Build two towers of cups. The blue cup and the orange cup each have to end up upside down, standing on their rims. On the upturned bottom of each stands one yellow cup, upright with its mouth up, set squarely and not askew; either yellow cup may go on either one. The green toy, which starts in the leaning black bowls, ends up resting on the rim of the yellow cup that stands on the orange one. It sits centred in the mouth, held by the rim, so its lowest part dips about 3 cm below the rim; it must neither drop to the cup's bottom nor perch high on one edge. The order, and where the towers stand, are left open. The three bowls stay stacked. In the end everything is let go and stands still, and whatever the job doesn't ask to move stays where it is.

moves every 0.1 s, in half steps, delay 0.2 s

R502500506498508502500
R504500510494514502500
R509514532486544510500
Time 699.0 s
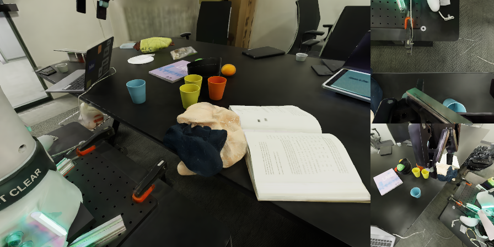C537 R441513383474595484421489561089e429413285

R515528554478570517500
R522562579473592527500
R528594595471604533500
R529618603473610537500
R527630603477612541500
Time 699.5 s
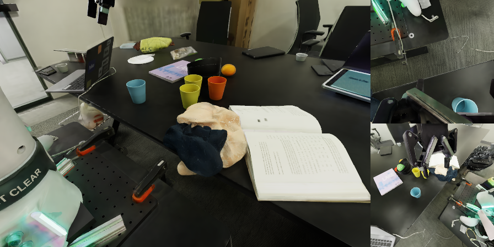C537 R443521392456589489458491590089e436413296

R527630605483612544500
R529628601487610546500
R530626595493608544500
R532622589499604542500
R530618575503590534500
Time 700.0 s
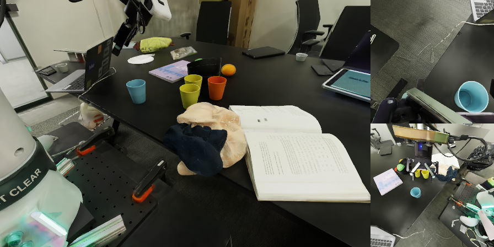C537 R447543410436574519522494597089e449417315

R528614563505576528500
R521588539504550516500
R515564522502530508500
R512530516502514504500
R510508516504508500500
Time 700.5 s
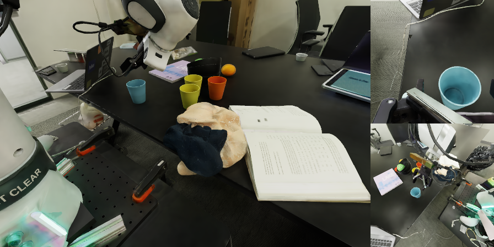C537 R451563419439562549563501577089e459424328

R510496516504506500500
R508494512
R506496508
R506498506
R506498504
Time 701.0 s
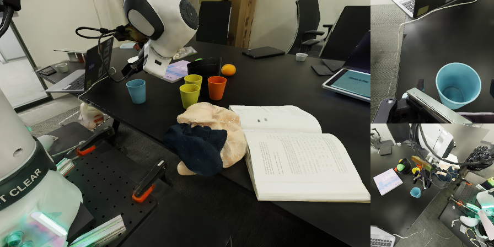C537 R451564421439561551565501576089e461426330

R504500502
hold
hold
hold
hold
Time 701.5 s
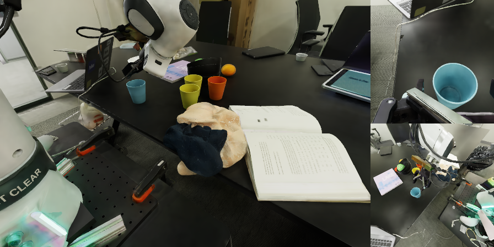C537 R452564422440561552566500575089e462427330

R502504506502500502500
R506506514504502506500
R510530518510502510500
R511552522514504514500
R506580518512502514500
R504600512508502512500
R490594518506500510500
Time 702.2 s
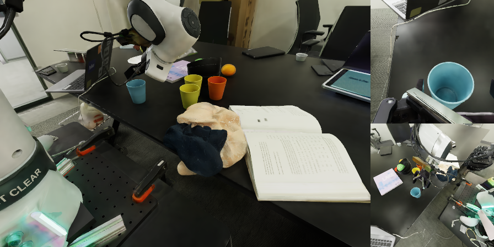C537 R454570423440557556568499574089e466432335

R477578523504498508500
R463548535504498506500
R453522543
R459506539
R467500529
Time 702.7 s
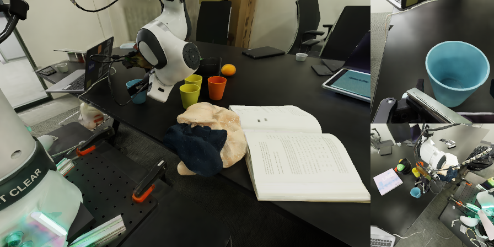C537 R450582427438553557568500573089e472440342

R482502516
R492504508
R498506502
R500506500
R498506500498500498460
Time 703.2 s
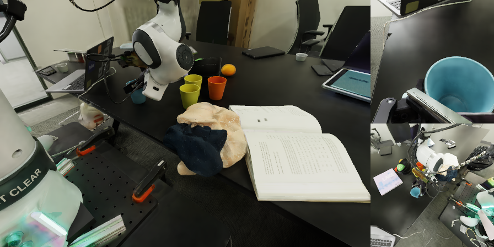C537 R446582430437552558568500574089e471442344

R498506500498500498460
R498506500498500498460
R498504500498498500460
R502490496498498500460
R504476492498498500460
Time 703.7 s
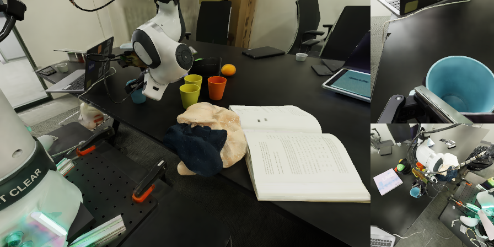C537 R446582431438553558568499574077e471442344

R510440484
R517406478
R517404468490482494490
R513416456484464486490
R509440446479444475490
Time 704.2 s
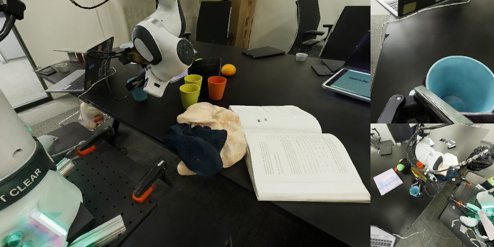C537 R449577431438555556566498575077e468439342

R507464444475432467490
R509480444475420459490
R515488448477414455490
R521492449483408450490
R527492447489406446490
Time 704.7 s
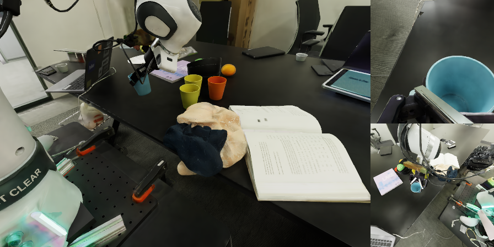C537 R452571423437575520526497596077e462433339

R533490447497404444490
R535488445503404444490
R539488447513404444490
R543488447521400447490
R542490441529398451490
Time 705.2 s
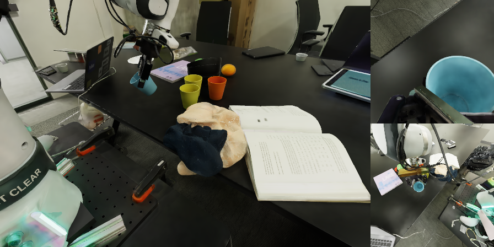C537 R457573418471595489459498591077e453430339

R540488435535398455490
R538486433541398461490
R536482431545396465490
R532482431545402471490
R528480433545408477490
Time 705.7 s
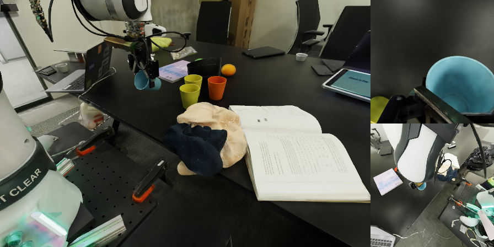C537 R463573415500600504415497553077e449426334

R522486439538422485490
R521490445532432489490
R519510452528440493490
R517530460528442495490
R509568470522456499490
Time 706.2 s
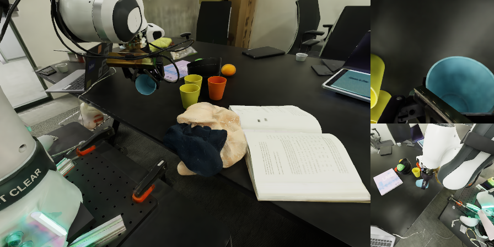C537 R467573409501595531400499507077e455424329

R501598478514468500490
R492596488508480502490
R488584498504488502490
R494554506502492500490
R500530508502494500490
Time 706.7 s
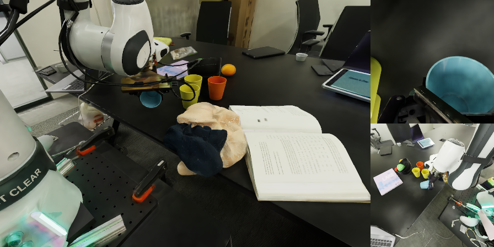C537 R468587404495592540401499489077e469433335

R502512506
R504502502
R504498500
R504498498
R504498498
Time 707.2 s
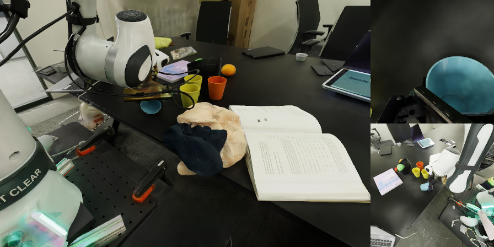C537 R467590405494591540401499488077e472437339

R502498496
R502498496500498498514
R502498498500498500513
R500494496498500500513
R500488494498500500506
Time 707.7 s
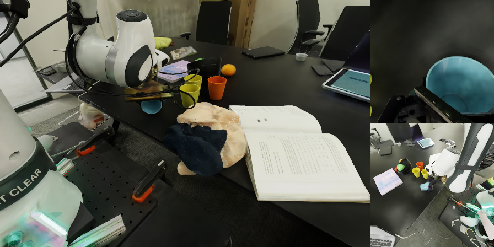C537 R468590405495591540401500487086e471437339

R500480492484500498500
R500470490468500495500
R500470494448500493500
R498468506436502490500
R492470516430504490500
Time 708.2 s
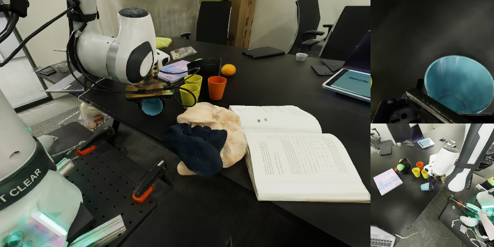C537 R469590403496597525401500484089e465434338

R487474520428506488500
R490484518428508488500
R496494516426508488500
R504504514442508488500
R508514514456508491500
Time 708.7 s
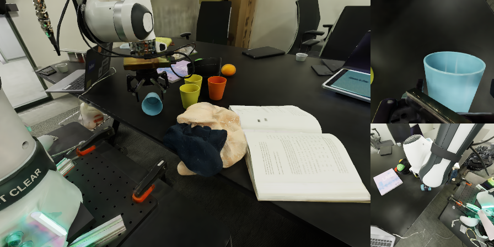C537 R467585405501599485401499483089e453431341

R508520508474506493500
R506518500484506496500
R502510498490506496500
R498502494492506496500
R496498496492506496500
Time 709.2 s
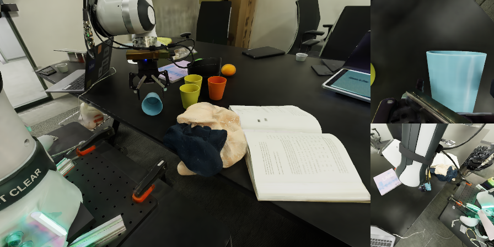C537 R468587408503595470401498484089e451437347

R496498498494504496500
R496500500
hold
hold
hold
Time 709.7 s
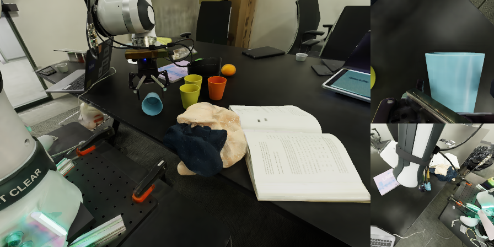C537 R467586407504594467401500487089e451437348

hold
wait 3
R500500500498500500500
R500500500494500500500
R500504500480498497500
R500508502470498495500
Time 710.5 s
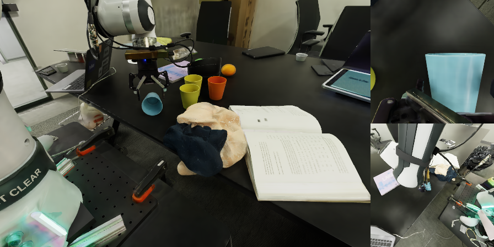C537 R468586407504594466401500487089e451439350

R500516508458498493500
R502522514452498493500
R504528518450498493500
R505532520450498493500
R506534516460498493500
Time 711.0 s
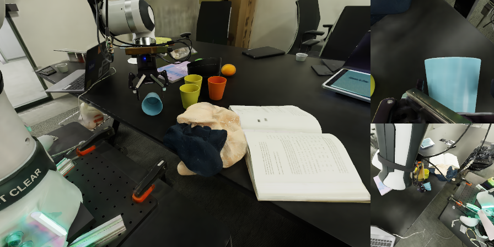C537 R468586405509580441401500485089e449450358

R506534512470500495500
R506528508484500498500
R504520506492502500500
R504510504
R502502504
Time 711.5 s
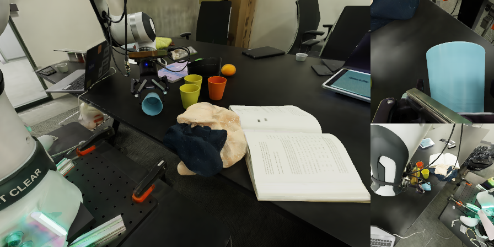C537 R468590406512570429401500484089e448462366

hold
hold
R496502500
R496504498
R496504498500500502460
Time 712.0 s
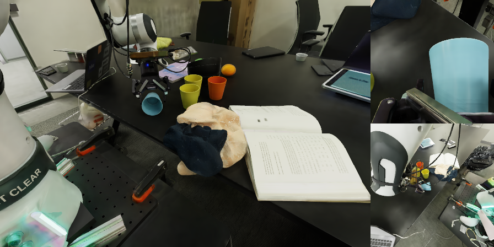C537 R469590406512569429401501484089e448464366

R496504500500500502460
R496502500500500502460
R496502500500500502460
R496488502500500502460
R496476502500500502460
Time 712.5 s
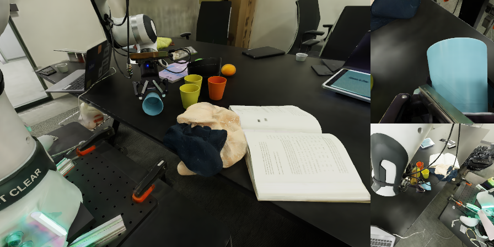C537 R469591406512569429401501484068e448464366

R494440514510500504460
R493408524518498504490
R487406556544494509490
R480418578566490514490
R476446589582488518490
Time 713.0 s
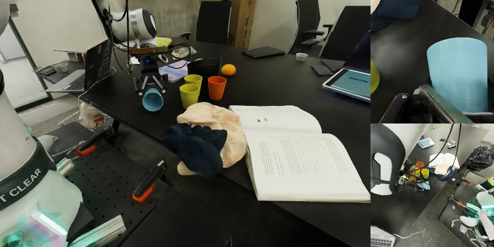C537 R469583415512577437401502483068e448457362

R474468585585486522490
R474482579587486522490
R474490577585486522490
R474488577585486524490
R474484579585486524490
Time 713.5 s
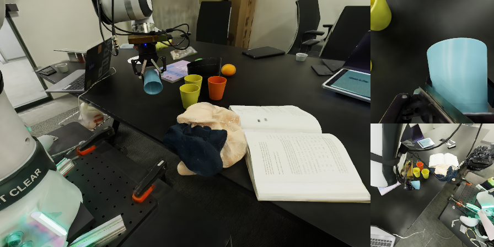C537 R465579436506598482402502478068e451444354

R476480585585486524490
R478478589587486522490
R480478596587486522490
R479484603589488524490
R483492604585490526490
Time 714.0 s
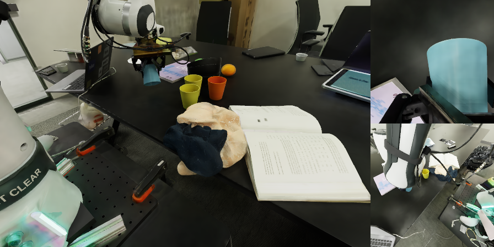C537 R459577459488590541404500471068e467448350

R487498604583490526490
R494520584566494520490
R500538568548498513490
R503542548532500507490
R495534534520500501490
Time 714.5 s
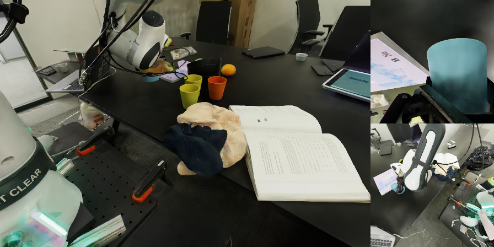C537 R457581470474568569406499466068e488467348

R495512526514500498490
R497496520512500496490
R498494510508498496490
R498494506506498494490
R498494504506496494490
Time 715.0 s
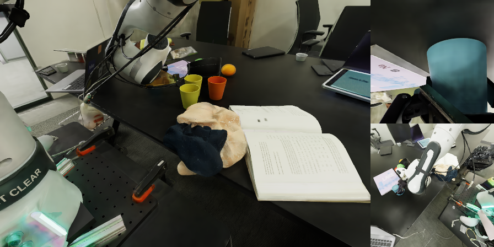C537 R457586474474563573405498467068e493481349

R498494502506496494490
R498494502506496494490
R498494502506498496490
R500496502504500496521
R500496500502500498521
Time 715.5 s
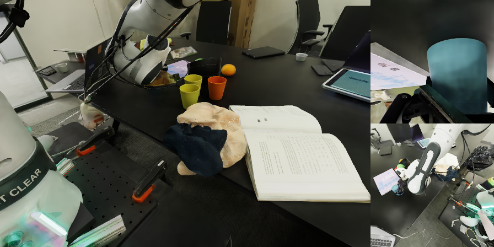C537 R457586475474562574406500466068e493481349

R500496500500500498521
R500498500500500500514
R500498500500500500505
hold
hold
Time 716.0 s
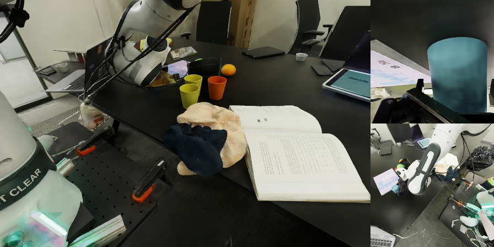C537 R457586475474561575406502466089e493481349

hold
R500486496
R502474494
R508434482
R517394468
R543368445488512498500
R568358422476522497500
R584388406460538495500
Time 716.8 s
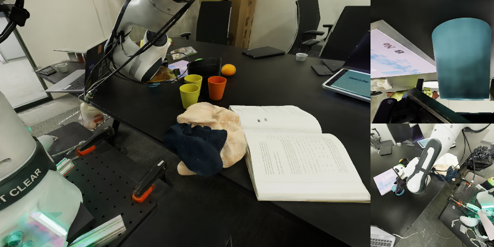C537 R459575476475559577406504467089e490473348

R589416398448550493500
R585450402444556495500
R576464416448558497500
R562470430454554501500
R556482435458552505500
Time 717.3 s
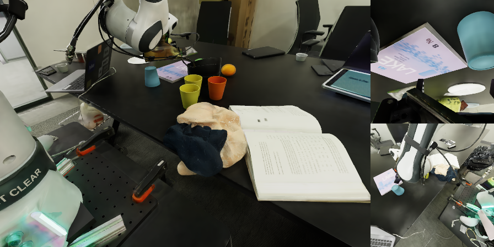C537 R476562466497577564400503492089e474446344

R556494435460552509500
R558504439458554511500
R568512438454564517500
R578514436447572523500
R588514434443578529500
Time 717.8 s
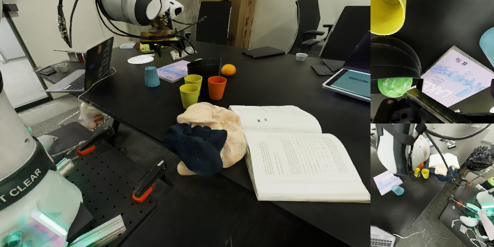C537 R488559456513590541403503524089e450435346

R598516435441582532500
R604522439443586539500
R604528443445586543500
R599532449451588551500
R597534453454588559500
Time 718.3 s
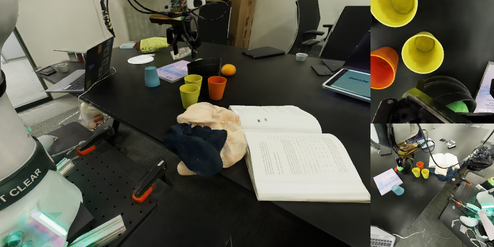C537 R505556443504600504426500567089e450439349

R595532458462588565500
R591530464468588569500
R587528470476586571500
R585524472484586574500
R583530476494586576500
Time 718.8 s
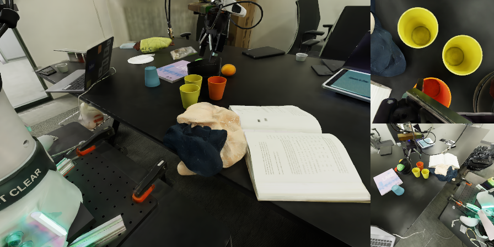C537 R524557432465593491474500597089e471456353

R581536478500586578500
R558558490508582574500
R538576499514578570500
R510568508513558556500
R492550516511542542500
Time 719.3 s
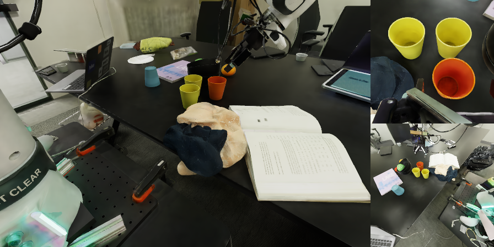C537 R541566426430567525532498595089e496478345

R483524522505524526500
R481504522502514516500
R484494518500510512500
R488492512500508510500
R492494508502508510500
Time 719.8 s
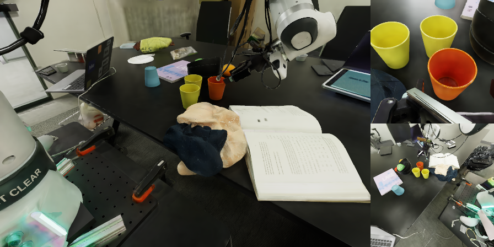C537 R541572427427558535542499591089e501485341

R492494506502506508500
R492496502502506508500
R494498498500504506500
R496500496
R498498496
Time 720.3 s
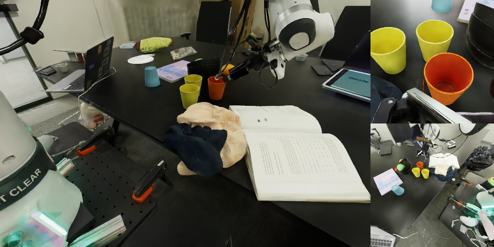C537 R540571429426556537545500590089e501485341

R498498498
R498496498
R498496500
hold
hold
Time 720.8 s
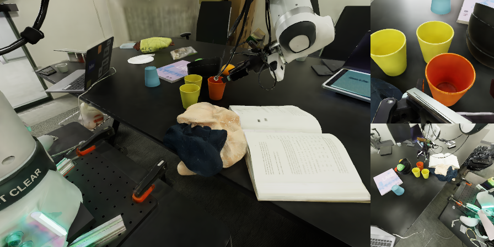C537 R540571428426555538545500589089e501485341

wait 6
R504510502
R506516506
R506542506
R504568506
R490578512
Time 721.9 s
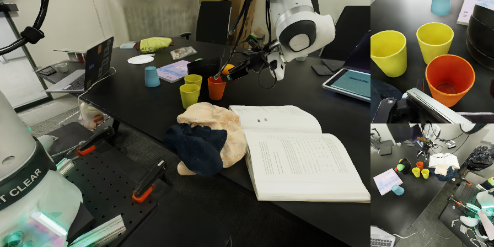C537 R539571428426555538546501589089e501485341

R476578515
R459556523
R447534529
R455516525
R466502517
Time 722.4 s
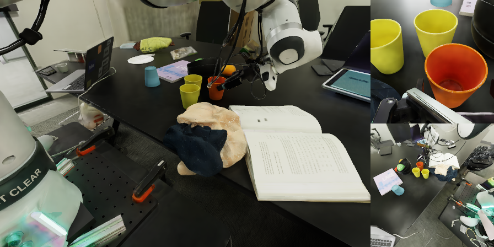C537 R534582431426555537546502589089e500488343

R484494506
R496492500506500498500
R504494496506500500500
R504496496506500500500
R504498498506500500460
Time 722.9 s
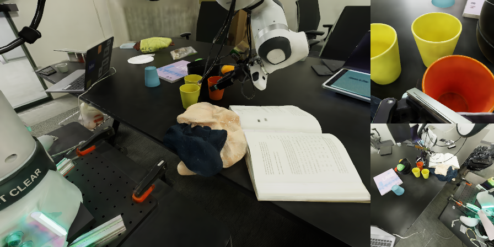C537 R529583433426556536545503589089e498486345

R504498498506500500460
R504498498504500500460
R504498498504500500460
R504484498502500500460
R504470498502500500460
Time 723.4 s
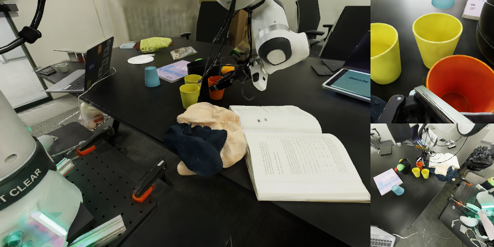C537 R530583433426555537545501589077e498485345

R504426496
R506386494498498498490
R484354484494482488490
R463336471487468480490
R425354456479444459490
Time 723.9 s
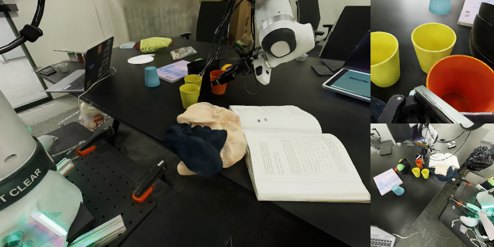C537 R532568433427557537543497590077e494474345

R397376447475428443490
R375426445482416434490
R369464445488412428490
R375496443498412426490
R382508439506412426490
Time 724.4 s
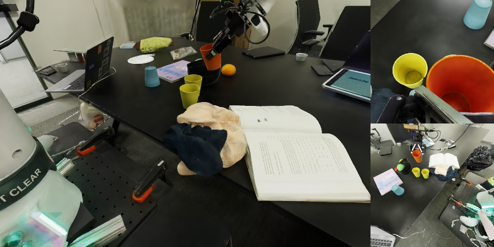C537 R516549428441580504503497600077e479452345

R386508437516412430490
R390502439524412433490
R393514441534414439490
R395530443537414445490
R401554447541420453490
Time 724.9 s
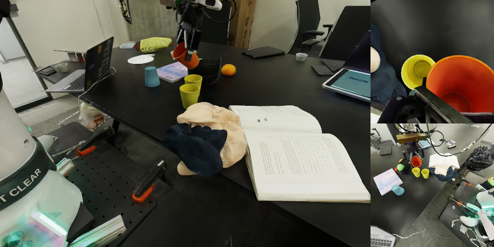C537 R495552423485599492448499586076e455430339

R407570460543424457490
R415574474545428465490
R418574486545432469490
R426574496545438475490
R432576506543442479490
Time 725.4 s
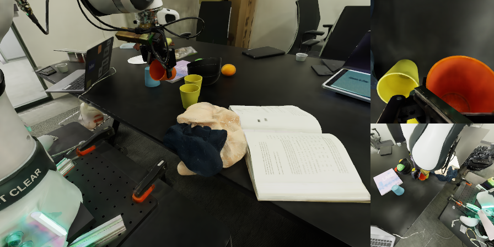C537 R476567414510598518414499552077e445423330

R452592517532454485490
R471608525522466489490
R491600536514480492490
R503586544508488496490
R509560550506494498490
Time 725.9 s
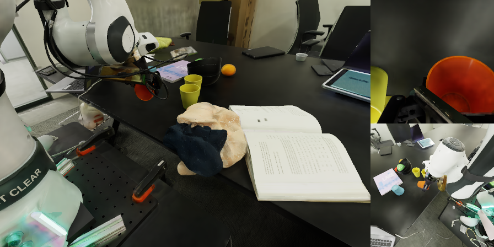C537 R464582408510591539404499527077e444429340

R511538556504496498490
R513520554504496498490
R511512552504496498490
R511508548
R509508546
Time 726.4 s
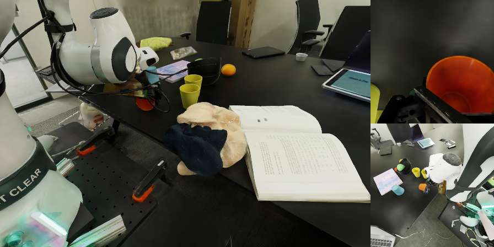C537 R464589409511591539403500526077e444436348

R509510544
R509510540
R507508534504498500514
R505504524502500500513
R504496512502500500513
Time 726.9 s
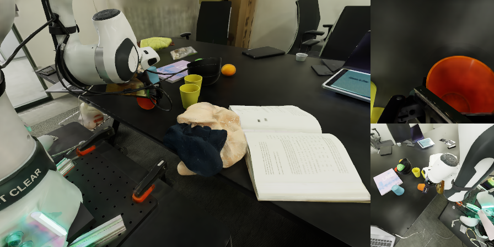C537 R465590413511591541403500524077e445438350

R498488500500500502506
R494480492488500504500
R494472486476502507500
R496468490462502511500
R498464496452504513500
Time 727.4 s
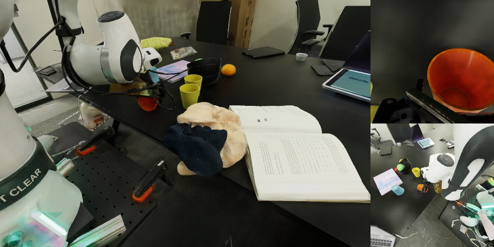C537 R466591415509592537403501523089e447438349

R502466498446504515500
R504472500442506514500
R502480502440504514500
R498488504436502516500
R490496508434502518500
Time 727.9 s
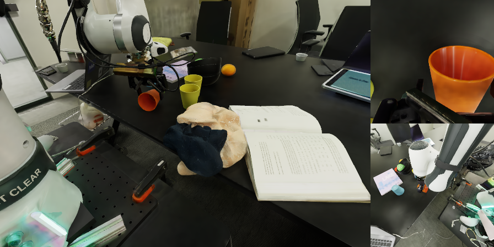C537 R467587415502600504403501524089e454434344

R486506512433502520500
R484512518433502522500
R483516520435502522500
R483518520449502519500
R481516520464502513500
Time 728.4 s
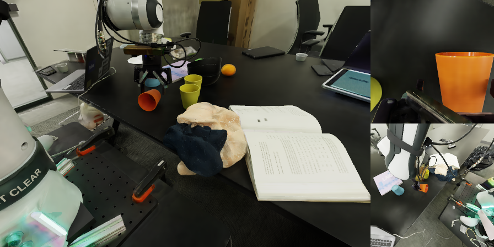C537 R469585415493593463403502524089e458442350

R478512513478502509500
R474504509488502506500
R474496505492500504500
R474490501494500504500
R474488497
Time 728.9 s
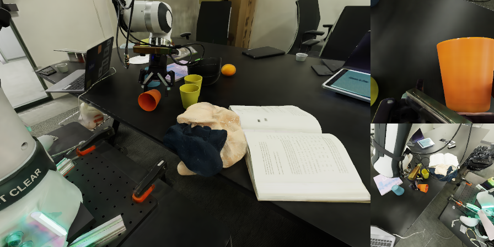C537 R469588417488586451403501524089e461455359

R478492497
R486496496
R496500496
R504500496
R506500496
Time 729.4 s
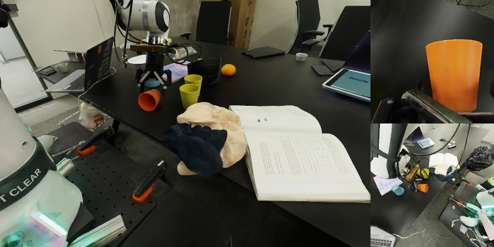C537 R465587418487585449403500524089e460455359

R504500496
hold
hold
hold
hold
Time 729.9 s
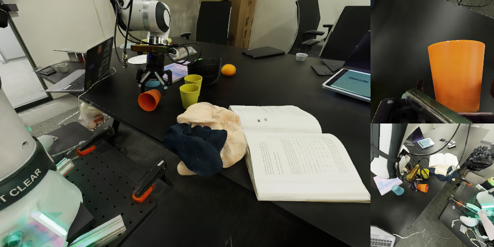C537 R466587417487585449403500524089e459456360

R498500498496500502500
R498502498492500502500
R496506496476502505500
R496512500464502509500
R498520506456504513500
R500530512454504513500
R504538512460504511500
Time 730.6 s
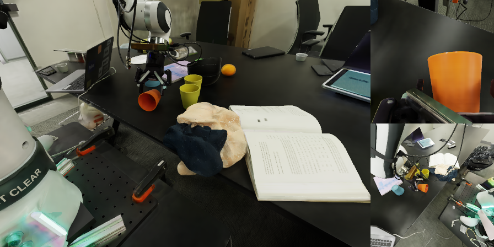C537 R465585413483573434403500525089e460466363

R504540512468502507500
R506536510480502503500
R506528510490502502500
R506518512
R508508510
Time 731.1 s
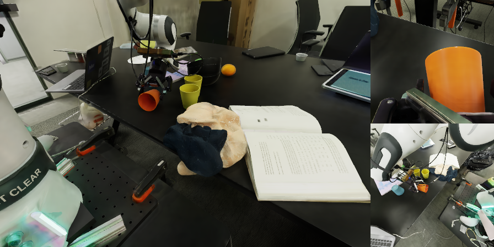C537 R464589412479559422403499526089e460484369

R508502510
R508502506
R508504504
R508506502
R506508502498500498460
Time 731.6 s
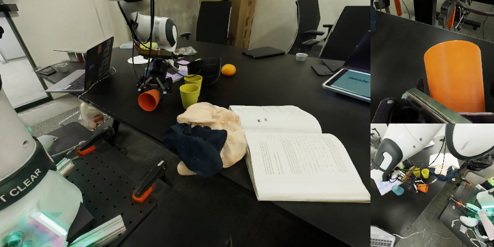C537 R464589414478559423404499527089e459488369

R504506502498500498460
R502504502500500498460
R502502502500500498460
R500484502500500498460
R500470500500500500460
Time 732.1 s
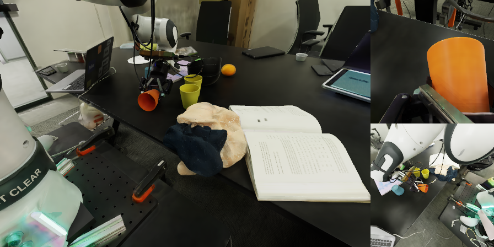C537 R465590414478559422404500527068e459489369

R502440502510496496460
R502412502518494494490
R502414502534488493490
R500426496546484489490
R498450486558478488490
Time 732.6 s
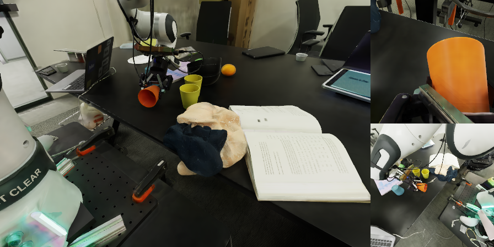C537 R466584418480565427403499526068e459480367

R497468470564474488490
R489484448566472490490
R480502417564470494490
R473522397562468498490
R469530387564466500490
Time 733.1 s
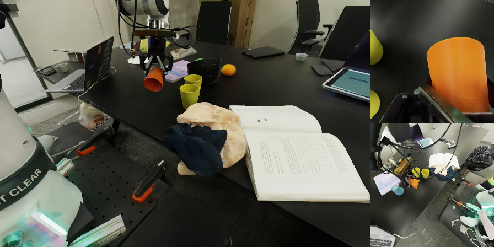C537 R470575435494593464401499514068e457453358

R465530385566466502490
R463520395568466502490
R468500423572466504490
R473478453576466506490
R479466471578468508490
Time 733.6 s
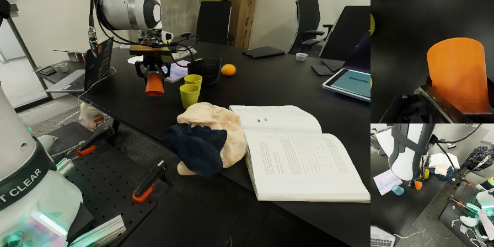C537 R467583430495599512400496493068e463437343

R483464480576470510490
R484470488578472514490
R478476499582470518490
R474494505568476518490
R470510511554482515490
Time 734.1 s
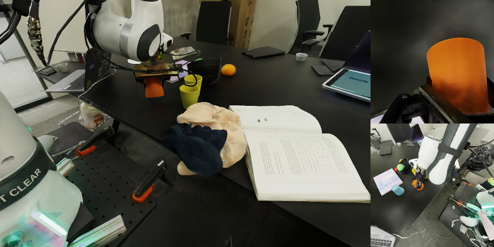C537 R468580428485586549403497475068e480441334

R468518515536490511490
R463514523524492507490
R469498525518494502490
R474494515512496500490
R476494505508496500490
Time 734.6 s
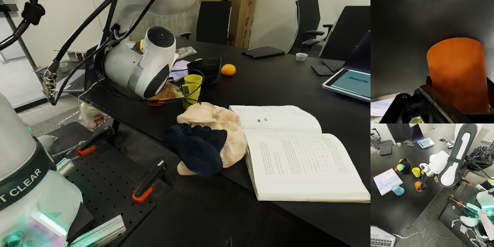C537 R467587429476573564405496469068e500459329

R476494501506496502490e508512496
R476494499504496502490e506508496
R476494499504496502490
R476494499
R478494497
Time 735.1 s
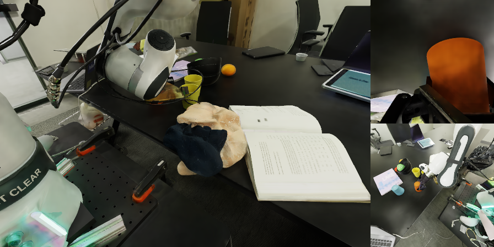C537 R467587429476572565405497469068e501460330

R478494497504496502521
R478494497504496502521
R478494495504496502521
R480490497504498502514
R486482500504498500505
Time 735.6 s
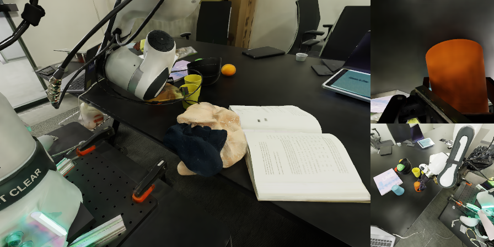C537 R466588429475572565405496468084e501461330

R494478502
R498478502
R500484496
R500490492
R498494490
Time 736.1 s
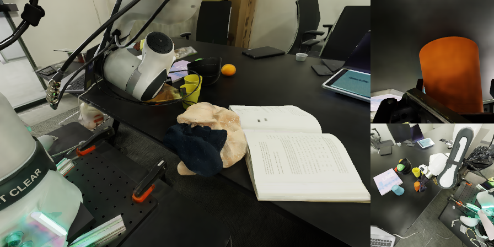C537 R464587430474571566406496467089e502462330

R500496492
R500496494
R502496498
hold
hold
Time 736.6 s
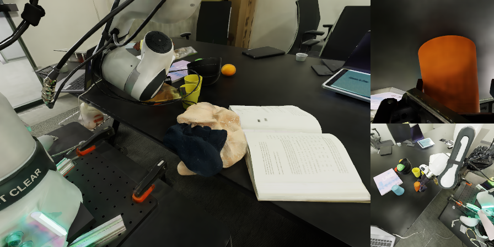C537 R464586429475571566406497467089e502462329

hold
hold
R498504502
R498504502
R498504502
R498504502
R498504502
R498504502
R498504502
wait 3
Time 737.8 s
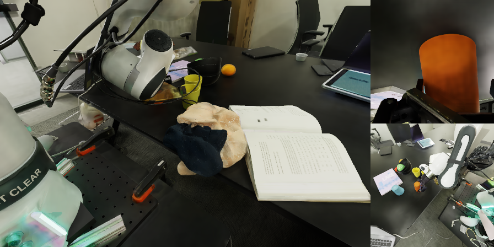C537 R464586429475571566406497467089e501461329

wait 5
R502488500
R502478498
R512438490498502500500
R522400487494506498500
R562372492478520493500
R596362490462532489500
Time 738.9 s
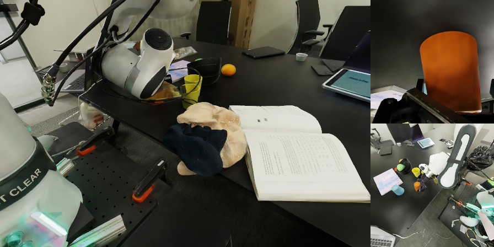C537 R465582431475571566405496469089e498455328

R618390499448542485500
R624418509442548485500
R621446523442548487500
R615464539446548491500
R613488547448548497500
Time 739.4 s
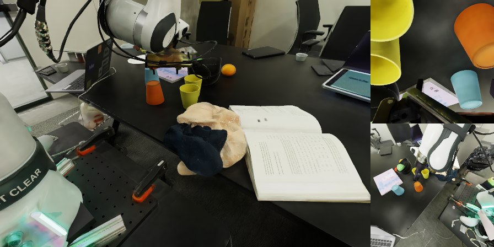C537 R485566433493588546400496494089e481435326

R617516547448550501500
R615550545450546507500
R613578545452542509500
R591590538462530507500
R571592532472522505500
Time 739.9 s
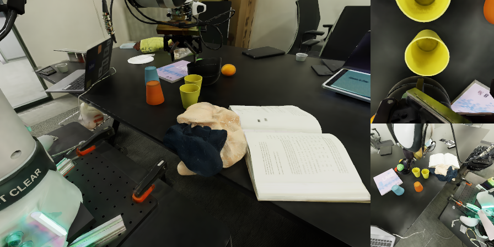C537 R503561441503599516404499526089e467434337

R546578519482510504500
R528558509488504502500
R518542498492500502500
R512532492494500500500
R510528488494498500500
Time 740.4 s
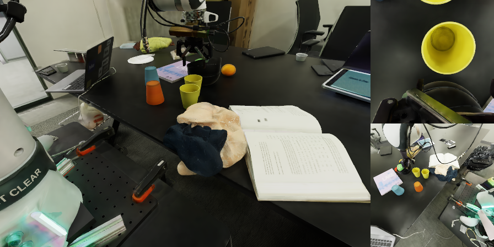C537 R511569447501600506407499536089e471445347

R508530484494498500500
R508528486
R506522492
R504512496
hold
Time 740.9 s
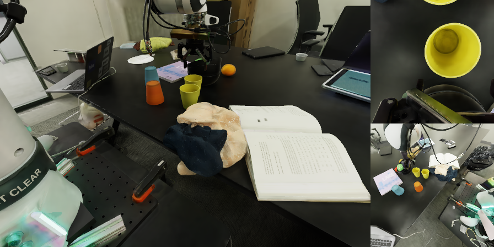C537 R512572445502600504407500536089e472446348

R502496500
R502494500
R500496498
R498496498
R496498498
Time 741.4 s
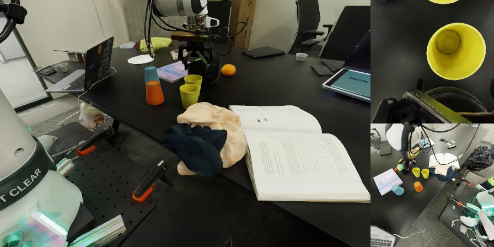C537 R513573445502600504407500536089e472447348

R496498498
R496498498
R496498498
R498498498
R498498496
R498498496
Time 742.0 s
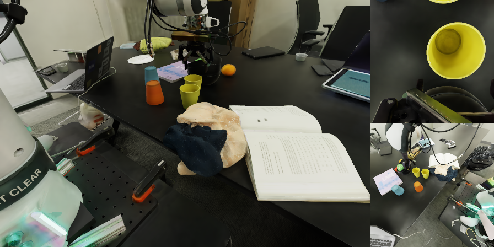C537 R513572446502600504407500536089e473448348

R498498496
R498498496
R498498496
R498498496
R502504500
R504512504
R504536504
R504560506
R500574496
R496580488
R493562474
R489542460
R491524466
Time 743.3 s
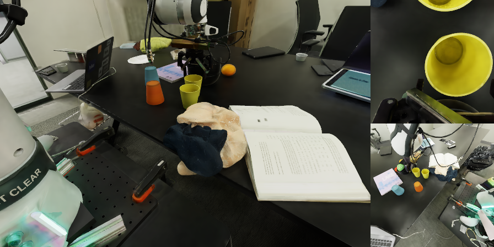C537 R511582442500600502406500535089e474450349

R495510472
R498498484
R502494492504502496500
R504494498504502496500
R506498502504502496500
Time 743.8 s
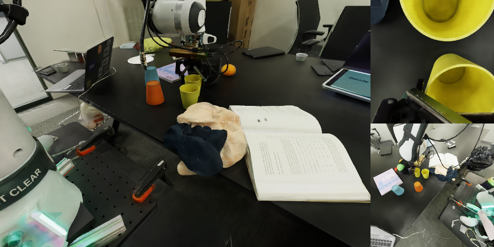C537 R509585437500600502406499534089e474449348

R506500502504502496500
R506502502504502496500
R506502502504502498460
R504500502502502498460
R502500502502502498460
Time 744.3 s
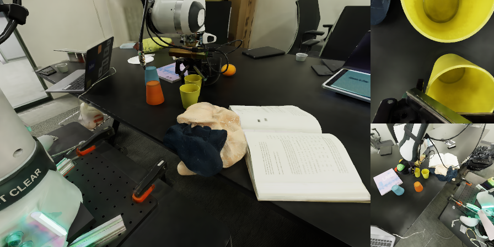C537 R509585437501600504406500534082e474448348

R500500502500502500460
R496488496500502500460
R494474492500500500460
R488432498
R482396504
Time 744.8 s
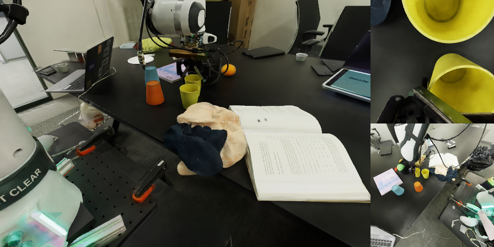C537 R510584437501600504406500535078e473447347

R447366525498494500490
R413350542496490502490
R380366563496486504490
R362392578496482504490
R360436590496482504490
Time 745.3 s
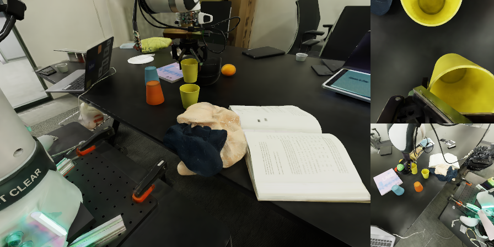C537 R502563443503600506405501531078e468439343

R365472599496482504490
R371498601494482504490
R375510605494482504490
R385522609496482504490
R391528611496484504490e468588583
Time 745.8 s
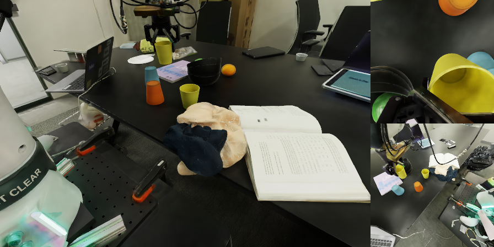C537 R474553457502600506402501519078e458438346

R422530586496488502490e474578569
R448530563496492502490
R477524539496496502490
R499516524
R510510518
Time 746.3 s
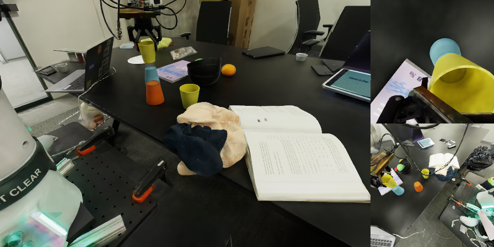C537 R457556470501600506401500511078e454445355

R510506514
R506506512
R502508512
R502506514
R500502516
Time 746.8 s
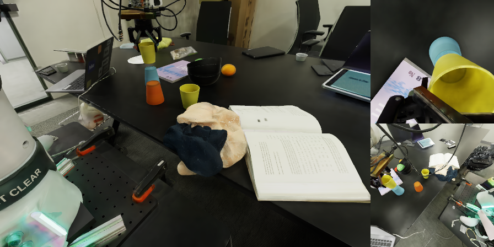C537 R458557470501600505401500511078e453447356

R500498512
R500494508
R500494502
R500496498
R500498496
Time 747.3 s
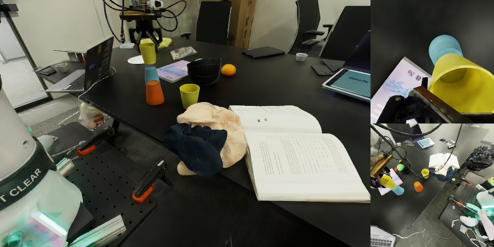C537 R458558472501600504401500511078e454450358

R500500496
R500500496
R500500496
R500500496
R500500496
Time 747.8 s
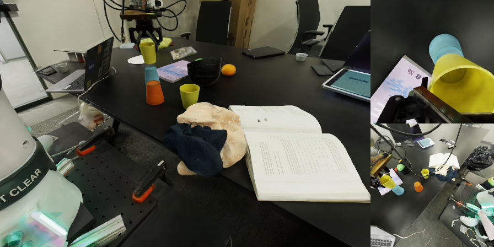C537 R458558472501600504401500511078e454450358

R500500496
R500500496
R500500496
R500500496
R500500496
R500500496
R500498496
hold
hold
hold
R498496498
R498496498
R498496498
R498498500
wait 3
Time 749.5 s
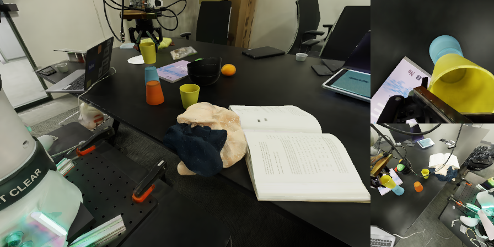C537 R458557472501600504401500511078e454449357

hold
R498504502
R498508502
R498518500
R498528500
R498532502
R500532504
R502526508
R504520512
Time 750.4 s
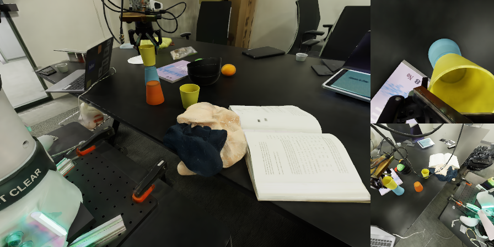C537 R457560470500600503401500510078e454449357

R504516514
R504514514
R504514514
R504512514
R504512512
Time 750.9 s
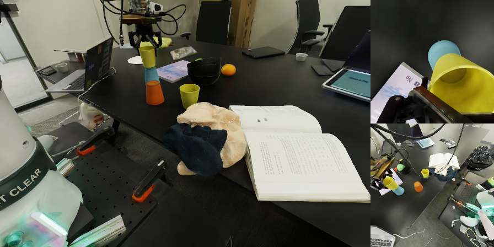C537 R457561470500600504401500510078e454450357

R504508510
R504504510500500498514
R504500510500500498511
R502498508500500498511
R502498504500500498510
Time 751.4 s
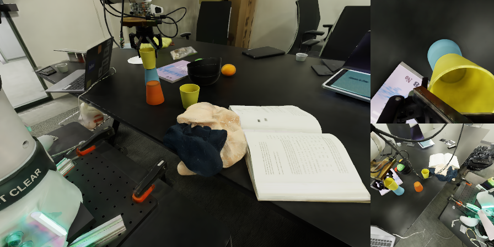C537 R458563471500600504401499511079e454451358

R500488500
R498478498
R498438494
R500400486
R521388459494504500500
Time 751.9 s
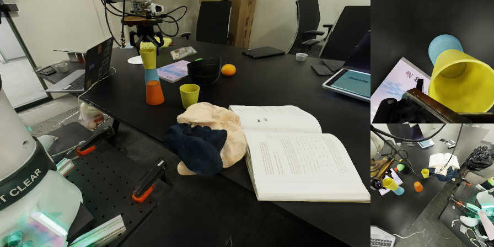C537 R458561473500600506401500511089e454450357

R540390433494508502500
R567424398492514504500
R589460368492518506500
R602492345490520506500
R606506337492520506500
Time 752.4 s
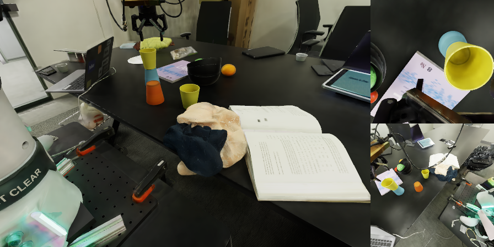C537 R471545465502600504402501518089e456441350

R602534339494518506500
R596558340496518506500
R592586342498518504500
R590604346498518504500
R586606354498518506500
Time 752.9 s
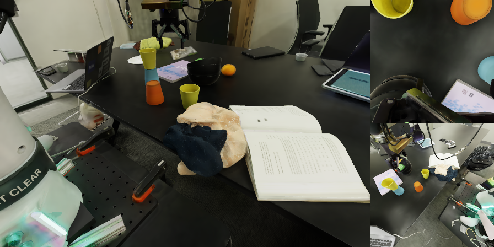C537 R494555441502600499405502531089e463435341

R580602364498518506500
R555574399500514506500
R530550431502508506500
R503524462504504506500
R488508482
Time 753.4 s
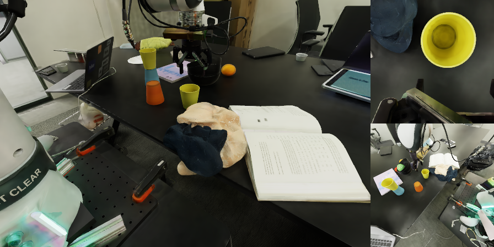C537 R510572422501600496409502541089e468435338

R484498488
R484498490
R484498488
R484498488
R486496488
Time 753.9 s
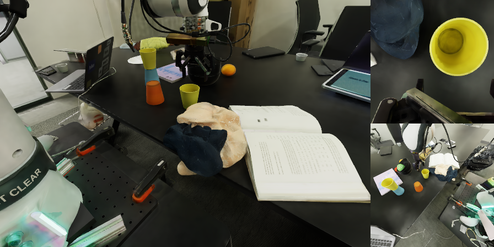C537 R510573422500600497409501541089e469436338

R488494488
R492490492
R496490494
R500494498
hold
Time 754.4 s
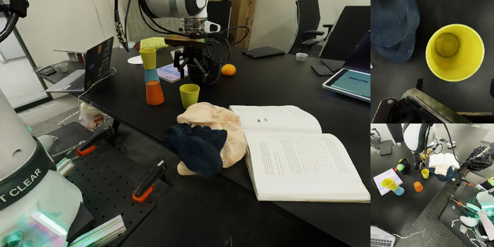C537 R508572420499600498409499541089e469435337

hold
hold
R500504502
R500504502
R500504502
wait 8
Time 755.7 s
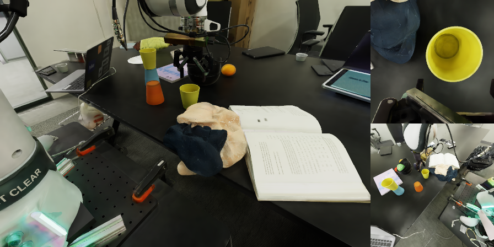C537 R508572420498600498409499541089e469434337

R502500504
R502498504
R502498504
R506504508
R508512512
R508536510
R508560508
R502572494
R498572482
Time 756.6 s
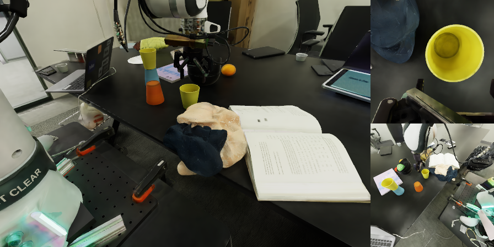C537 R508575420498600499409499541089e470436338

R493552464
R485528446
R487510448
R489498452
R495488464498498494500
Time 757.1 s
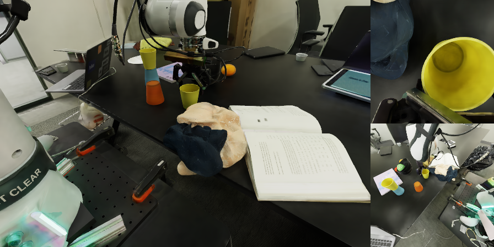C537 R505587416497600499409497542089e472440341

R499484472498498494500
R503482476
R503484478
R503486480
R503486480
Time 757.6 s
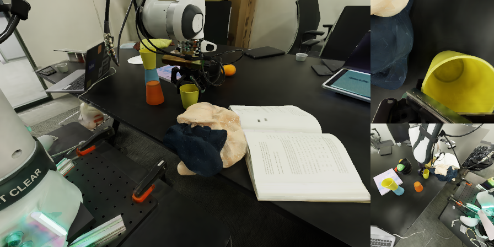C537 R505587415497600499409498541089e472439340

R500488484498500496460
R500490488498502498460
R498494494498502498460
R498500498500502498460
R496486498500502500460
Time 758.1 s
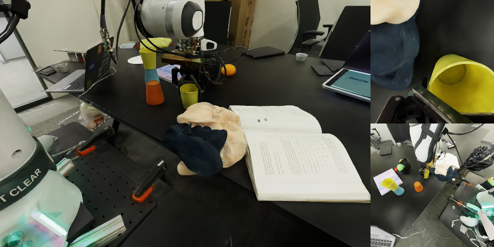C537 R505585412499600498409500540079e471437339

R494468496500500500460
R490422498
R486380500
R444346515498490502490
R403328528498484504490
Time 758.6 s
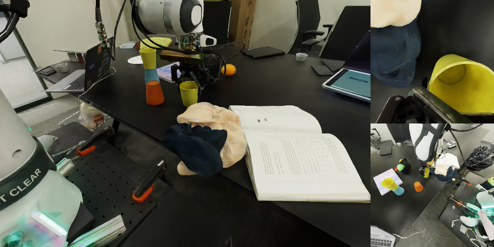C537 R505575412501600499408501540078e466431334

R359354546498476506490
R334388558498470506490
R332452562496468506490
R342504562496470506490
R387532541496478506490
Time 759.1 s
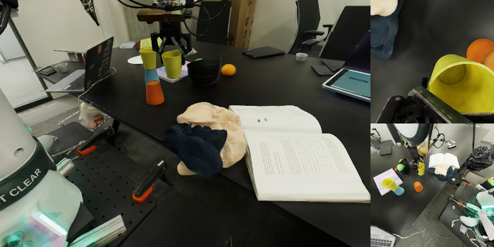C537 R480552422502600500403502524078e455423327

R429544524496486506490
R472536515498494504490
R494524516
R502514516
R502510518
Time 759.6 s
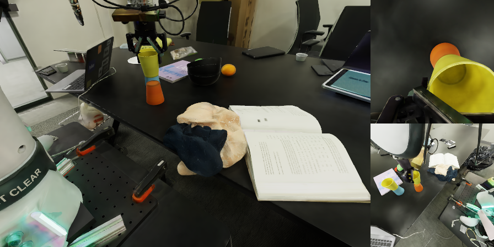C537 R468556424501600498401501517078e452423329

R502508518
R502508518
R502508516
R502506514
R502504512
R502500510
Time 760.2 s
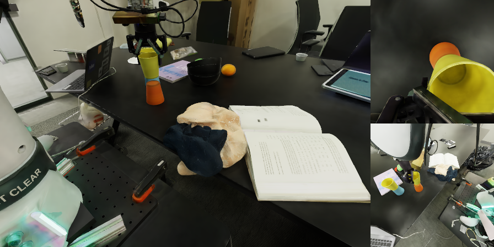C537 R468557425500600498401501517078e453424330

R502498506
R500498502
hold
R498498494
R498498494
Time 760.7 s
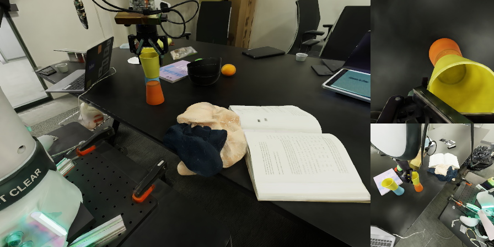C537 R468558427500600499402500517078e454425332

R500498494
R500498494
R500498494
R500498494
R500498494
R500498494
R500498496
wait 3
R500502498
R500506500
R500518502
R500530502
R498536502
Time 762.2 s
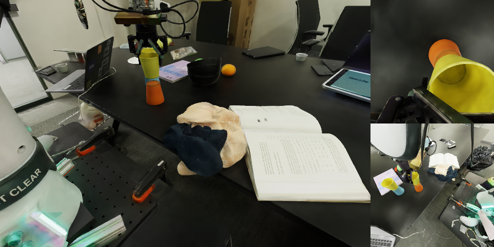C537 R468558427500600498401500517078e454425332

R498540504
R500534508
R500526510
R502520512
R502514514
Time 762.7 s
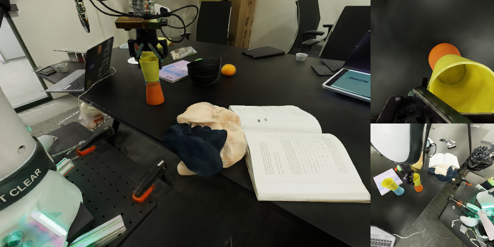C537 R467562425499600496401500516078e455426333

R502514514
R502512514
R500512510
R500510506
R498506504500502500514
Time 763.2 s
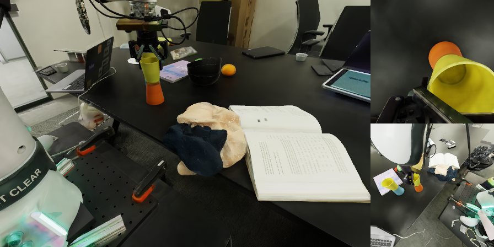C537 R468563427499600498401500516078e455427334

R496502502500502500511
R496498502500500500511
R498498502500500500505
R500484502
R502470500
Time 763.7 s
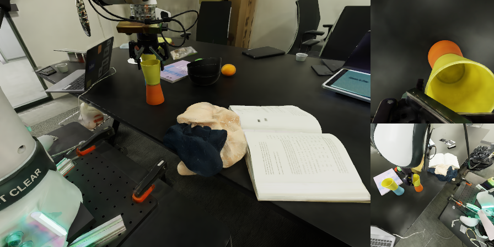C537 R467564427499600498401499516089e455427334

R504426502
R506386500
R530374519500494500500
R549378539502486502500
R580416566508476502500
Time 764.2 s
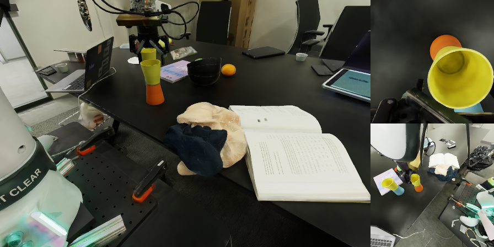C537 R470554430501600500401501517089e454426333

R606458587510468504500
R621490601512462506500
R629510613512458508500
R631536625514456510500
R629554631516456510500
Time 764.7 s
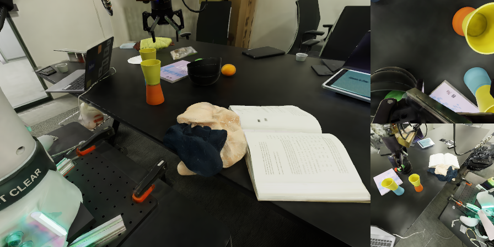C537 R488541445504600509400504501089e459429334

R625586635516456512500
R622610639518456514500
R613618633518460514500
R607616625518462516500
R581588598514472514500
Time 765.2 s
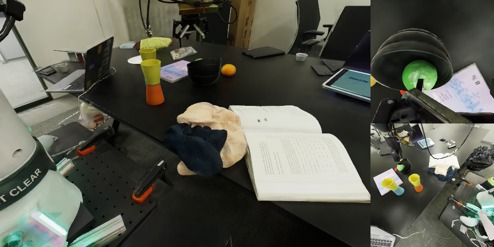C537 R511555465499598518403503476089e472448347

R560560574512480514500
R535528549510486512500
R517504530506490510500
R508492516504492510500
R504490506502494510500
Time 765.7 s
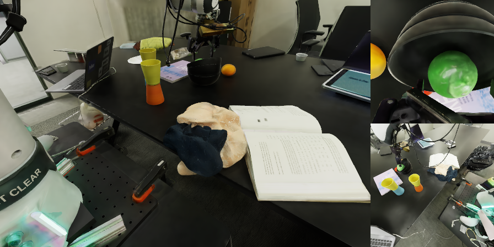C537 R522568477494597523406502466089e480471356

R502492502502494508500
R500496500502494508500
R500498498502496508500
R502500496502498506500
R502502496
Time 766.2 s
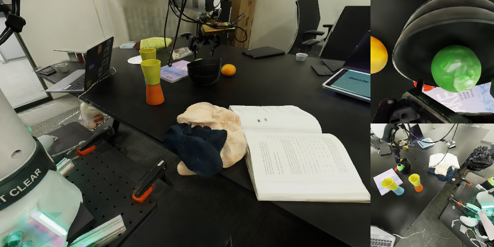C537 R522567479492597523407500464089e480474357

hold
hold
hold
hold
hold
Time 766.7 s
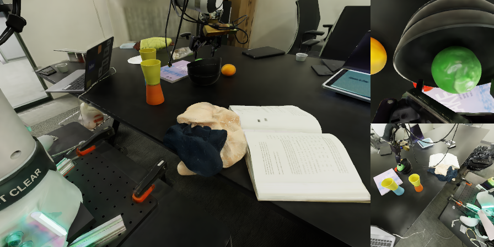C537 R522567478489596524407499464089e481475357

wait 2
R500504504
R500510508
R496532514
R491554520
R491572524
R493580526
R499564522
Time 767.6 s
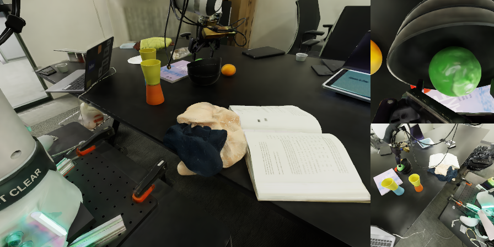C537 R520572479488596523407497464089e481478358

R504546514
R510522512502500492500
R514506512502500492500
R516498512502500492500
R514500510502500492500
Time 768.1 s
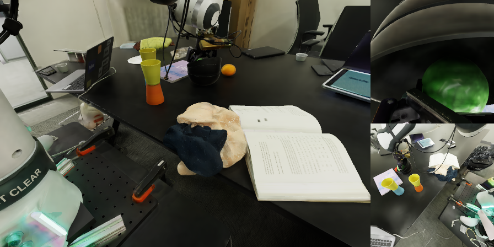C537 R518581480487596523407496464089e480485360

R512502508500500492500
R510504506500500492500
R510504508500500494460
R508504506502500496460
R506504504502500498460
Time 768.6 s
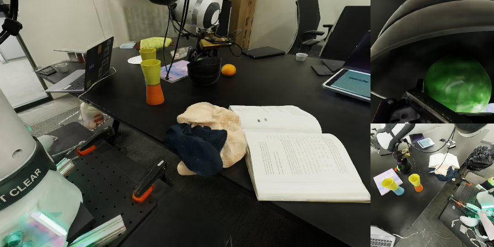C537 R519580481489597523407498464086e480485360

R506504500500500498460
R500492494500500500460
R496478488500500500460
R488436482498500500460
R481394471
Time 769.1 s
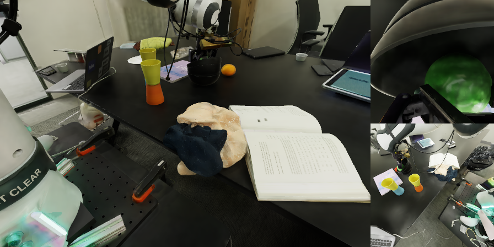C537 R520580482490597524407500463067e479484360

R455364445
R432350416490500502490
R403346379488502502490
R382348351484502502490
R363366324482500502490
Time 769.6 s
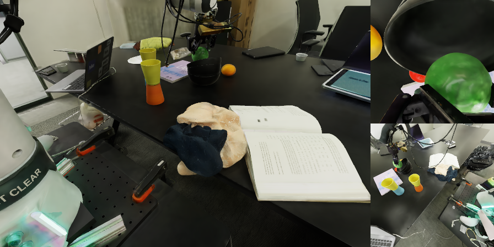C537 R517560481492596526407503462067e478468355

R343400296476500501490
R332460282474500501490
R328510275472500501490
R334536276476500501490
R345532288480502499490
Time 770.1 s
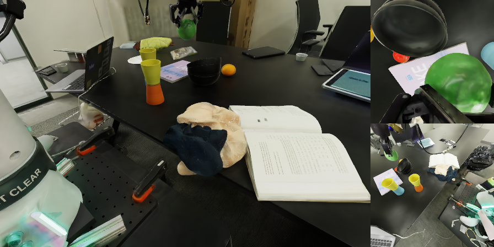C537 R493537460494598518408502460067e468436339

R367516308486504498490
R382506325488504496490
R414504358492506496490
R439506384494506496490
R466504417498506496490
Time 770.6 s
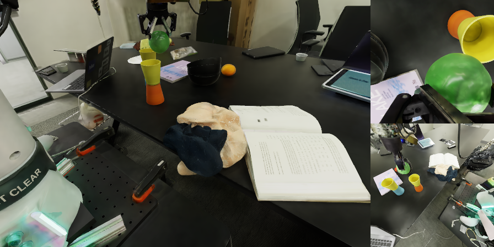C537 R472541438494599510409499458067e457424328

R480502439498506498490
R485498456498506500490
R487496464500506500490
R489496468500506500490
R489496468
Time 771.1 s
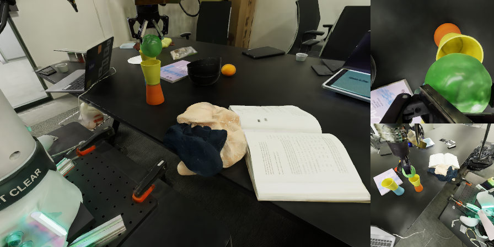C537 R469542431495599510409500458067e452420322

R491496468
R493496476
R494498484
R498500494
hold
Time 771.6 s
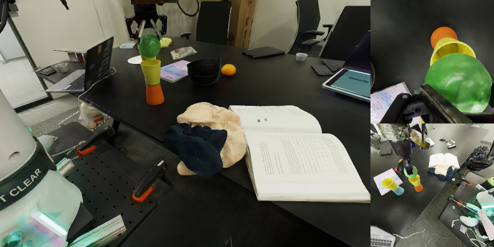C537 R468542427496599510408500460067e451419320

R500504506
R500504506
R500504508
R500504506
R500504506
R500504506
R500504506
R500502506
R500500506
R500498506
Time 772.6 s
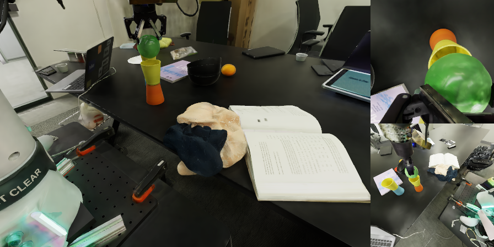C537 R468542426496599510408500461067e450418319

R502498506
R500498504
hold
hold
hold
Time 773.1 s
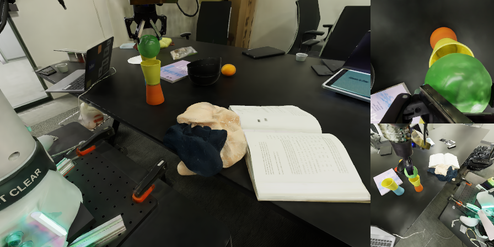C537 R468542427496599510408500461067e451419320

hold
R500504496
R498508496
R496526496
R496542496
R498556496
R498564498
R500558496
R502548494
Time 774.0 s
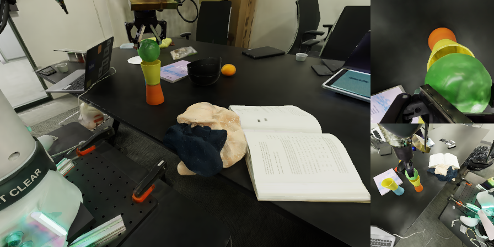C537 R467548427494599509408498460067e453420322

R504530494
R504516494
R502508494
R502504494
R502502494
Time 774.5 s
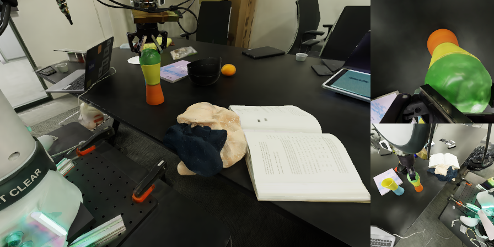C537 R467554428494599509408498460067e456422326

R502502492
R502502492
R502498492
R502498492500500498522
R502498494500500498522
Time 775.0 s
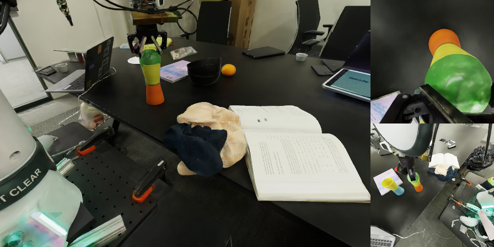C537 R467554428495599510408499460067e455422326

R500498494500500500522
R500498498500500500515
R500488500500500500506
R500478500
R500446498
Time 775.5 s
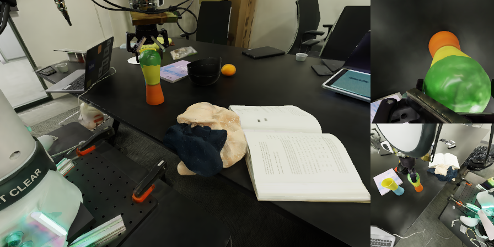C537 R467554427496599510408500460089e454421325

R500414494
R498390488
R496374486
R496394488496496504500
R496422492496494506500
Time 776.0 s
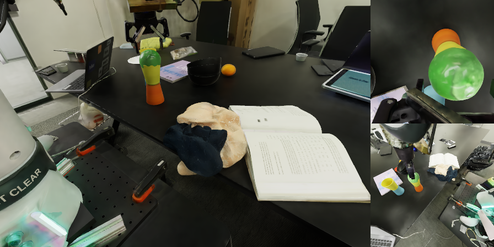C537 R468541426498599511407502463089e450418319

R496460496496494506500
R496486500496494508500
R494498502496494508500
R494500502496494510500
R494500504496494510500
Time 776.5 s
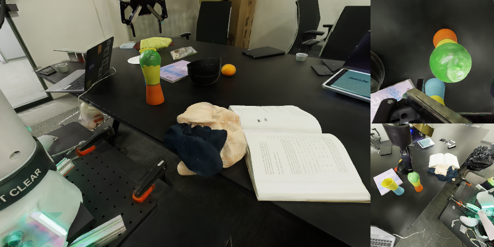C537 R469532425500599511407504463089e445415313

R494500504496494508500
R496500508498494506500
R498500510500496506500
R498502510
R500504506
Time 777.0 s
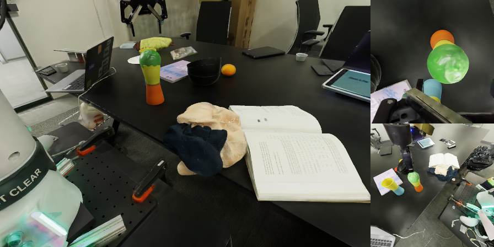C537 R468531425496599510408500461089e445416313

R500504504
hold
hold
hold
hold
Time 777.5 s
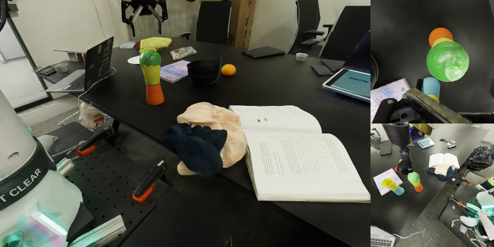C537 R468532426495599509408499460089e446416314

hold
hold
hold
hold
hold
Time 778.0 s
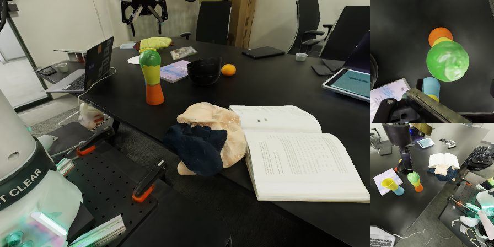C537 R468532426495599509408499460089e446416314

hold
hold
hold
hold
hold
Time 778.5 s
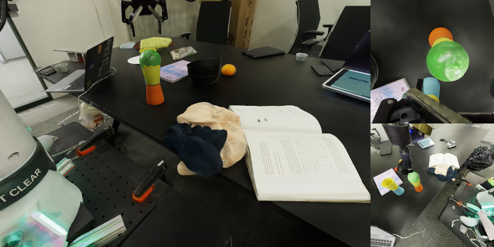C537 R468532426495599509408499460089e446416314

hold
hold
hold
hold
hold
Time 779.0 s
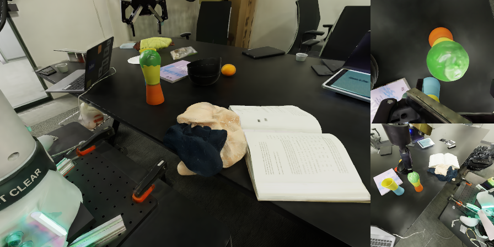C537 R468532426495599510408499460089e446416314

done
